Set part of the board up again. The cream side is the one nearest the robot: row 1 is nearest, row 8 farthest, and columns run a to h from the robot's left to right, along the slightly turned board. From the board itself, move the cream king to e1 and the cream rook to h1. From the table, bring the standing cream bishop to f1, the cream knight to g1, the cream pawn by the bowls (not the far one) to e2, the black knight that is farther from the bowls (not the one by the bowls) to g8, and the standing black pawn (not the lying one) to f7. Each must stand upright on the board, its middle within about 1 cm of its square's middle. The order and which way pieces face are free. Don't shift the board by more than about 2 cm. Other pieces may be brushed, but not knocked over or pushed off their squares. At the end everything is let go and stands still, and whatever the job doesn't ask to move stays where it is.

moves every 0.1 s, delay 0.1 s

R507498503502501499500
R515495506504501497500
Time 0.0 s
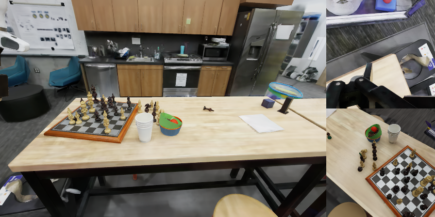C529 R375553337471593477407478530088e379491234

R528491511507502495500
R540486515510503492500
R547483516512503492500
R550481517513503491500
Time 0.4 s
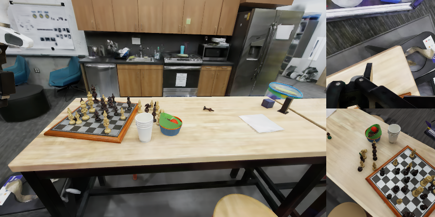C529 R382551341476596484407482531088e379491234

R550481517513503491500
R551481517513503490500
R539485512509502493500
R539485512509501493500
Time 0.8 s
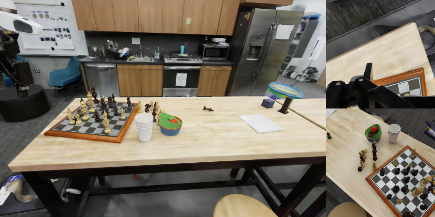C529 R394548345483598495407485533088e377492233

R542484514510501492500
R548483516512502490500
R539485512509502492500
R539485511509502492500
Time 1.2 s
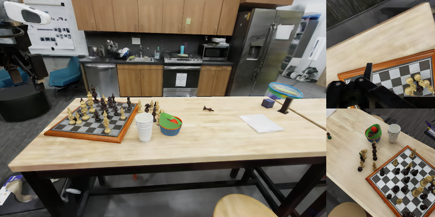C529 R406544350491599506407489534088e376493233

R542484512510501492500
R548482515511502491500
R539485511509501493500
R540485511509501492500
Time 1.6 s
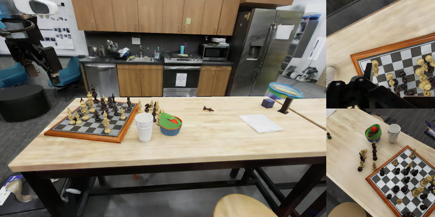C529 R415541354497599515407492536088e375493233

R542484512509501491500
R546483514510502491500
R539486511508501493500
R536487510507501493500
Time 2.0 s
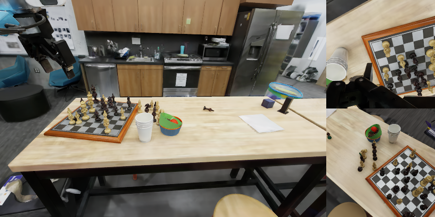C529 R426536358505596526408495538088e374493233

R533489509506501493500
R531490509505501494500
R528491507504501495500
R525492506503500495500
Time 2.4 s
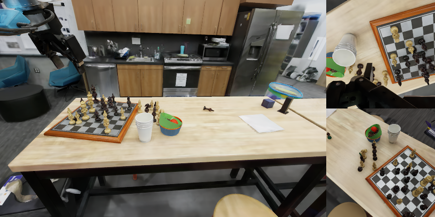C529 R432534360509595531408496539088e374493233

R523493505502500495500
R518494504501500496500
R517494503501500496500
R518494503501500496500
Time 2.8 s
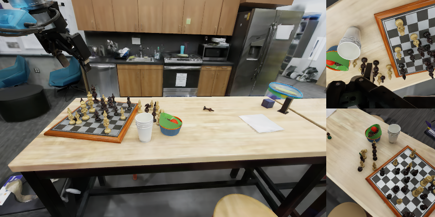C529 R436533362512593534408498540088e374492234

R519494503502500496500
R519494503502499497500
R516495502501499497500
R514496501
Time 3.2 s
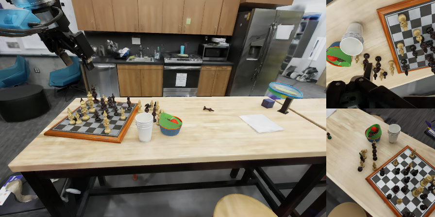C529 R438532363514592536409498541088e374492234

R512496501
R511497501
R511497501
R509497501
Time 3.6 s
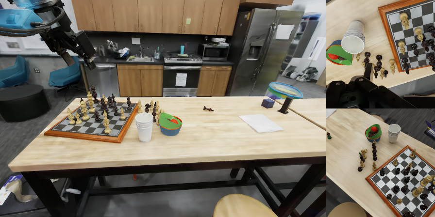C529 R439532363515592536408499540088e374492234

R506498501
R503499500
hold
hold
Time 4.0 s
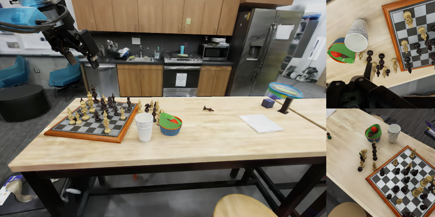C529 R441531363516592535408500540088e374491235

hold
hold
R498508503500500500460
R497516507500500501460
R496530513499500501460
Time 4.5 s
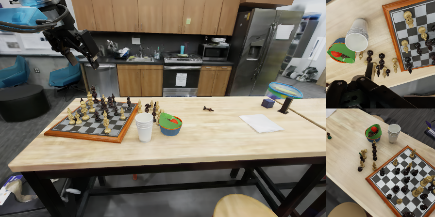C529 R441532363516592536408500540076e375490236

R494541518499499502466
R492548521498499502474
R492538517499499502484
R490538518499499503493
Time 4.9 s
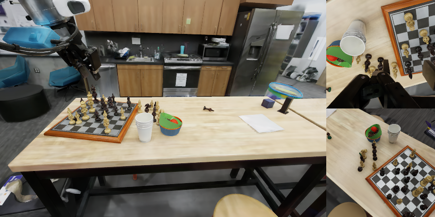C529 R441541367515593534408501539045e376489239

R489538519500499503500
R487543521500499503500
R487538519500500504500
R487540519500500504500
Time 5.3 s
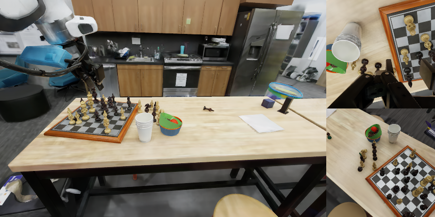C529 R441554373515594532407502537042e378485245

R487541521500501505500
R486544523500501505500
R486538520500501505500
R486539521500502505500
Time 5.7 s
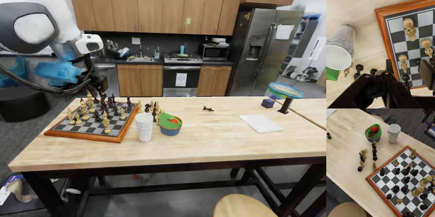C529 R440565378513594531406502535042e381482252

R486540521500502506500
R485543523500502506500
R486538519500502505500
R486536518500502505500
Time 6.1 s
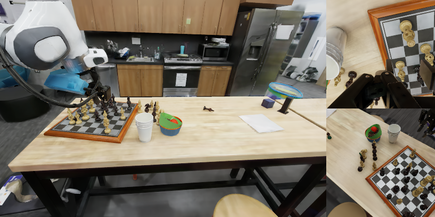C529 R439576383512595530406501534042e384479260

R487531516500502505500
R487527515500502505500
R488523513501502505500
R489519511501502504500
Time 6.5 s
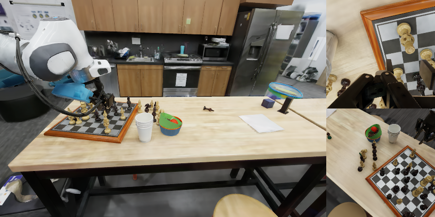C529 R438583386510595529406500534042e387478267

R490515510501502504500
R490511508501502504500
R490509507501502504500
R490508507501502503500
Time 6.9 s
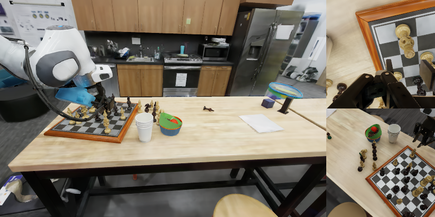C529 R437588388509595528406499534042e388477272

R490508508501502503500
R490509508501502503500
R490508508501502504500
R491506507501502504500
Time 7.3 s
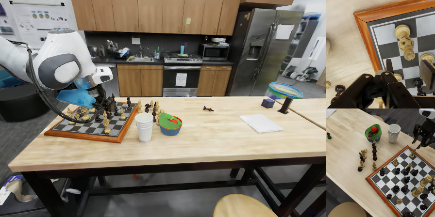C529 R437590389510596528406499534042e389477274

R491503506501502503500
R492501505501501503500
R492500504501501503500
R492500504501501503500
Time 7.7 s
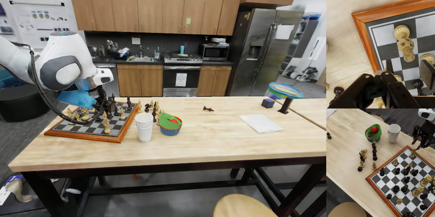C529 R437591390509596528406499535042e389477275

R493500503
R495500502
R498500501
hold
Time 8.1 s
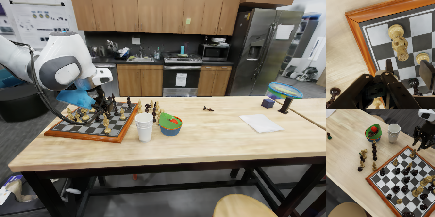C529 R435591391507596529406496535042e390477276

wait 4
R500507499498500500500
R500513498497500500500
R500525498494500500500
R500534498492500500500
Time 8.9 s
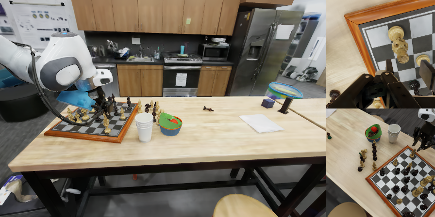C529 R435593390507596527407496536042e390477277

R500535500491500500500
R501532502492499500500
R501524503494500500500
R501516504496500500500
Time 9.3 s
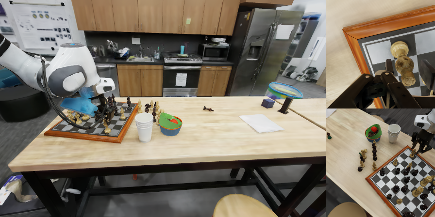C529 R434602389506598519406499535042e391478285

R501508503
R500503502
hold
hold
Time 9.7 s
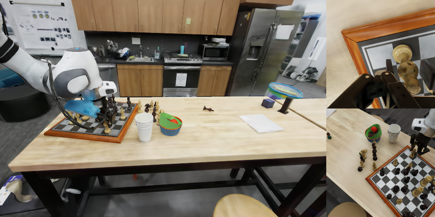C529 R435605390506598517406500535042e392478289

hold
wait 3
R499499500500500500460
R499499500500500500460
R499499500500500500461
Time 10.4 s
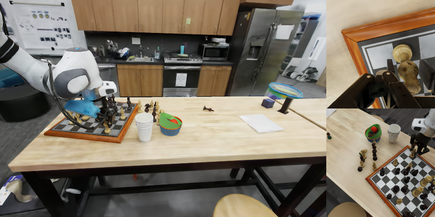C529 R435605390506598517406500535030e392478289

R499499500500500500470
R499500500500500500475
R500500499500500500475
R501500499500500500475
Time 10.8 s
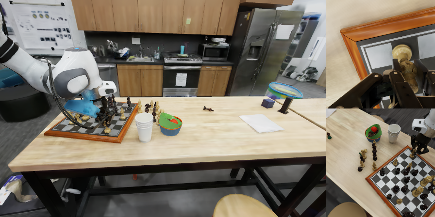C529 R435605390506598517406500535025e392478289

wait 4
R502494499502501500490
R502489499503501499490
R511481498504501499490
R520475497505501499490
R521480495504500500490
R519486495
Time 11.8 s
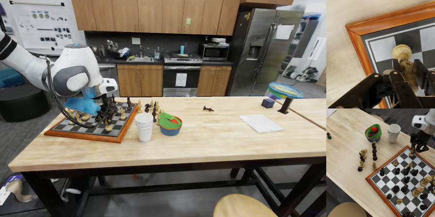C529 R438600390507598521407499537025e392478287

R514494494
R511498495
R507499496
R505499497
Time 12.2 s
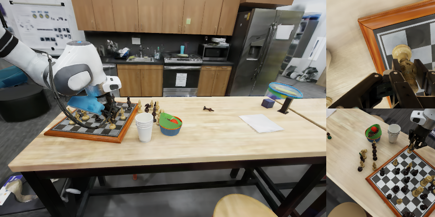C529 R442599390507597522407498537025e392478285

R504499498
R503499498
R503500498
hold
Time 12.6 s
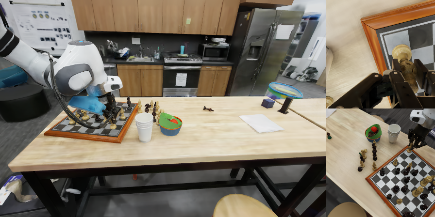C529 R442599389506597522407498536025e392478285

hold
hold
R498500501
R498500501
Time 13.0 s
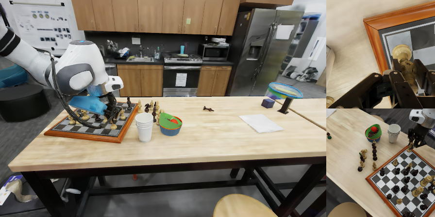C529 R443599389506597521406498535025e392478285

R498500501
R498500501
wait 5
R500504500
R500508499498501500490
R500515499497500500490
R500521499495500500490
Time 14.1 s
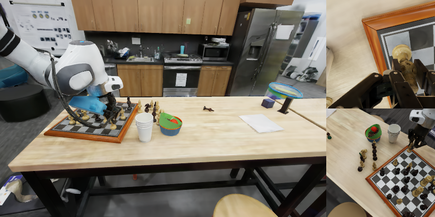C529 R442600389506598521406498535025e393478286

R500520500495500500490
R501517502496500500490
R502511503
R503506503
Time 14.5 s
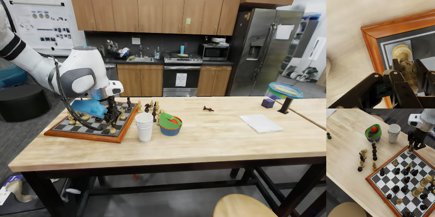C529 R442604388505598517406499534025e393478289

R502503503
R502501502
R501501501
R501502501
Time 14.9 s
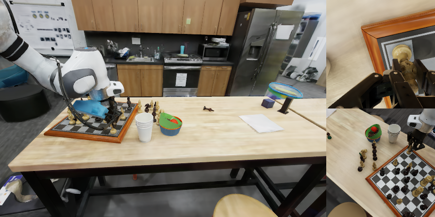C529 R442605388505599516406499535025e393478290

R501502501
hold
R501501501500501499514
R500500501500501499512
R500500500500501500512
R500500500500501500506
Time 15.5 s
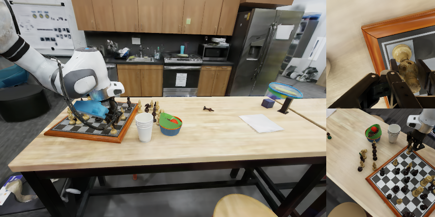C529 R443605389505599516406499535034e393478291

hold
hold
hold
hold
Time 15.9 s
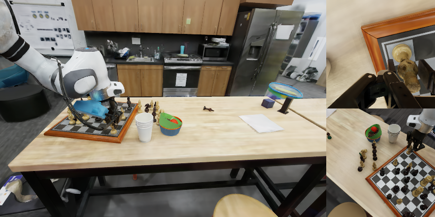C529 R443605389505599516407499535037e393478291

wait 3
R500492500502500499500
R500483500504500499500
R502464503508498499500
R504446506511497498500
R511446513509494499509
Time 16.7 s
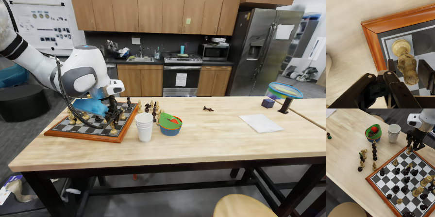C529 R443601390506598519407499536037e393478289

R518453518506491499509
R519469516503491500507
R523485522500490500500
R525497529498489501500
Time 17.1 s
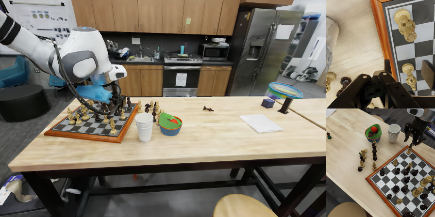C529 R447588395507596526405498531046e393478285

R529504536496488500500
R525507531496490500500
R527508534496490500500
R529507536496489500500
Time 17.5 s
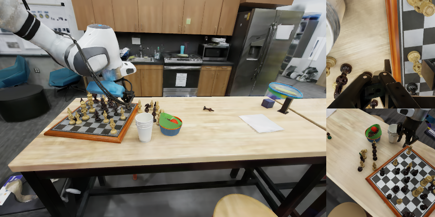C529 R454587403505597525403498524046e395479294

R532505539496488500500
R528504532497490500500
R529504533497490499500
R532505534497490499500
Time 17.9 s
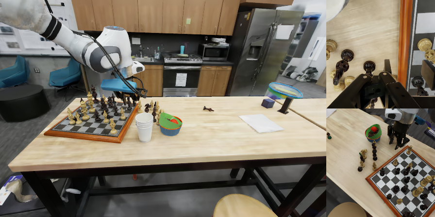C529 R460589413503598522401499516046e397483307

R534504535497489500500
R531503529498491500500
R530504527498491500500
R526503525498492500500
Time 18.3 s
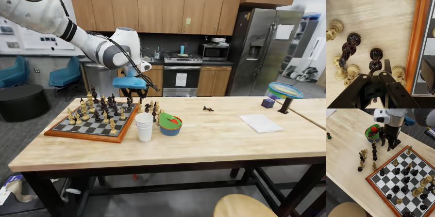C529 R467590422502598519400501509046e399488317

R523502523499492500500
R520501521499493501500
R517501517500494501500
R515500514500495501500
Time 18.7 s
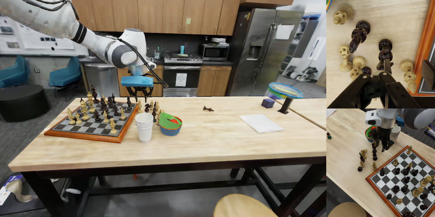C529 R472591427502598517400501504046e402493324

R512499510500495501500
R510499509500495501500
R510499509501495501500
R511499509501496501500
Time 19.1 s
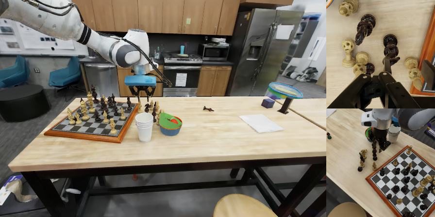C529 R474592430502599516400502501046e403495328

R511499509501496502500
R510499507501496502500
R508498505501496502500
R506498503501497501500
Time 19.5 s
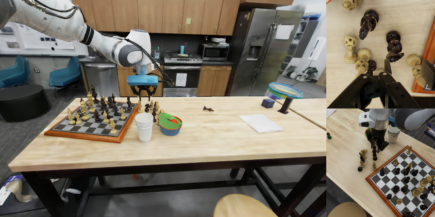C529 R476592432502599516400502500046e404497330

R505498502501497501500
R504498501501497501500
R504498501501497501500
R504498501
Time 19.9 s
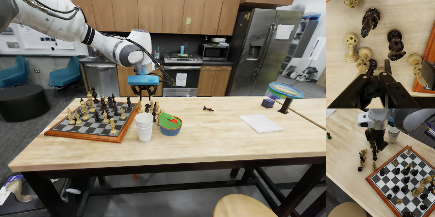C529 R477592433501599516400502499046e405498330

R503499500
hold
hold
hold
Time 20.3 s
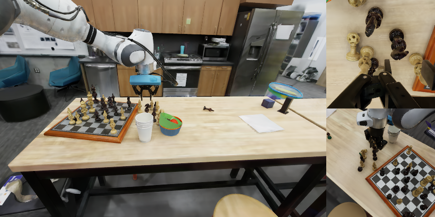C529 R478591432500599517400501497046e406498330

hold
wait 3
R501508500499501500500
R502516499498501500500
R503530499496500501500
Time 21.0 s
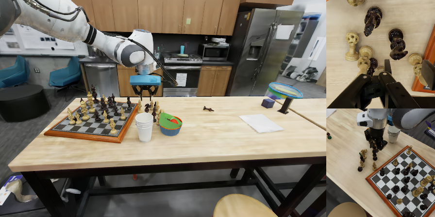C529 R477593432500599516400500497046e406499331

R503541500494500501500
R504534501495500500500
R503531502496500500500
R503526503497500500500
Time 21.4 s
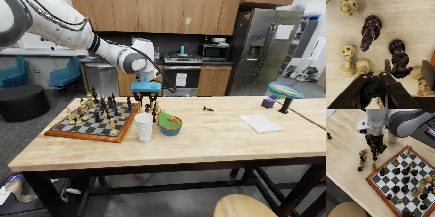C529 R477602432499599511400499497046e407502334

R503519503
R503514503499500500500
R503507503
R503503503
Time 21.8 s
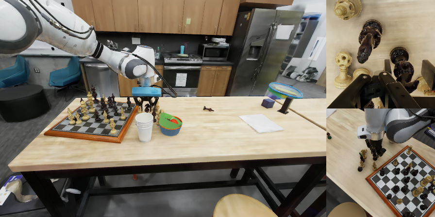C529 R477609432498600508400499496046e408506337

R502500503
R502499502
R501499502
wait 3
R501500500500500500460
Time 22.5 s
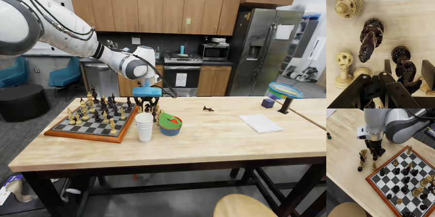C529 R478609432498600509400499496046e408506337

R501500500500500500460
R501500500500500499460
R500500500500500499466
R500500500500500500473
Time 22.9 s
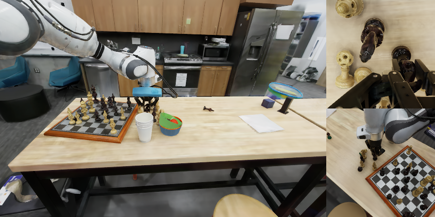C529 R478609432498600509400499496027e409506337

R500500500500500500473
R500500500500500500473
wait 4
R500495500
R500490500501500499490
R498475502503500499490
R496461502505500499490
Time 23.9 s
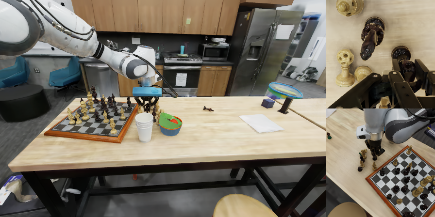C529 R478608433499600509400499496027e408506337

R488443505505499499490
R480430507505498499490
R467428512503497500490
R458431515500496500490
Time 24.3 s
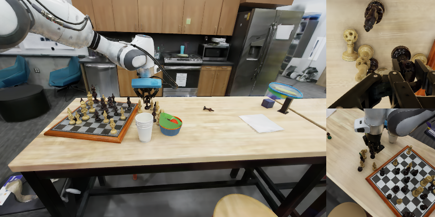C529 R477594437499599516400500495027e407502334

R450441520498497500490
R447450524496497499490
R451462523495498499490
R457470521495499498490
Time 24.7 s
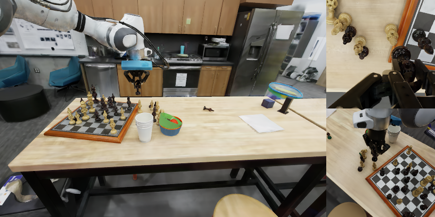C529 R460575446497598517401499488027e402498331

R464475519495499498490
R479484511495500498490
R479492514495501498490
R476499517495501497490
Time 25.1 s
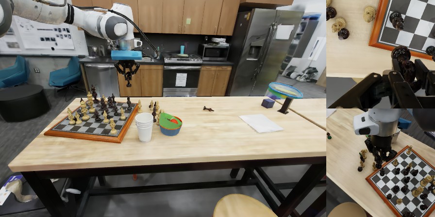C529 R450568451496599516401498485027e400499333

R479502515495501497490
R479514515495500497490
R481526513495500497490
R489524508496501497490
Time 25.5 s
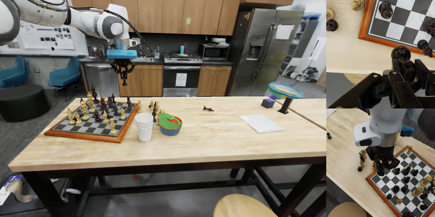C529 R443570457495599514401498483027e399502336

R494532505497501497490
R499536504498502496490
R501539503499502496490
R500533501499502497490
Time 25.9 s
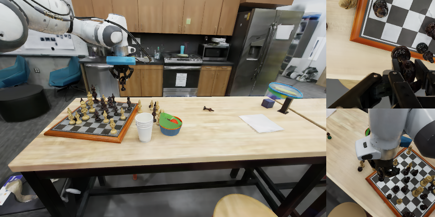C529 R440580459495599512402497482027e399505340

R500530499499502497490
R499525498499502497490
R500521497500502497490
R499519497
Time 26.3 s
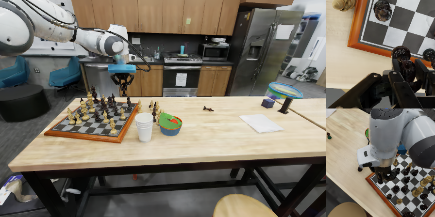C529 R440590460496599511402498483027e399507342

R499516496
R499513496
R499509497
R499508497
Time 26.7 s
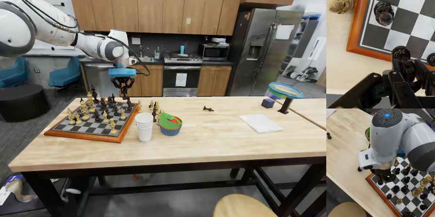C529 R440594459496599511401498483027e399508342

R498508497
R498510497
R498510497
R499508497
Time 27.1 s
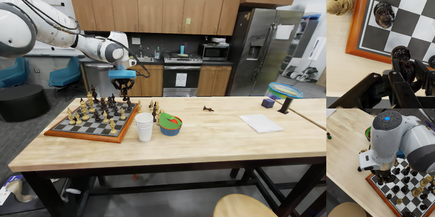C529 R440596459496599511401498483027e399508342

R499505498
R499502498
R498501498
R498500498
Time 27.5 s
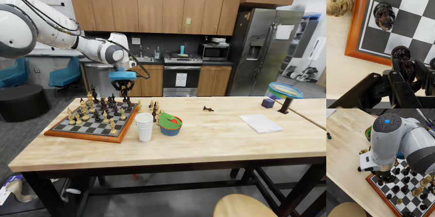C529 R440598459496599511401498483027e399509343

R498500498
R499500497
R500500496
R501499496
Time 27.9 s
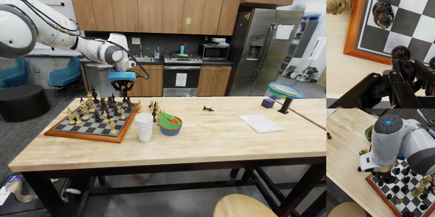C529 R440598460497599512401499483027e398508343

R501498496
R501497496
R501497497
R501497498
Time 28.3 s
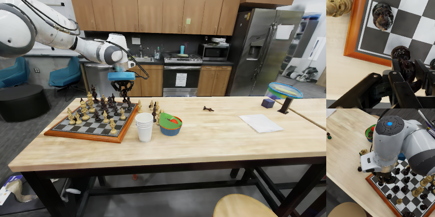C529 R440598459498599511401500484027e398508342

hold
hold
hold
hold
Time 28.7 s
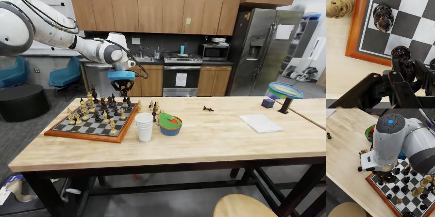C529 R440598458498599511401500484027e398508342

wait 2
R502505500499500500490
R503509500
R503515500498500500490
R503521501497500500490
R503521502
R503519504
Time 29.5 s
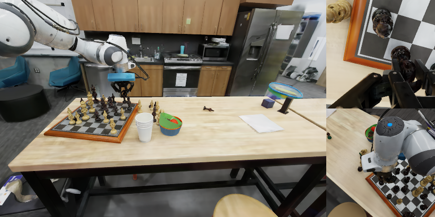C529 R440600457498600509401500484027e398508342

R503512505
R504507506
R504503507
R504503507
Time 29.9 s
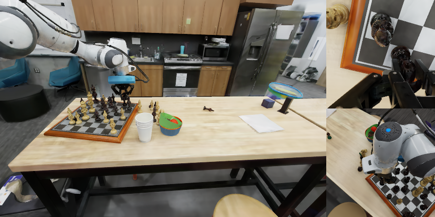C529 R440604457498600508401499484027e398509343

R504503507
R504503507
R504503507
R503502506
R503502505500500500514
R502501503500500501514
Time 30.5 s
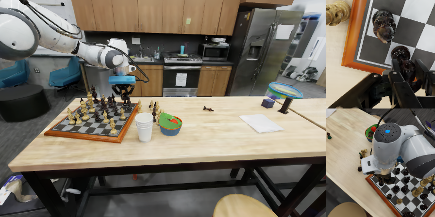C529 R440604458498600508401500484027e398510344

R501501501499500501514
R499500499499500501509
R497499498
R496498497
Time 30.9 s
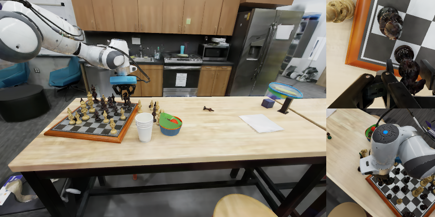C529 R442605459499600509401500484041e398512345

R496498497
R496498498
R497499498
R498499498
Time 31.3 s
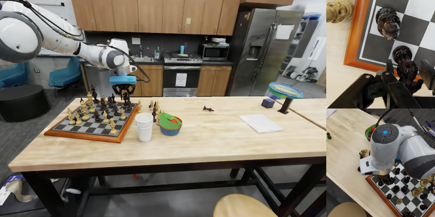C529 R441605459498600508401500484041e399512345

R499499498
R500490499501500500500
R500481499503500500500
R501460498505499500500
R501442497506498500500
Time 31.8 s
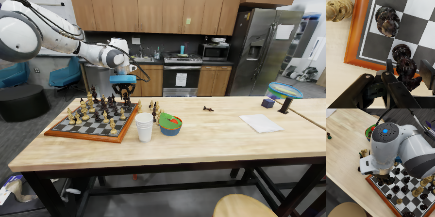C529 R441601460498600509401500484041e399510344

R511442489506495499500
R521448482504491499500
R532471475502488499500
R539492471501486499500
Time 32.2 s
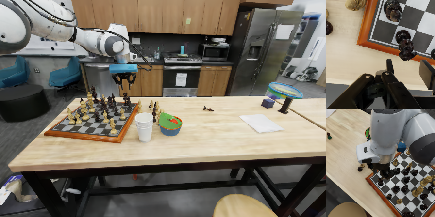C529 R445586459499599515402502482041e399505340

R540507471500486499500
R529511477500488499500
R522512481500489499500
R516510486501490499500
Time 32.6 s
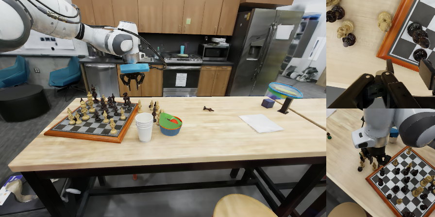C529 R458585451498599514404502472041e404503337

R514510489502490499500
R514509490502491499500
R513508492503492499500
R511507494503493499500
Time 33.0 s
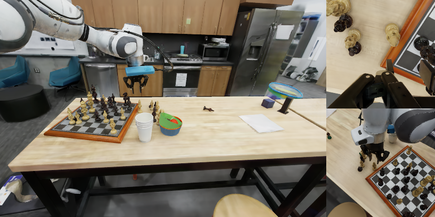C529 R463588447498599512406502465041e406504336

R507506497503495499500
R504507499503495499500
R502508500503495499500
R503510500503495499500
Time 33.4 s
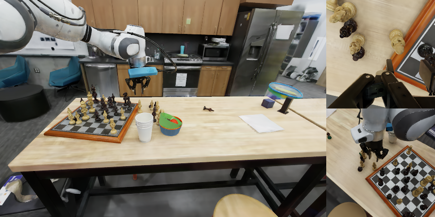C529 R465589446498599512407503463041e407504336

R504512500503495499500
R504511500503496499500
R503509501503496499500
R502506502503497499500
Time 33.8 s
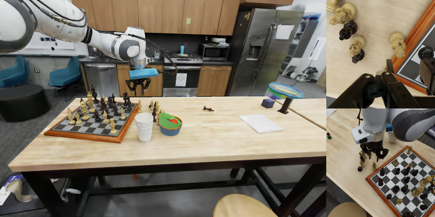C529 R466590445498599512408503462041e407504336

R501505503503497500500
R501504503503497500500
R501504503503497500500
R501504503503498500500
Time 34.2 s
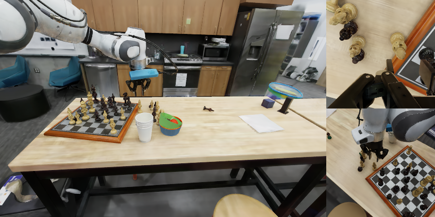C529 R466591445498599513408503461041e407504336

R500503502
hold
hold
hold
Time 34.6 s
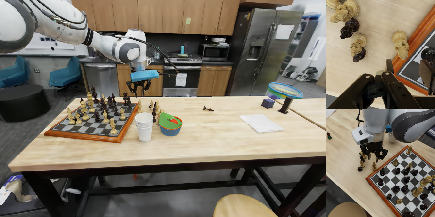C529 R466592446498599515409504459041e407504336

hold
hold
hold
hold
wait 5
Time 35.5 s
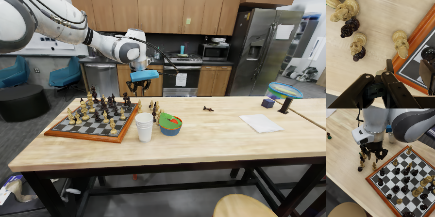C529 R466592446498599515409504459041e407503335

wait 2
R499509499499500500500
R499518499498500500500
R499532500496500501500
R500543502495499501500
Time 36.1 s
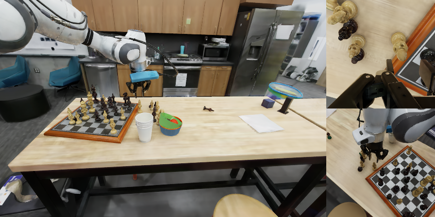C529 R466593445497599514409503459041e407504336

R501538505496499500500
R502537507496499500500
R504533509497499500500
R505526510
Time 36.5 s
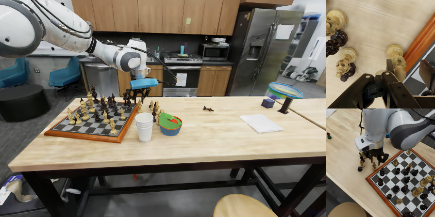C529 R465605443495600509409499459041e408507339

R505521511
R505513511
R505508511
R505505511
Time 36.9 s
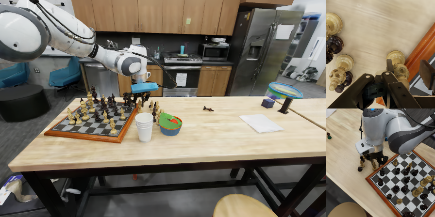C529 R465609443495600507409499459041e408509340

R505504511
R505504510
R505505510
R504505509
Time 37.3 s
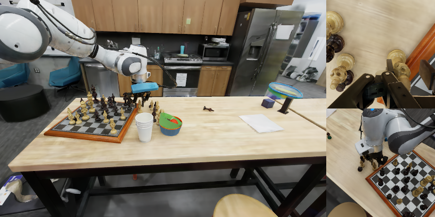C529 R465609444495600508409499459041e409510341

R503504506
R502502504499500500460
R501500502499500500460
R500498500499500500462
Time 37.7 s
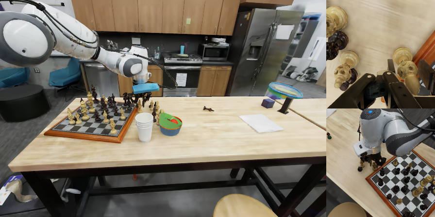C529 R466611446496600508409500459033e410512342

R498498497499500500471
R498498496499500500475
R498499495499500500475
R498499495499500500475
R498498496
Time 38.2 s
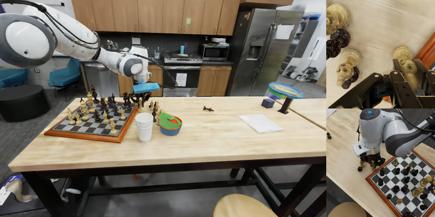C529 R466611447496600508409500458025e410513342

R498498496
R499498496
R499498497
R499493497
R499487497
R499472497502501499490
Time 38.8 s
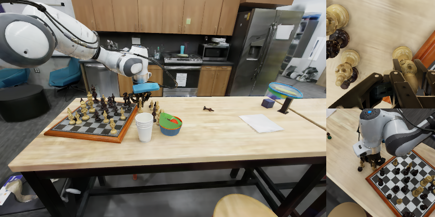C529 R466610447496600508409499458024e410512342

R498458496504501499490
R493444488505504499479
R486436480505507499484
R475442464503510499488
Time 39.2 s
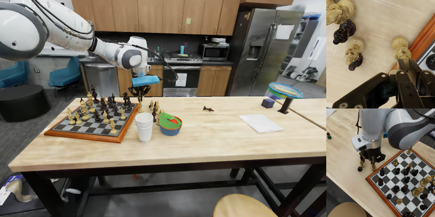C529 R466598447497599512409502459007e408507338

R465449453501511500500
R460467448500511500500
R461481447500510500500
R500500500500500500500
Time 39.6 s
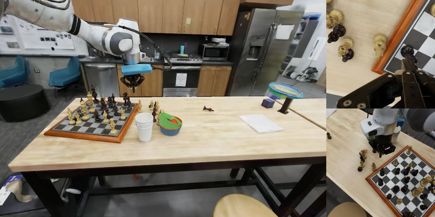C529 R458582437497599514406502466000e403494326

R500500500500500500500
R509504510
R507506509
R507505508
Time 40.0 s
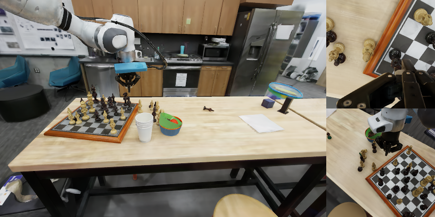C529 R455580433497599514405501467000e400490321

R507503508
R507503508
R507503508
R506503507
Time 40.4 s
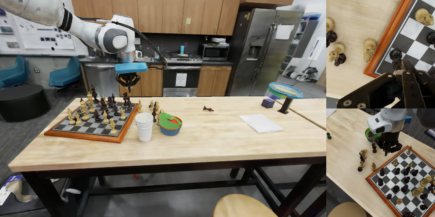C529 R455580434497599513406502467000e400491322

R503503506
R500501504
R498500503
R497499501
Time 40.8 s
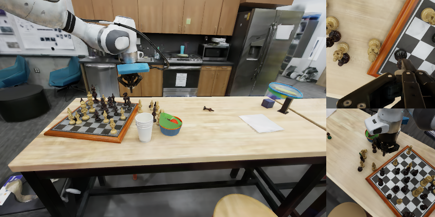C529 R457581435497599513406502467000e401492324

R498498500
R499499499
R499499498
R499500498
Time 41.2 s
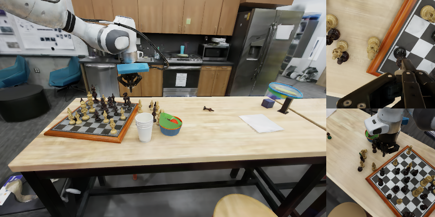C529 R456581436497599514406502467000e401492324

R499500498
R503503502500498500540
R506507507500496499540
R514515516501493499540
R520521523501491498531
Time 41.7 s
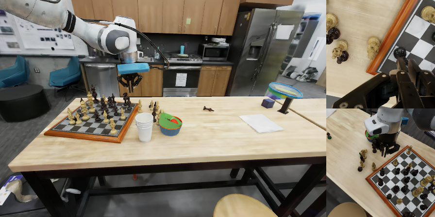C529 R457581436497599514406502465015e401493325

R524524527501490498522
R521519523501493498514
R519516522501494498505
R516512521502494499500
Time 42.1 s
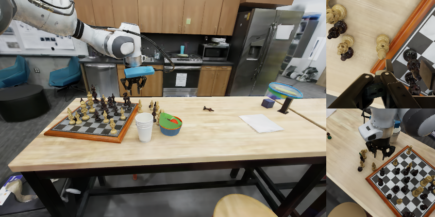C529 R462588441498599513410504456042e404498331

R514510520502495499500
R513509518502495500500
R512509515501496500500
R510508513501497500500
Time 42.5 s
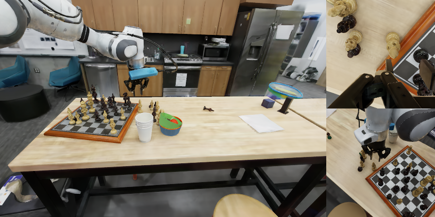C529 R465590445499599514413505451042e405502334

R509507512501497500500
R508507512501497501500
R508507512501497501500
R507505510
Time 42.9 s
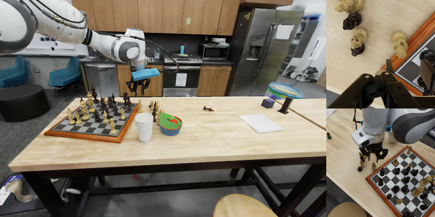C529 R466592447499599514415506448042e407504337

R506504508
R504502506
R503501505
R503501504
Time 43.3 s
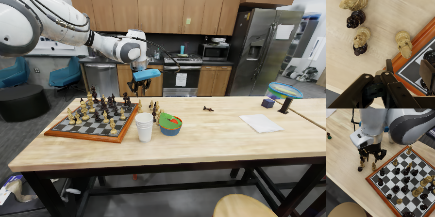C529 R467593448499599514415506448042e408506338

R503501503
R503501501
hold
hold
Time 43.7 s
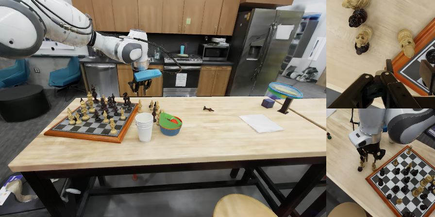C529 R468593449498599515415506448042e409507338

hold
hold
hold
hold
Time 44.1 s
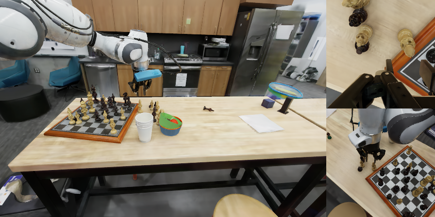C529 R468593449497599515415505448042e409507338

hold
R498508496499500500500
R496515493497500501500
R496530491496500501500
R495542491494500502500
R496535493496500501500
R498532496496500501500
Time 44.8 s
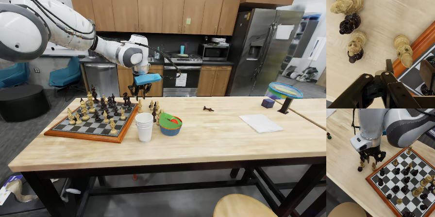C529 R467600447495599511415502447042e410509339

R500527498
R501520500498500500500
R502516502
R502509503
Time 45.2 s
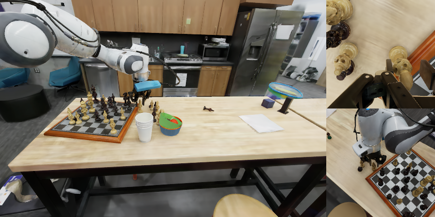C529 R466608446494600506415498447042e411512342

R502505503
R503501503
R503500503
R503500503
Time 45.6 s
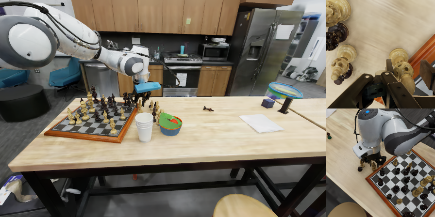C529 R466610446494600506415498447042e411513342

R503500503
R503501502
R502501502
R502501502501500499460
R501501502501500499460
R501501501500500499461
R500500500500500499470
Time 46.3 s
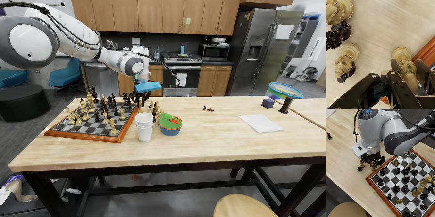C529 R466610447494600507415499447024e411514342

R500500499500500500475
R500500499500500500475
R500500498499500500475
hold
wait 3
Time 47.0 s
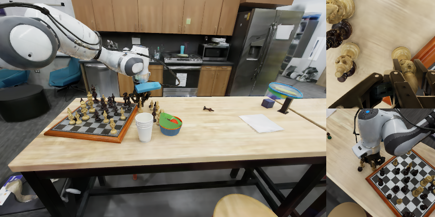C529 R466610447495600507415499447024e411513342

R500495499500500500490
R500489499501500500490
R499472498503501499490
R498455497504502499490
R491438489505506499490
R484427480505511499490
R471432462503515500490
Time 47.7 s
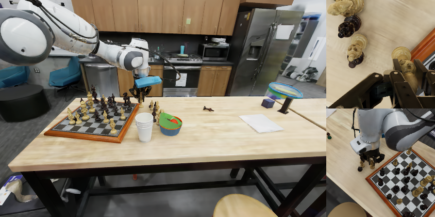C529 R468597448497599513414504450024e409507338

R459441448502517501490
R463463453500513502490
R463479451500512501490
R466490452500512501490
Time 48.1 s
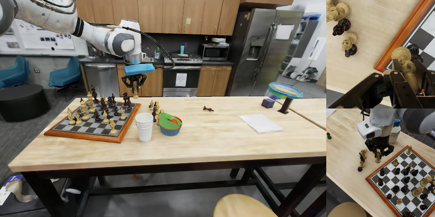C529 R460583440498599514409504460024e404496328

R466496450500513501490
R471497457500511501490
R470495456501511501490
R468494454501511501490
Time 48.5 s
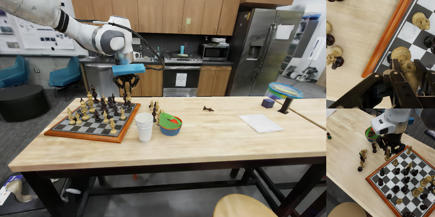C529 R452581429499599513405503469024e399488317

R465494451501512501490
R470494458501510501490
R469494457501511501490
R468494455502512501490
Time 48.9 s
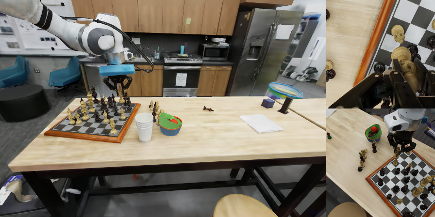C529 R445580421499599513403502477024e395483308

R465495452502513501490
R469496459502510501490
R468499458502510501490
R466503457502511502490
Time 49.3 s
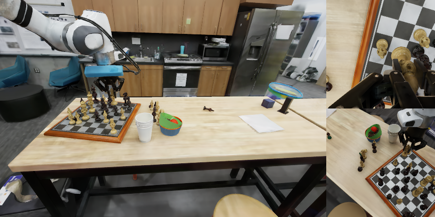C529 R438578410501599512401502487024e392479296

R464507454501512502490
R470506463501510502490
R472514465502510501490
R474522467502511501490
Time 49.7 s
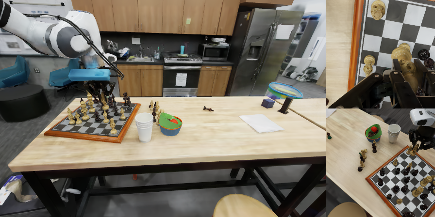C529 R431580401501599512400502495024e390478288

R475527469502511501490
R479530473501510501490
R484528479502508501490
R489525484502506501490
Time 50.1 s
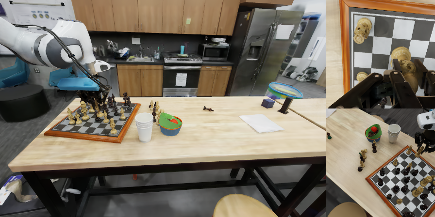C529 R426588395502599512400501503024e388477283

R492521487502506501490
R493518489501505501490
R493515491501505501490
R494511493501504501490
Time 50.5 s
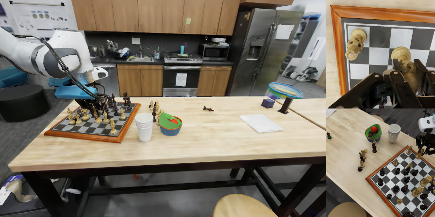C529 R424593392502599512400501506024e388477283

R495511495501503501490
R496511496501503501490
R496513496501503501490
R496514496501503501490
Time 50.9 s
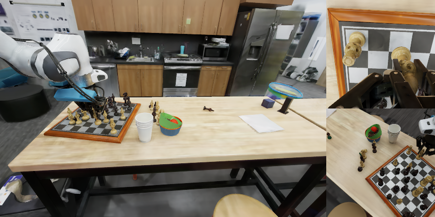C529 R424595392502599513400501507024e388477284

R496512496501503501490
R496509496500503502490
R496506496500503502490
R496504497501503502490
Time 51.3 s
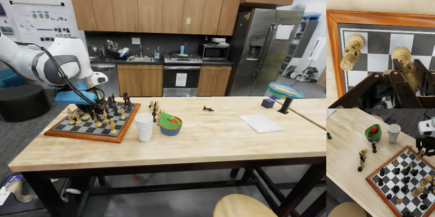C529 R424598391502599512400501507024e388477285

R496503497501503502490
R496503497501503502490
R496503497501503501490
R496502497
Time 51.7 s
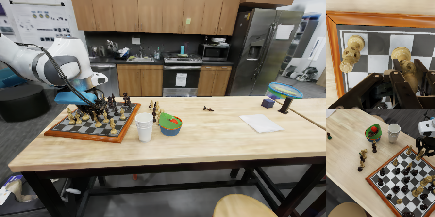C529 R424599391502599512400501509024e388477285

R497501498
R497499499
R498498500
R498497500
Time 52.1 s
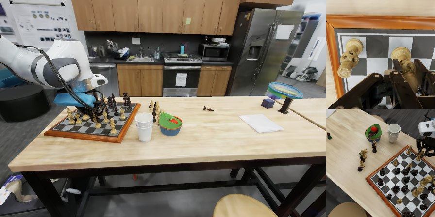C529 R423599391502599513401501510024e388477285

R499498499
R500498499
hold
hold
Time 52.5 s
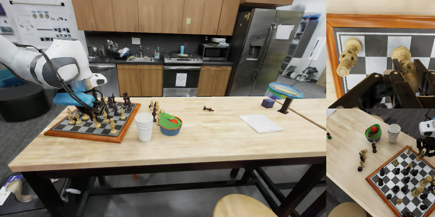C529 R423599391502599513401500510024e388477284

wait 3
R500504499498499501490
R500508499
R500515499496499501490
R501521499495499501490
R501521501495499501490
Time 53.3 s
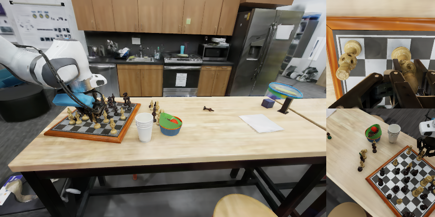C529 R422600390501599512401500510024e389477285

R502519502495499501490
R502512505497499500490
R503507506
R504504508
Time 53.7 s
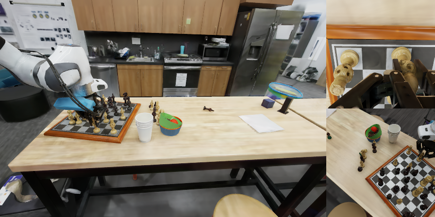C529 R422604388501600509401500510024e389478288

R504502508
R504502508
R504503507
R504503506
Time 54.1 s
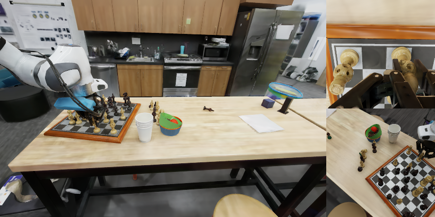C529 R422604389501600509401500510024e389478288

R503503505
R502502503499499500514
R501501501499499500513
R500500500500499500513
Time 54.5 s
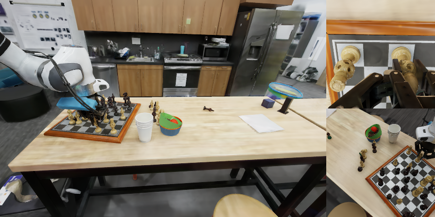C529 R423605391501600508401500510027e390478291

R499500498500499500507
R499499498
R499499498
R499499498
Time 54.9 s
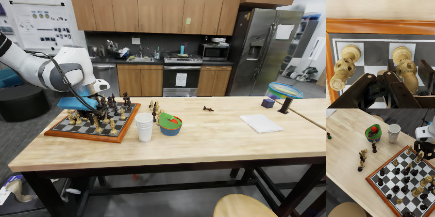C529 R423605391501600508400500510037e390478291

R499499498
R499499498
R499499498
R499499498
R499491498502500500500
R499482498504501500500
R501462500508501499500
R504444501511501499500
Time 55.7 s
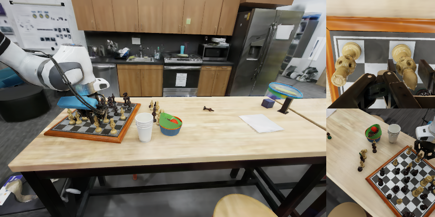C529 R423602392501599511400500509037e389478288

R513438505511501499508
R521439508509501499508
R531455513506501500507
R538471519
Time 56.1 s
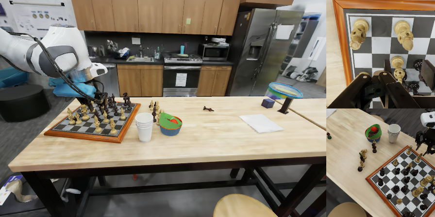C529 R426587395503598521400501510046e388477279

R539485523
R542497528
R543505532
R546510535497500500500
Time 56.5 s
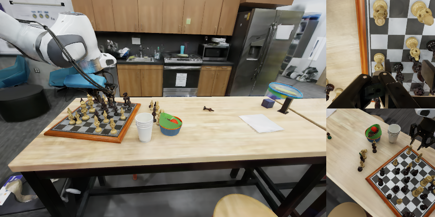C529 R437579401503597525401501510046e390477283

R537511528496500500500
R537512529496501500500
R538511530497501500500
R543510532
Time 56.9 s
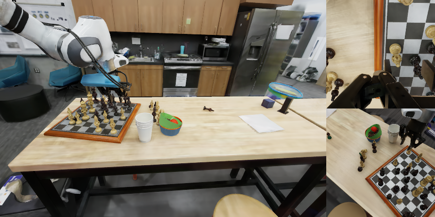C529 R447582408504597524401502510046e393479294

R536509526
R538510527
R539510529
R543510532
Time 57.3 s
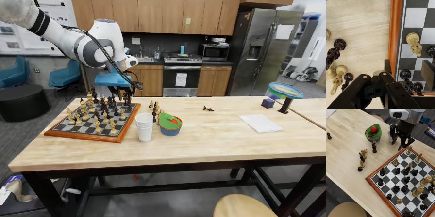C529 R455583414504597524401502511046e396481302

R536510527
R538511528
R539512530
R543511533
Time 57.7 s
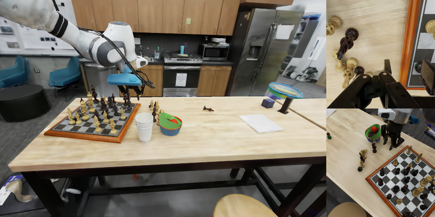C529 R465585422505597524401502511046e400486313

R537510527
R538512529
R539512530
R541512532498500500500
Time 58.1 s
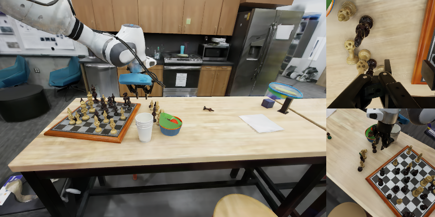C529 R475587429505597523401502511046e404491321

R536511528
R533512527
R529511524
R527510522
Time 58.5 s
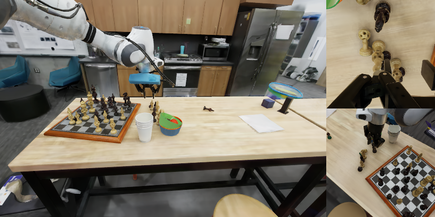C529 R484588435506597523401503511046e408497328

R524509520
R521509518
R517508515
R513507512
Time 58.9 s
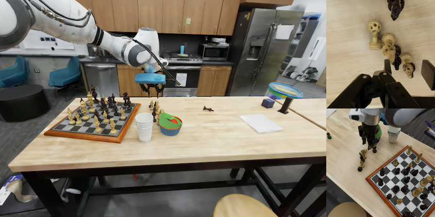C529 R489589439506597522401504511046e411502332

R511507511
R511507510
R512507510
R512507510
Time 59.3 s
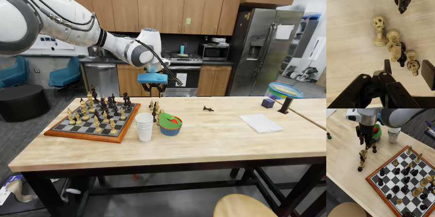C529 R491589440506597522401504511046e412505334

R510507509
R508507507
R506507506
R504506505
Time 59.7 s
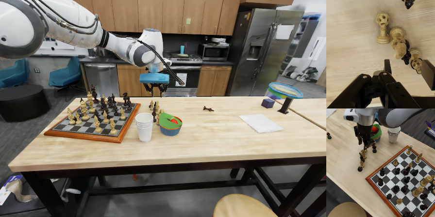C529 R492590442506597522401504511046e414507335

R504506504
R504506503
R504506503
R503504502
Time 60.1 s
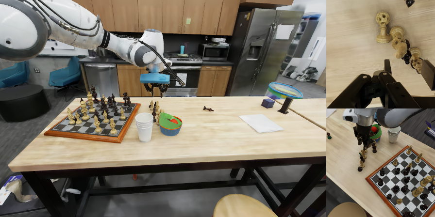C529 R493591442505597522401503511046e415508336

R502502502
hold
hold
R498499500
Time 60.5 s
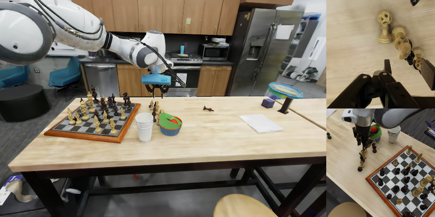C529 R494592443505597522401502511046e416509337

hold
R499500498
R499500498
R499500498
R499500498
R499500498
R499500498
R499500498
R499500498
R499500498
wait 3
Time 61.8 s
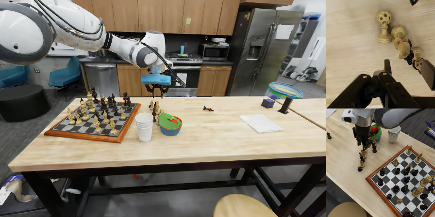C529 R493592443504598522401502511046e416509337

R499498499
R500498499
hold
hold
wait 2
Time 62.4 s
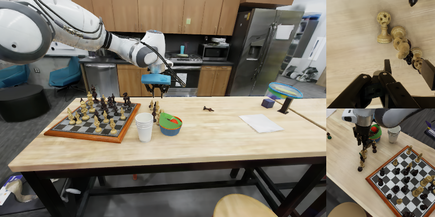C529 R493591443504598522401502511046e416509336

hold
R500509501
R499517501499500500500
R500531501497499501500
R501542502496499501500
R503536504497499500500
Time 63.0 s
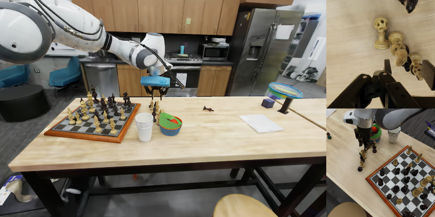C529 R492597441503598519401501511046e416510337

R504535506498499500500
R505531508498499500500
R505524509
R506519510
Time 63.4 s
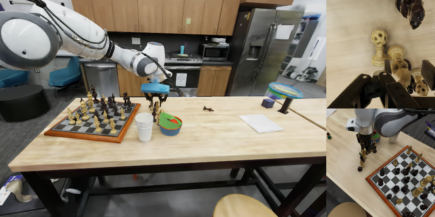C529 R491606440501599515401500510046e417513339

R507513511
R507508511
R507505511
R507504511
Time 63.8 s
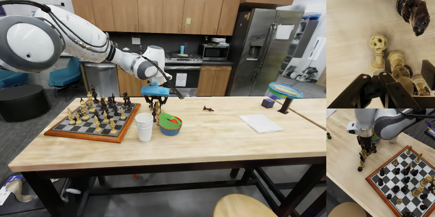C529 R491608440501599515401500510046e417514340

R507503511
R507504511
R506504510
R505504507
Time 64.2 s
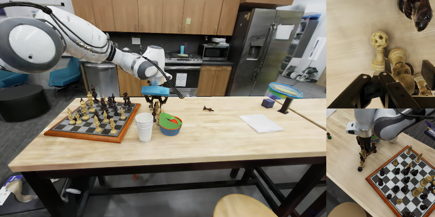C529 R492608441502599515400500510046e417515341

R504502504500500500460
R503500501500500500460
R501498500500500500460
R499498499500500500466
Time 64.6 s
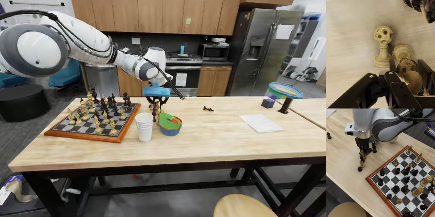C529 R493610443502599516400501510030e418518342

R498498498499500500474
R498499498499500500475
R498499497499500500475
R498499497
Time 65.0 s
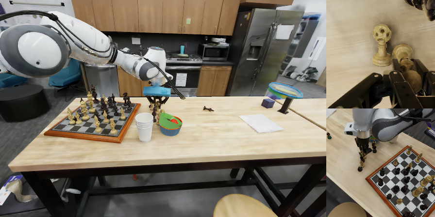C529 R493609443502599516400501510025e419518342

R498499497
R498499497
R498499497
R497494495
R495489494500500500490
R491477489502498499490
R487467484503497499490
R480458478503491499490
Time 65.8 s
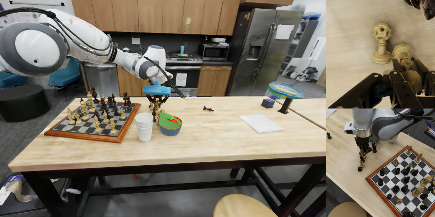C529 R493607443502599517400501509025e418516340

R474454474504485498490
R467461469503482498490
R461471464502480498490
R461481464502482498490
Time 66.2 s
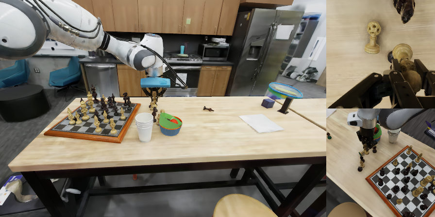C529 R488594438501598520400502495025e414505333

R460487463502482498490
R459490462502482498490
R461491463501482498490
R461490462501482498490
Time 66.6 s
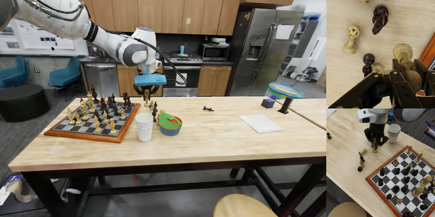C529 R477589429497598520403502477025e409495324

R461489462502482498490
R463489464502483498490
R463489464502482497490
R462489463502482497490
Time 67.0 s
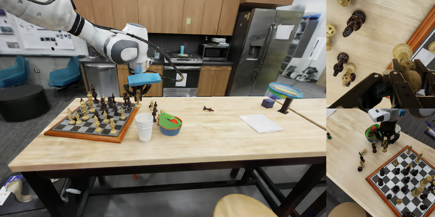C529 R467586420493598519409501459025e404488315

R464490465502483497490
R463489465502482498490
R462489464502482498490
R464490465502483498490
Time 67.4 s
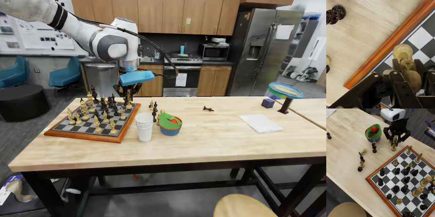C529 R457583412491598517418503443025e399483306

R462489463501482498490
R461488462501481499490
R462489463500482499490
R461493463500482499490
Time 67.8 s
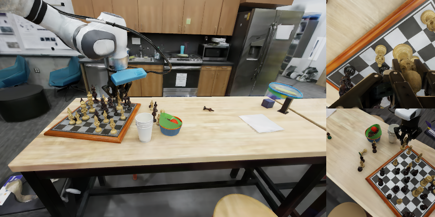C529 R447580403489598516430504429025e394479296

R460498462500481499490
R467501468501485499490
R473515473501486499490
R479526478501487499490
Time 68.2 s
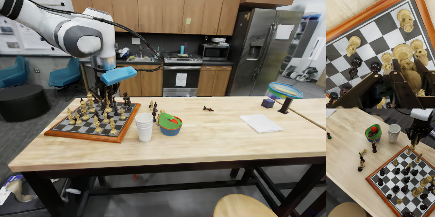C529 R437579394487598513443503418025e390478287

R485528484501489499490
R492531491502493499490
R496528496502496499490
R499526500503499499490
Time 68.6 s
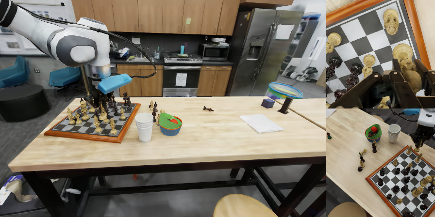C529 R432587389486599510452502412025e389477285

R500523503
R501521504
R501518504
R501513505
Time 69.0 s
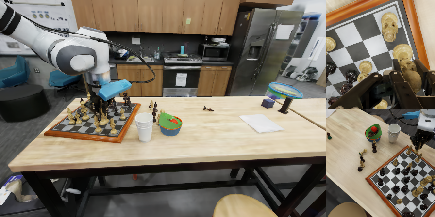C529 R432592388487599510453503412025e389477287

R500512505503500501490
R500511505503500501490
R500513505503501501490
R499513505503501501490
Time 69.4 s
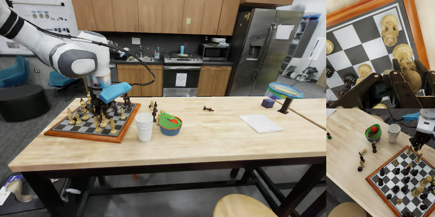C529 R432595388487599509454502411025e390478288

R499511505503501501490
R499508506503501501490
R499505506504502501490
R500504506504502501490
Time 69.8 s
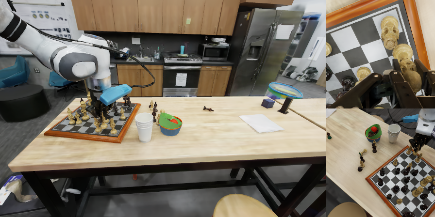C529 R432597388488599509454502411025e390478289

R500503505504502502490
R499504505503502502490
R500504503503501501490
R500503502
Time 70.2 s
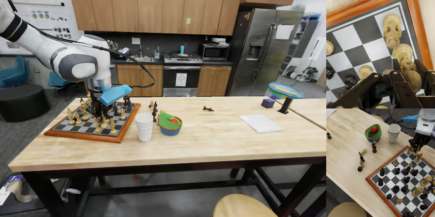C529 R432597389487598511453504412025e390478289

hold
hold
hold
hold
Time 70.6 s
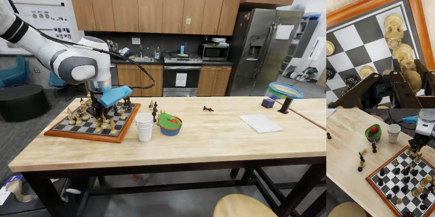C529 R432598389487598513453505412025e391478289

R501503501499500500490
R503507502498500501490
R503514502496500501490
R503520503495500501490
R503518504495500501490
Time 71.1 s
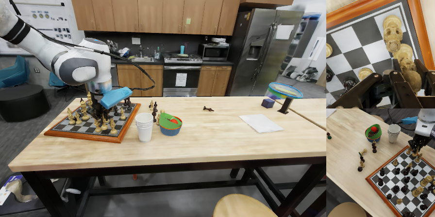C529 R432601389486598511453503412025e391478291

R504515505496500501490
R504508506
R504503506
R503500506
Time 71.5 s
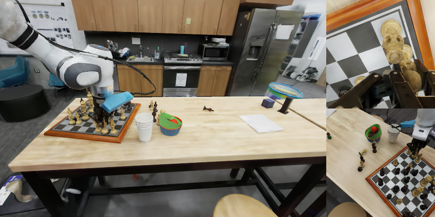C529 R432604389485599508453500412025e393479295

R502498505
R502499504
R501499503
hold
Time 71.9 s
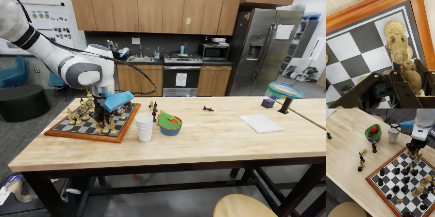C529 R433604390485599508453500412025e393479296

hold
R499500499499500500516
R499499498499500500516
R499499498499500500516
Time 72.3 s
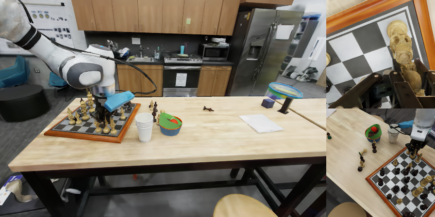C529 R433605391486599508453500412031e393479296

R499499498499500500510
hold
hold
hold
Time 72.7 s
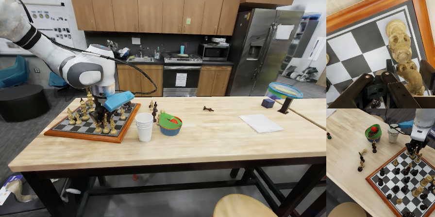C529 R433604390485599507453499412041e393479296

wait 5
R500492499502500499500
R500484499503500499500
R501465500507501498500
R501448500510501497500
R509442500509503496500
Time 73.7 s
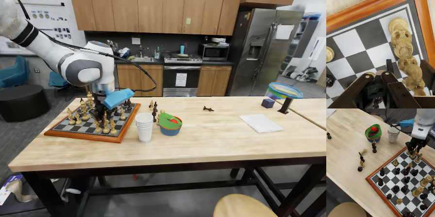C529 R433600392486598510453503412041e392479294

R516444500507504496500
R529462502504505496500
R540479507501506497500
R542494510498506498500
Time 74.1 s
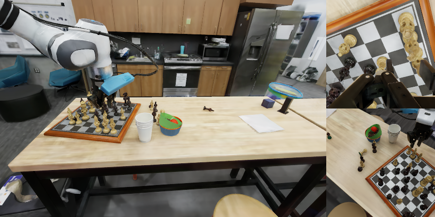C529 R438584393491598518450511414041e390477285

R546504514496506498500
R548510518496505498500
R551513521495505498500
R553514522495505498500
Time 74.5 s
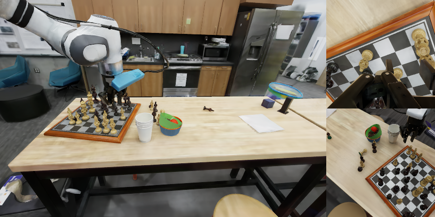C529 R451583397494598517445511417041e393479292

R554514522495506498500
R554513522496506498500
R554512522496506498500
R554512522496506498500
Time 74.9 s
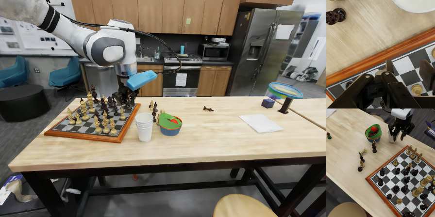C529 R463585401497599514441510420041e398481301

R554512522496505497500
R555512522496505497500
R554512522496505497500
R551512521496505498500
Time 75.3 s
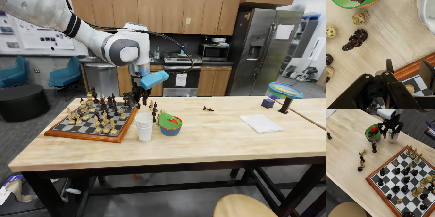C529 R476587406500599512437509423041e403486311

R541510518497504499500
R536511516497504499500
R531511514498503499500
R528511512499503499500
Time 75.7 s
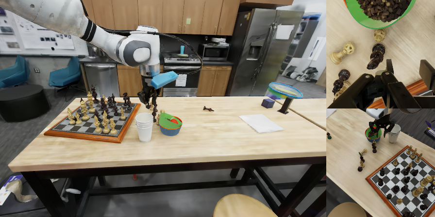C529 R487589411502600509434508425041e409491319

R525511510499503499500
R521510508
R519509508
R514507506
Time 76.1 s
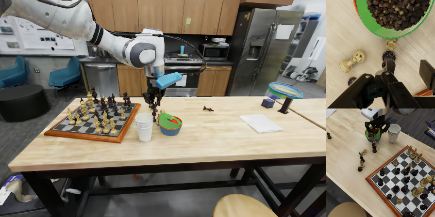C529 R492591413503600508433508426041e411495323

R512508505
R510510504500502500500
R510512504
R509513503
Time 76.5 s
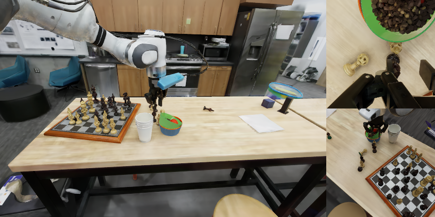C529 R494593414504600507432508427041e413496324

R509510503
R509508503
R508506503
R508505503
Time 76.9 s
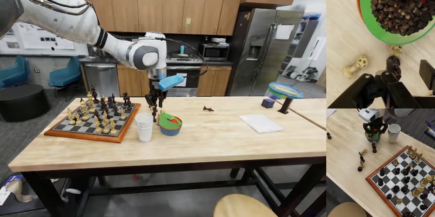C529 R494594414504600506432507427041e413497325

R507505503
R507505503
R507505503
R505504504
R503502504
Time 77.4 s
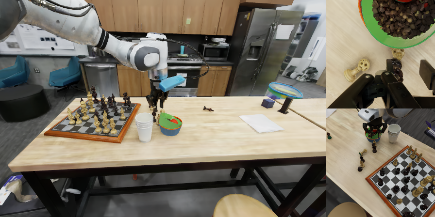C529 R496595413504600506431507428041e414498326

R500500504
R499499503
R498499502
R498499501
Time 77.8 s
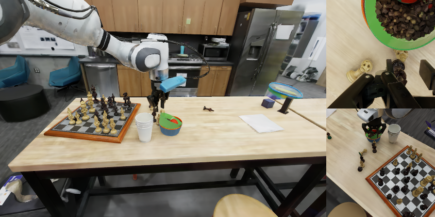C529 R497595414504600507431508428041e414499326

R498500500
R498500500
hold
hold
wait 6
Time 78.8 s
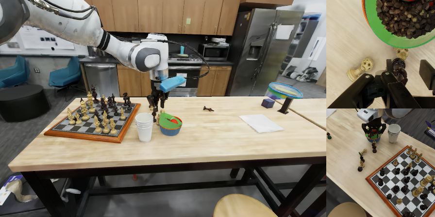C529 R496595415504600507431508428041e414499326

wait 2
R498506499499500500500
R498513500498500501500
R498526500496499501500
R499536501495499502500
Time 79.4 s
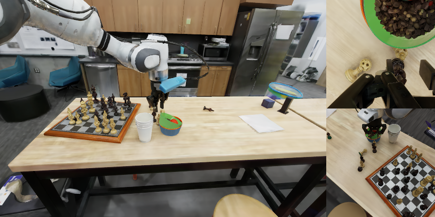C529 R496597414503600506432507427041e415499327

R501539501495499502500
R503537502495500501500
R505527503496500500500
R506517504
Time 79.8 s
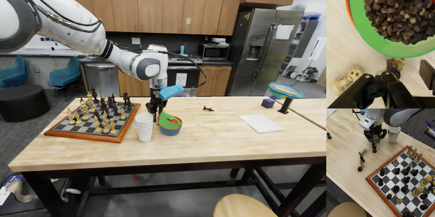C529 R494608413500600502432501427041e416502330

R507508505
R507503505
R506500505
R506500505
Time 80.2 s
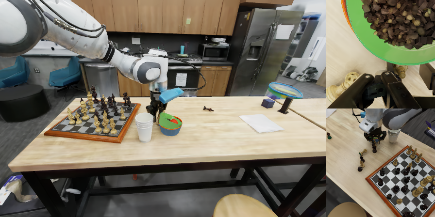C529 R494610414500600501432501427041e417504331

R506501504
R505502503
R503502501
R502502500
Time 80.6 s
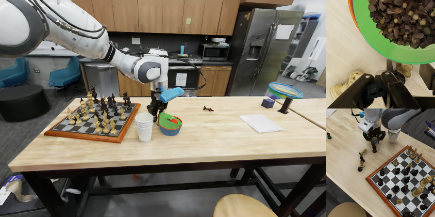C529 R495610415501600502432502427041e417505331

R501500499499500500460
R500499498499501500460
R499498497499501500461
R499498497499501500470
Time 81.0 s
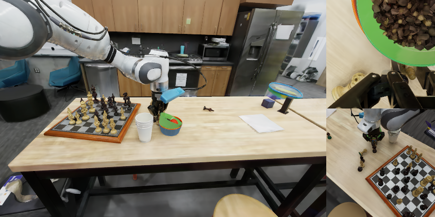C529 R496611415501600501432502426025e418506332

R499498497499500500479
R499498498499500500479
R499499498499500500479
R499499499
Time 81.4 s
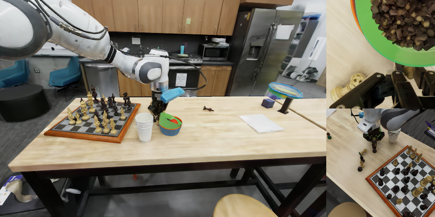C529 R496611415501600500432501426021e418506332

hold
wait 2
R498494499501500500490
R497489499
R496473499504501499490
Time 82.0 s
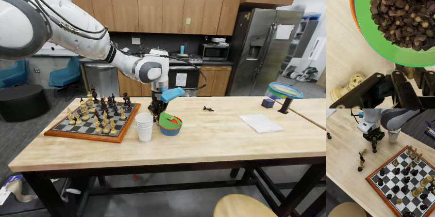C529 R496610415501600500432501427021e417505331

R495459498505501498490
R494442497506501498490
R491430494506501498490
R481429491505501499490
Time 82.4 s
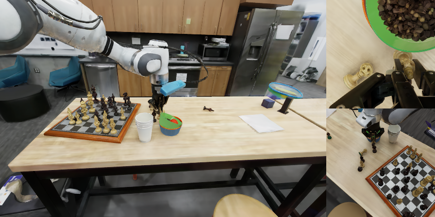C529 R497599416503600505432506427021e416501329

R472433489504502499490
R460450487
R451466487501502501490
R451481488
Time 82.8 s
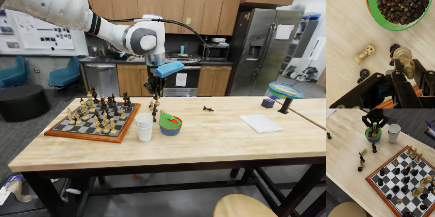C529 R490577415505599509430510429021e410492320

R449493487
R448500486500501501490
R445504485500502501490
R457504488
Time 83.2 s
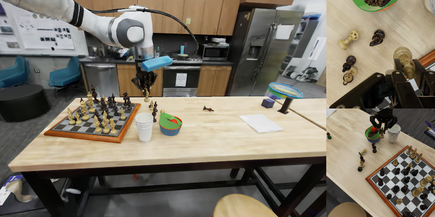C529 R477574413503600507429507430020e404487314

R457504489
R456505490502501500490
R451507489
R460506492
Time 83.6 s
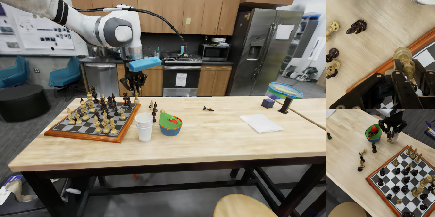C529 R466575411502600505428506431020e400484309

R459506491502501499490
R457506490502502499490
R452507490502502500490
R461505492503501500490
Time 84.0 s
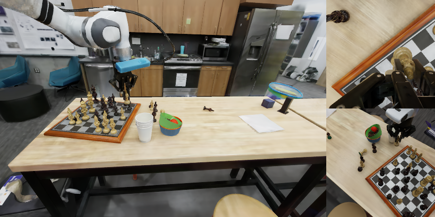C529 R453576409502600504426504432020e396482304

R459505491503501500490
R458505490503501499490
R452507489503501499490
R461506492503501499490
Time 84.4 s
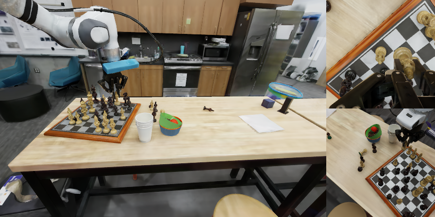C529 R443577407502600504425504433020e393480300

R459508491503501500490
R459511491503501500490
R455514490503501500490
R463512492
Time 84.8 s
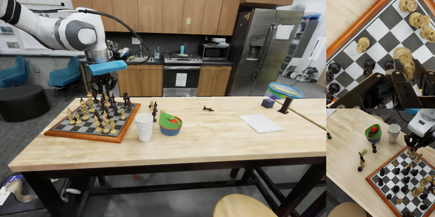C529 R432578405501600503425503434020e391479295

R465518492502501500490
R467524492
R467529492502502500490
R475523494503501500490
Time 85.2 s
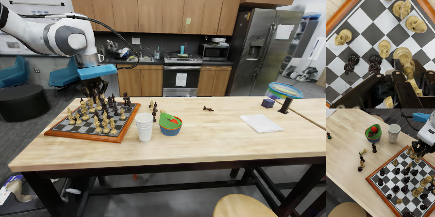C529 R421584403501600503424502436020e389478293

R481523495503501500490
R487522496503501500490
R490523497503501500490
R490522498
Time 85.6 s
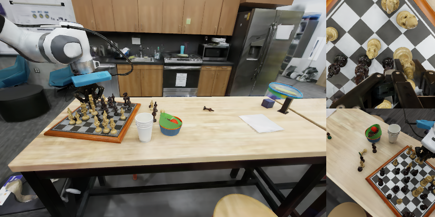C529 R417589402501600503423502436020e388478293

R491521500
R492519501
R493514502
R494514502
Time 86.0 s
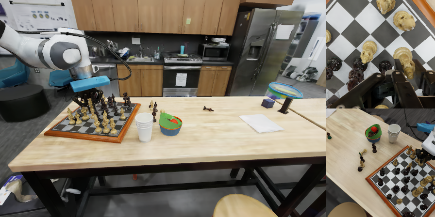C529 R415594401501600503423503437020e388478294

R495513502
R495515502
R495516502
R495513502
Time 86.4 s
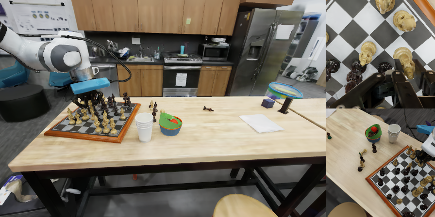C529 R415596401501600503423503437020e388479295

R495510502
R495508502
R495506502
R495506502
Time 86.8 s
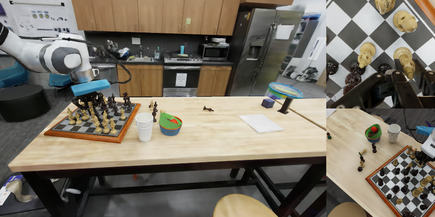C529 R415597401501600503423503437020e389479296

R496506501
R497504500
R499502500
hold
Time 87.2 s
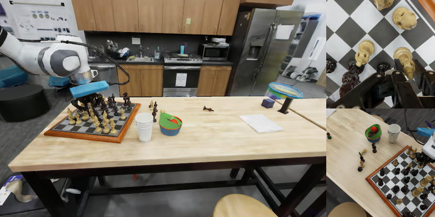C529 R414599402501600505423504436020e389479296

hold
hold
R501503501
R502508502498500501490
R501515502497500501490
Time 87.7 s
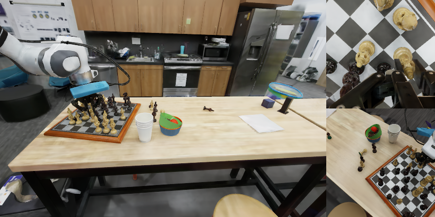C529 R414599401501600505423504437020e389479297

R501520502496500501490
R501519503496500501490
R501515505497500501490
R501508506
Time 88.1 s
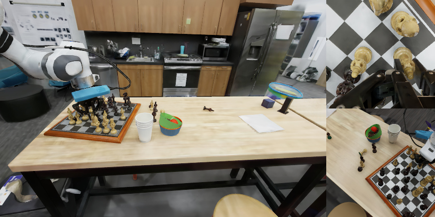C529 R414604400501600502423502437020e389479299

R501503506
R501499506
R500499505
R500499505
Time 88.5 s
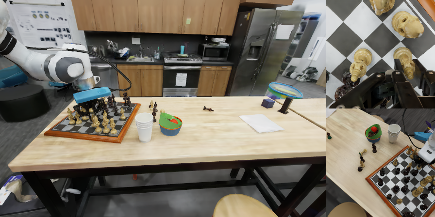C529 R414606401501600501423501437020e390480301

R500499504
R500499504
R500500502
R500500500499500500514
R500500499499500500513
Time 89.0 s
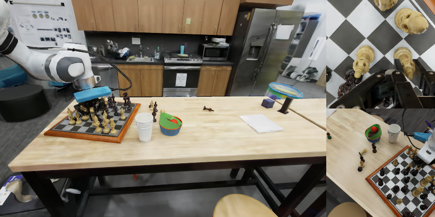C529 R414606402501600501422501437020e390480302

R500500498499500500513
R500499498499500500513
R500499498
R500499498
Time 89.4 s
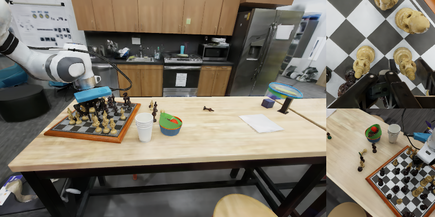C529 R414606402500600501422501437034e390480302

hold
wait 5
R500491500502500500500
R500484500503500499500
R499463502507500499500
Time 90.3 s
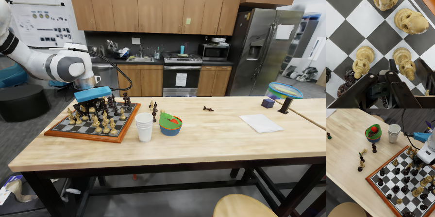C529 R414605402500600501422501437033e390480301

R497445504510500498500
R491434512510500498511
R486431518508500498511
R481446526505500499509
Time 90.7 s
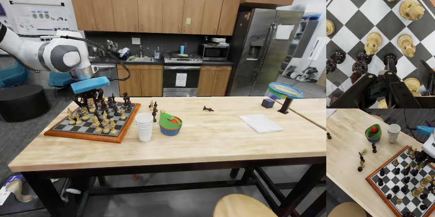C529 R414592406502600509422507437040e388479295

R478463533
R479479537
R478492542498500500500
R479499546
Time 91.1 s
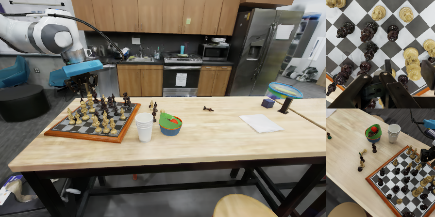C529 R407577415502599513423510437045e387478294

R480504548497500500500
R485505540
R488505536
R491504531
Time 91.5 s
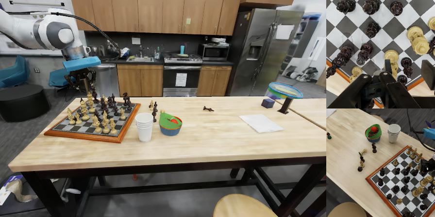C529 R401578426501599511423508437045e387481303

R492503527498500499500
R492502524
R493502521
R495502519
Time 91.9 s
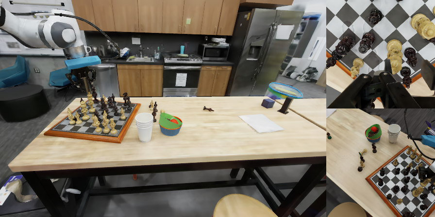C529 R398578431501600510422507437045e388482309

R497503514
R498503513
R498503512
R498502512
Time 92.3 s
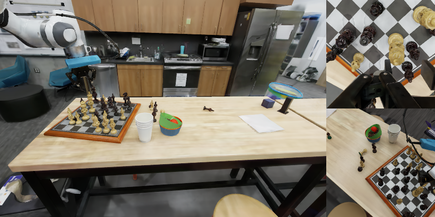C529 R397578434500600509422506437045e388484312

R498502512
R499502510
R500503508
R501503506
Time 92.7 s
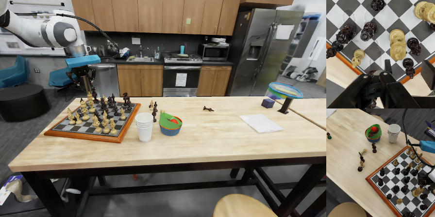C529 R396578436500600509422506437045e388484313

R501503505
R501502504
R501502504
R501502504
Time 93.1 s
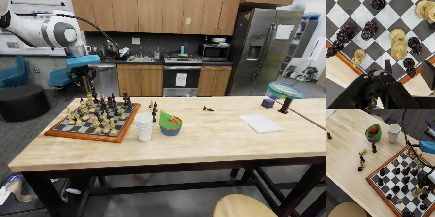C529 R396578437501600509423507437045e388485314

R502502503
R502501502
R503500500
R502500500
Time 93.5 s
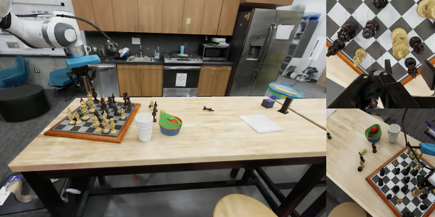C529 R396579438502600509423507437045e388485315

hold
hold
hold
hold
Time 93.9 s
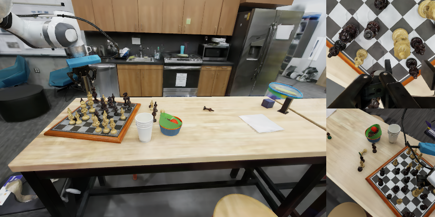C529 R396578438502600509423507437045e388485315

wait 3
R500507498498499500500
R501514497497500500500
R501526498495500501500
R501536499494500501500
R501537500494500501500
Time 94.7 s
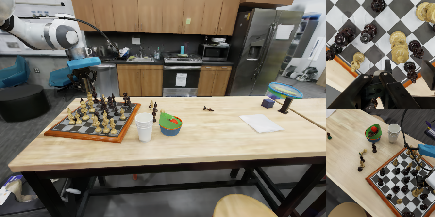C529 R396582437502600506423505437045e388486317

R501535502495500501500
R501524504497499501500
R501516505
R501507505
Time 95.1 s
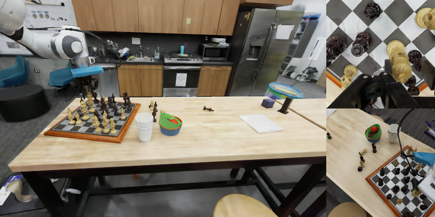C529 R396593436501600499422500437045e389489322

R500502504
R500500504
R500500504
R500500504
R500500503
R500500503
R500501503
R500501503500499500460
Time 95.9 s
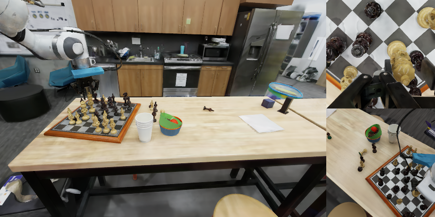C529 R396593436501600499422500437045e389489323

R500501502500500500460
R500501501500500500460
R500501501500500500467
R500500500500500500473
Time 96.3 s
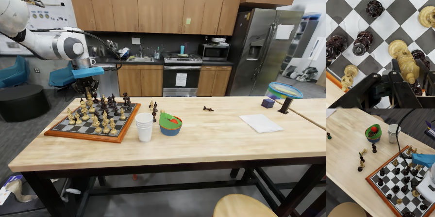C529 R396594437501600500423501437027e389490323

R500500500500500500473
R500500500500500500473
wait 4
R500495500
R500490500502500500490
R500476500504500499490
R500462498506500499490
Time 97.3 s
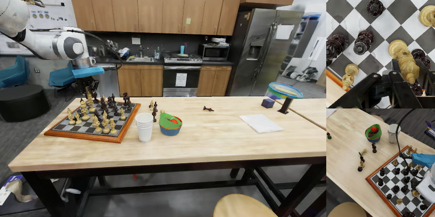C529 R396592438501600501423501437027e389489322

R502444490508500499490
R504430482509500499490
R508427466508500499490
R512431450506500499490
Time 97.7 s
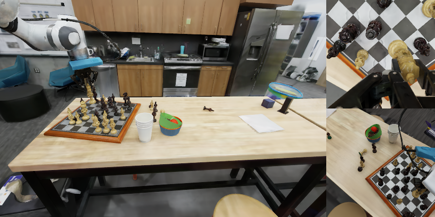C529 R397576439502599511423509437027e388485315

R514447439503500499490
R514461435
R513472435501501500490
R513480436
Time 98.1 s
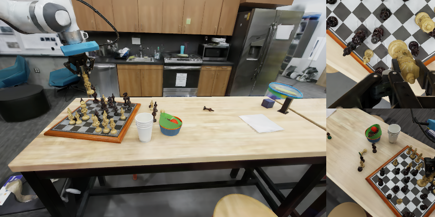C529 R402562429504599515423513437027e387480301

R513484436
R513486435500500501490
R507491449
R507495448
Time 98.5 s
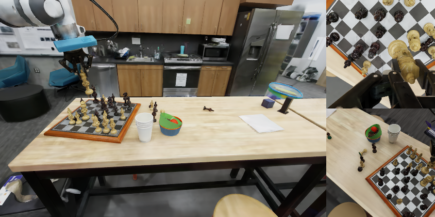C529 R407556416505599516423514438027e386477288

R507500446
R508503447500500502490
R509513447
R508520451
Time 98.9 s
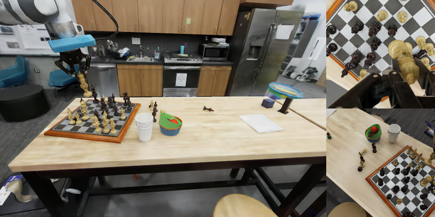C529 R410556405505599516423514437027e385477278

R505522459501500501490
R502525469
R500525478
R500524483
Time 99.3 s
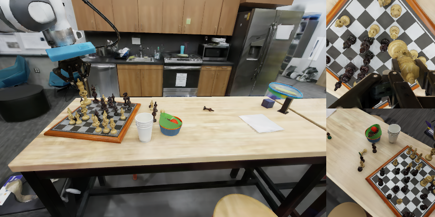C529 R412562396504599516423513437027e384478270

R501521485
R501517487502501500490
R502513488
R501508489
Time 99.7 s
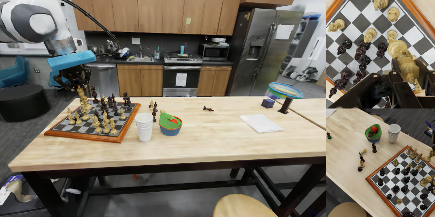C529 R412567395504599516423513437027e384478270

R501508489
R501508489
R501509489
R501509490
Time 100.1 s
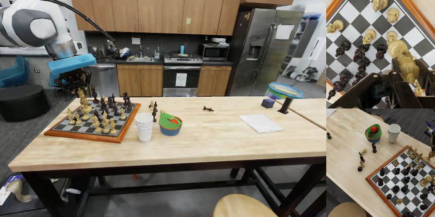C529 R412570394504599517423514437027e384478270

R502507490
R502505491
R502503491
R502502491
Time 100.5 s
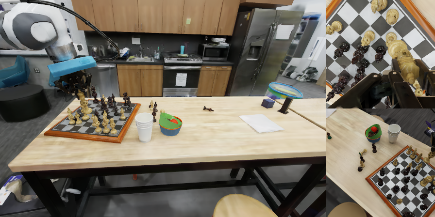C529 R412571394504599517423514438027e384478270

R502501492
R501501492
R501501492
R500500493
R500499495
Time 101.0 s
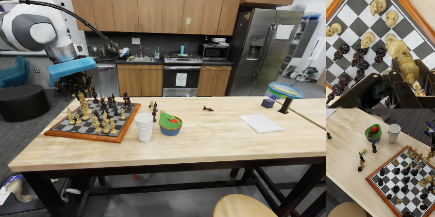C529 R412572393504598517423514438027e384478269

R500499498
hold
hold
R500501502
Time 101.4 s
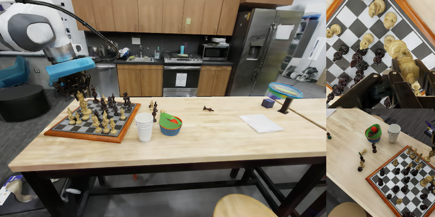C529 R412571391504598518423515438027e383478267

R500501502
R500501502
R500501502
R500501502
R500501502
R500501502
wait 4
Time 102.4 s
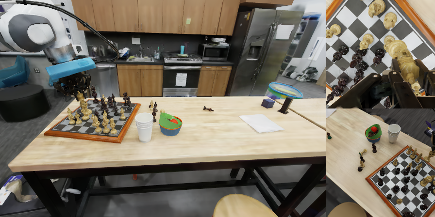C529 R412572391504598518423514438027e383478267

hold
hold
hold
hold
hold
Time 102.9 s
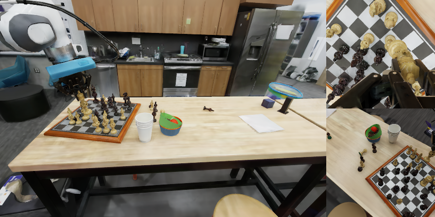C529 R412572392504598518423515438027e384478268

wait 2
R500505499
R501510499498500501490
R502524499494500501490
R502536499491500502490
R503544499489500502490
R503547500488500502490
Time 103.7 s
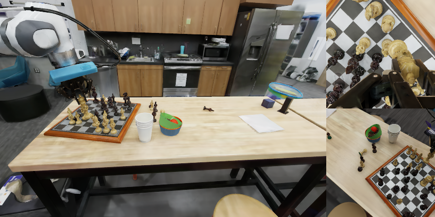C529 R412580391503599511423509437027e385477273

R503541502490500502490
R503535503492500502490
R503524503494500501490
R503516503496500501490
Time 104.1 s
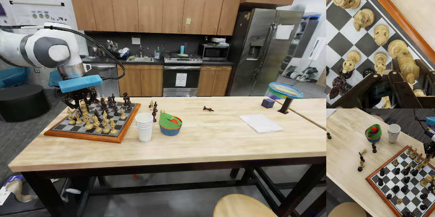C529 R413590391502600502423502437027e386477283

R502507503
R501502502
hold
hold
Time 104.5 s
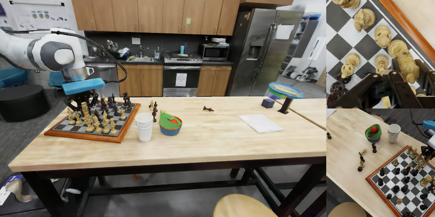C529 R413593392501600499423500437027e387477287

hold
hold
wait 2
R499500499500500500514
R499500499500500500513
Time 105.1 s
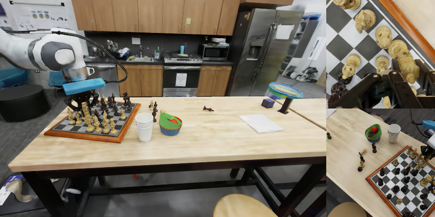C529 R413593392501600499423500437027e387477287

R499500499500500500513
R499500499500500500507
R499500499
hold
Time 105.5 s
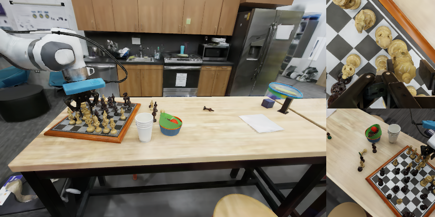C529 R413593392501600499423500437040e387477286

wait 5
R499492499502500500500
R499484499504500500500
R502466501508501499500
R504451502511502499500
R513451508511503500500
R521458513510504501500
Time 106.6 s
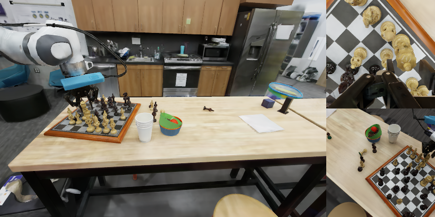C529 R415583394502600508422507438040e387477282

R529477519506504502500
R535493525503504502500
R538505531501504503500
R541512536501504503500
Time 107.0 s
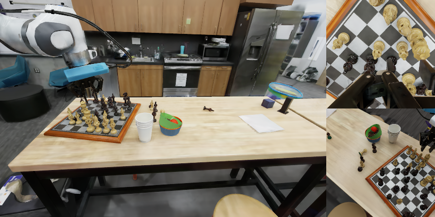C529 R423577398501599514419509442040e388477281

R543515539501504503500
R545516541501504502500
R535512534501503501500
R535512535501503501500
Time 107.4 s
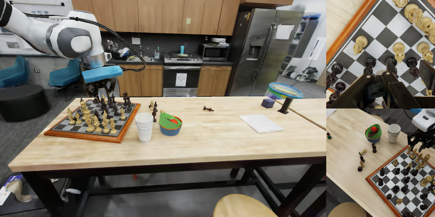C529 R434581405499599514417507445040e391478291

R536511536502503501500
R541512538503504502500
R535510532502503501500
R537512533502503501500
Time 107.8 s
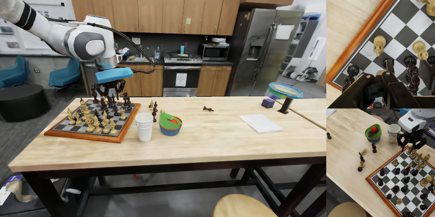C529 R441583412498599515415506448040e393480300

R538512535502503501500
R541513538503504502500
R534511531502503502500
R536513531502503502500
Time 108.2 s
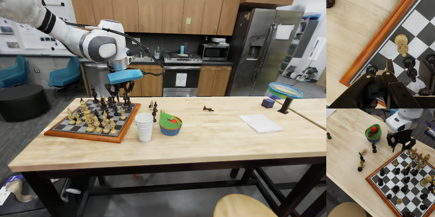C529 R451585420497599517413506452040e397484310

R537513533502503502500
R540513536502503502500
R533512529501502502500
R534513530501503503500
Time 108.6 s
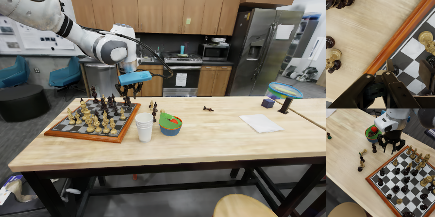C529 R459588426497598519411506454040e400488317

R536514531502503503500
R540514535503504503500
R533512528502503503500
R534513529502503503500
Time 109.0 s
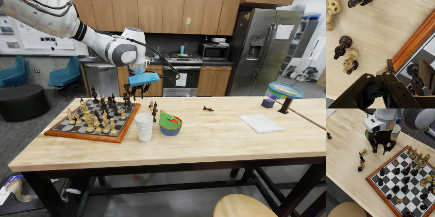C529 R468590433496598521410506458040e405494325

R536514532502503503500
R538514534503503503500
R533513530503502503500
R530513527503502503500
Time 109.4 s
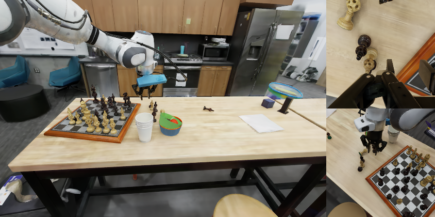C529 R477593439496597523408506461040e409501331

R526512525503502503500
R523510523503502503500
R520509521503501503500
R518508518503501503500
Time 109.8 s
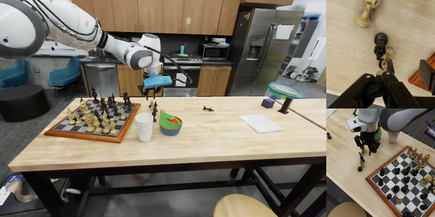C529 R483595445496597524407506463040e413507336

R516508516503501503500
R512507513502501503500
R511506511502501503500
R511506511502501504500
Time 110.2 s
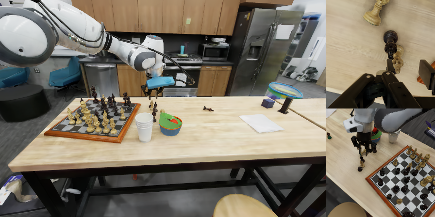C529 R486596448496597525407506463040e416511338

R512506511502502504500
R512507511502502503500
R511506509502502503500
R508506508502502503500
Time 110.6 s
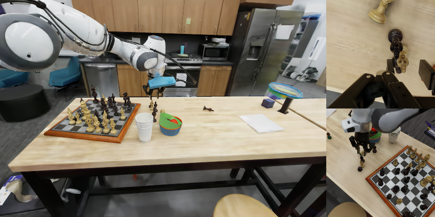C529 R488597449496597526407506464040e417514339

R506505506502502503500
R505504505502502503500
R504504505502502503500
R504504505502502503500
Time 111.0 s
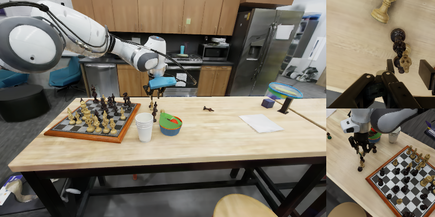C529 R489597450496596526407506464040e418515340

R505504503501502503500
R504504502
R502502502
R500500502
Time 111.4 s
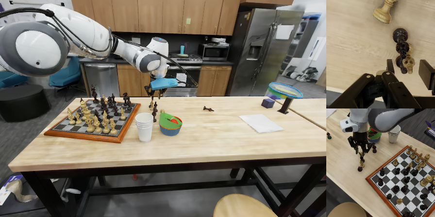C529 R490598450494596527407504465040e420516340

R498499502
R497499501
R498499499
hold
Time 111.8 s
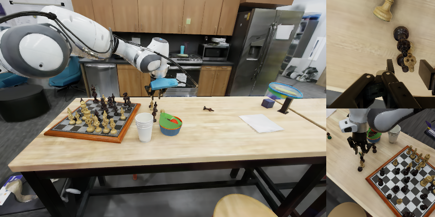C529 R490598451493596528406504465040e420517340

R500500498
R500500498
R500500498
R500500498
R500500498
R500500498
R500500498
R500500498
R500500498
R500500498
R500500498
R499506498
R498512498499500500500
R498523498498499501500
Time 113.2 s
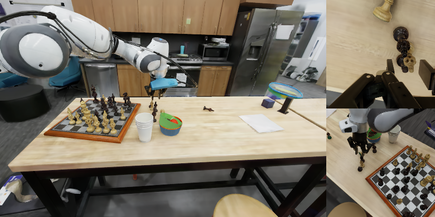C529 R490598451493596527406503465040e420518340

R499530499497499501500
R501532501
R502531502498499501500
R503523504
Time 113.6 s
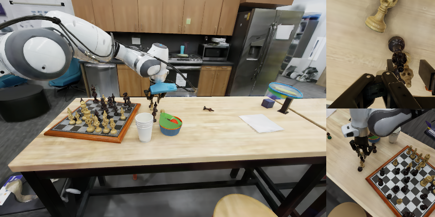C529 R488606449491597524406500465040e421519341

R505516506
R505508508
R506503509
R506501509
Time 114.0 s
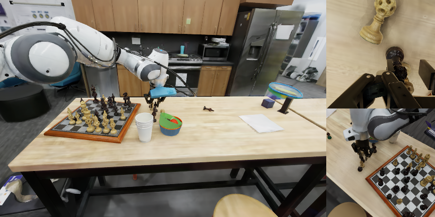C529 R488611448490597522406498465040e421521342

R506501509
R506501509
R506502509
R505502508
R505502506
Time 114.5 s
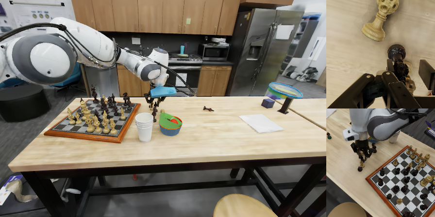C529 R488610450491597522406499465040e421522343

R504502504501500499460
R503500502501500500460
R501499501501499500463
R500499500500499500472
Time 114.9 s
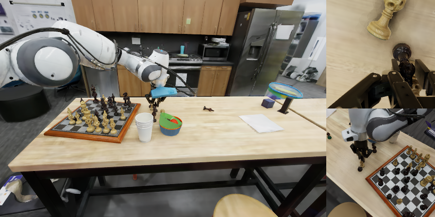C529 R489611451492597523406500465024e422524343

R499499499500499500479
R499499499500499500479
R499500498499499500479
R499500498
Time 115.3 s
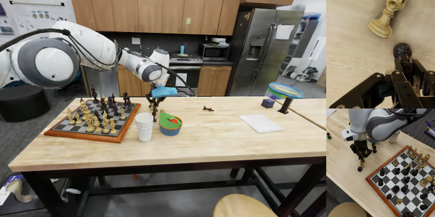C529 R489611451491597524406500465021e422524343

R499500498
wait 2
R500494498500500500490
R501488497
R501470497502501499490
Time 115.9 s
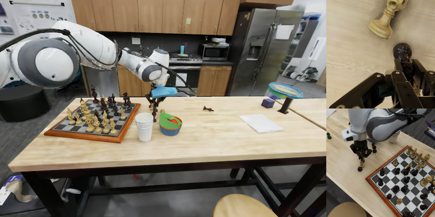C529 R490611451492597524407501464021e422523343

R501454496504501499490
R495439495504508499490
R490432494504515499490
R482440491502523501490
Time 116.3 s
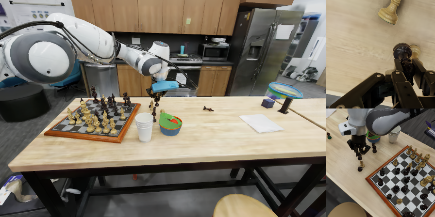C529 R491596453495595529405505468021e420518341

R476451489500527501490
R471464489499530501490
R468472489499532501490
R465479488499532502490
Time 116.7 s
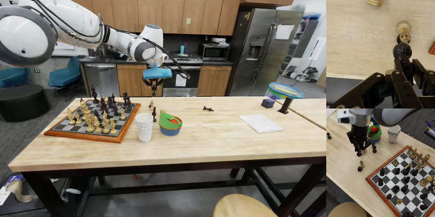C529 R486583454500595531401504489021e415510337

R464481487500533502490
R463485486500533502490
R462487485500533502490
R461491485500533502490
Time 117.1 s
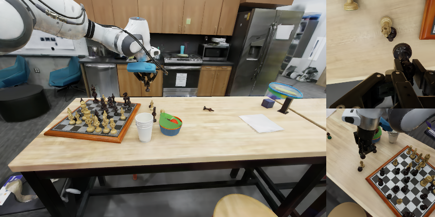C529 R476578454508595529402503517021e406503335

R460493485501533502490
R460495485501533502490
R460495485501533503490
R461496485501533503490
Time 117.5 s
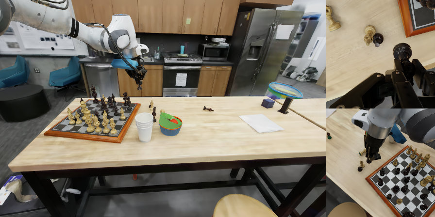C529 R464575454515596525411502545021e398498333

R462495486501532503490
R462496486501532503490
R462497485501533503490
R461500484500533503490
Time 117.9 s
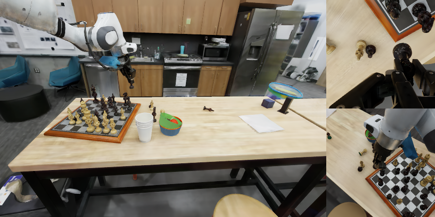C529 R453574455520596522428500569021e392496331

R461502483499533504490
R462507483499533504490
R465511484499533503490
R470518484499533503490
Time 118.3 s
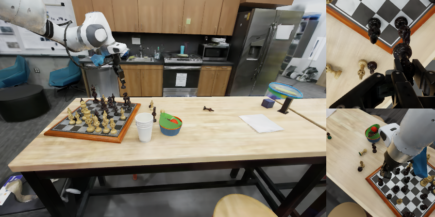C529 R440575454523596516451498587021e387495331

R473524486499533503490
R480531488499531502490
R486536489499530501490
R492537490499523501490
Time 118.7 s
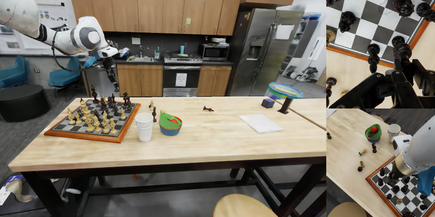C529 R431582453524597508480497598021e383497333

R496535490499517501490
R499529491500512501490
R500523493501510501490
R499518495501508501490
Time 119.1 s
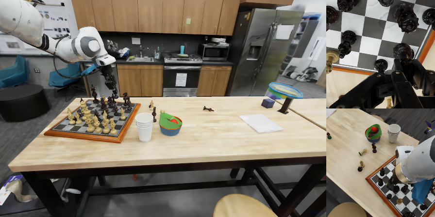C529 R430592451525597503491499600021e382500337

R498515495502507502490
R498513496502506502490
R498513496502506502490
R498513496502505502490
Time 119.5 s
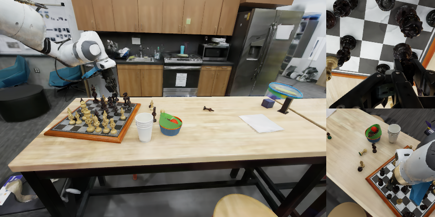C529 R430595451526597503493499600021e381501338

R497513496502505502490
R497511496502505502490
R497508496502505502490
R497505496502504502490
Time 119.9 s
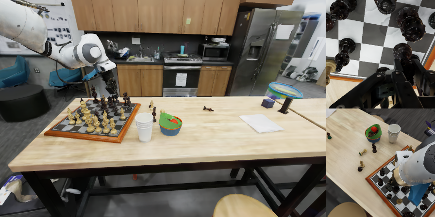C529 R430598451526596502494499600021e381502339

R497504496502504502490
R497503496502504502490
R497502495502504502490
R498501496501503501490
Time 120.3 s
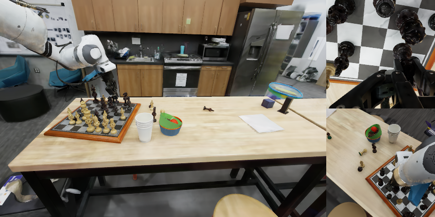C529 R430599451525597503495498600021e381502339

R499499497
R499498498
R499498498
R499498499
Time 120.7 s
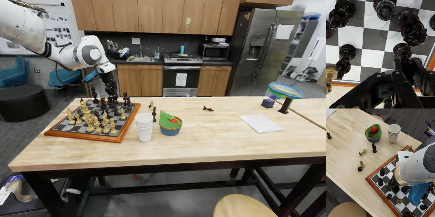C529 R430599451525597503498498600021e380502338

R499498499
hold
hold
hold
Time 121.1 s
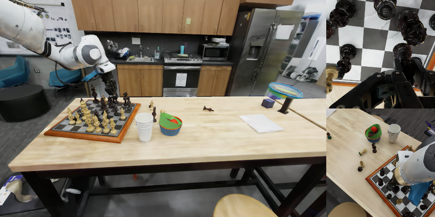C529 R430599450525597503498497600021e380502338

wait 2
R500505499
R499509499499499500490
R500515499498499500490
R500520501497499499490
R500519503497499499490
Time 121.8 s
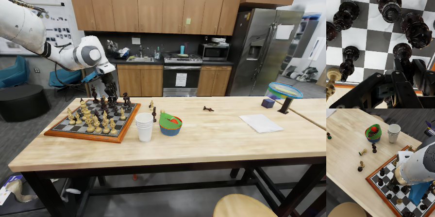C529 R429600449524597502498499600021e380502338

R501518505
R502514506
R503509507
R503506508
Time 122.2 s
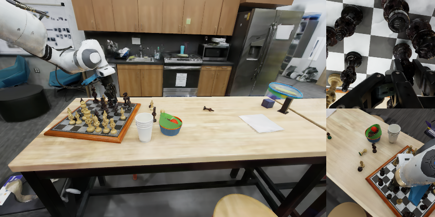C529 R429604448525597499498501600021e379503339

R503504508
R503504508
R503504508
R503503507
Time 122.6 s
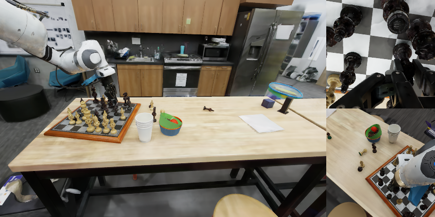C529 R429605449525597500497501600021e379503340

R502503505
R502501503500500500514
R501500501500500500513
R500499500500500500513
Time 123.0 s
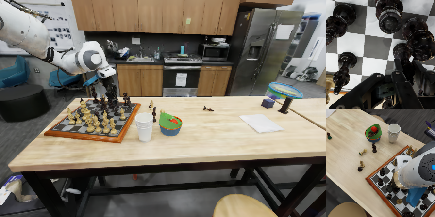C529 R430606450526597500497501600026e379505341

R499498499500500500507
R498499499
R499499498
R499499498
R499499498
R499499498
R499499498
R499499498
R499491498501500501500
R499482498502500501500
R498460496505500502540
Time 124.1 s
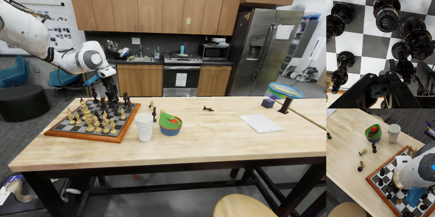C529 R430605451526597500497500600034e380504341

R496440493507500503540
R492426484505500503540
R489420473502500502540
R482423459498500500535
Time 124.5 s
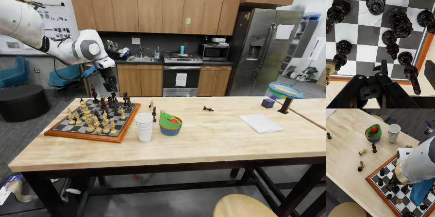C529 R428586452523597507498493600062e381497333

R477429451495500498526
R474442446494500497517
R474453445493500497509
R480469453494501497500
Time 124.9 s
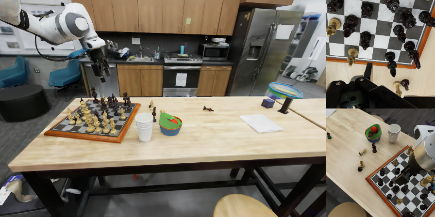C529 R422567442523597505496496600088e382489322

R487481462495501497500
R495492474497501497500
R500499482498501498500
R502503487498501498500
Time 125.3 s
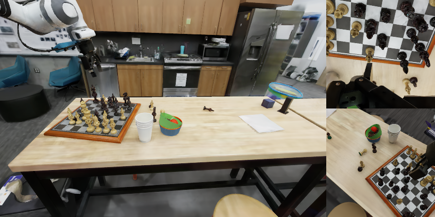C529 R417560434524597502496499600088e383485314

R503503489498501498500
R503502491499501498500
R503501492499501498500
R502500493
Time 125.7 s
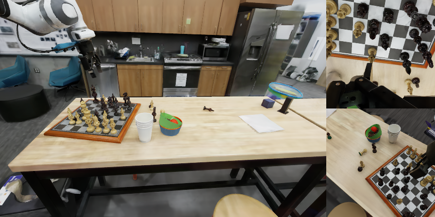C529 R417561432525597501496500600088e383484313

R501499495
R500499497
hold
hold
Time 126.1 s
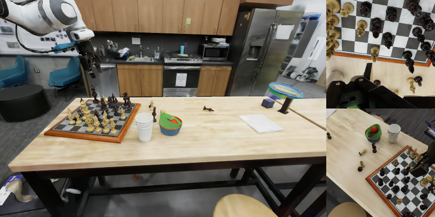C529 R417560431525597500496501600088e383484312

hold
hold
hold
hold
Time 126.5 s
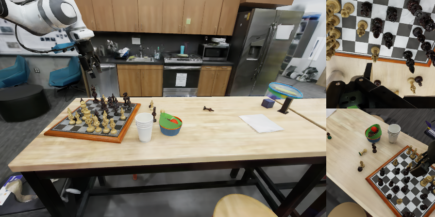C529 R417560431525597500496501600088e384484312

hold
hold
hold
hold
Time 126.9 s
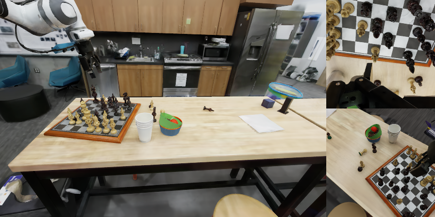C529 R417560431525597500496501600088e384484312

hold
hold
hold
hold
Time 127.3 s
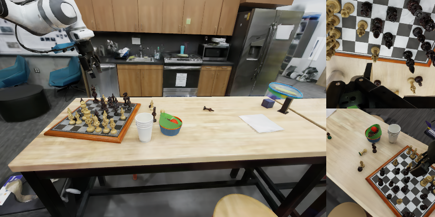C529 R417560431525597500496501600088e384484312

done
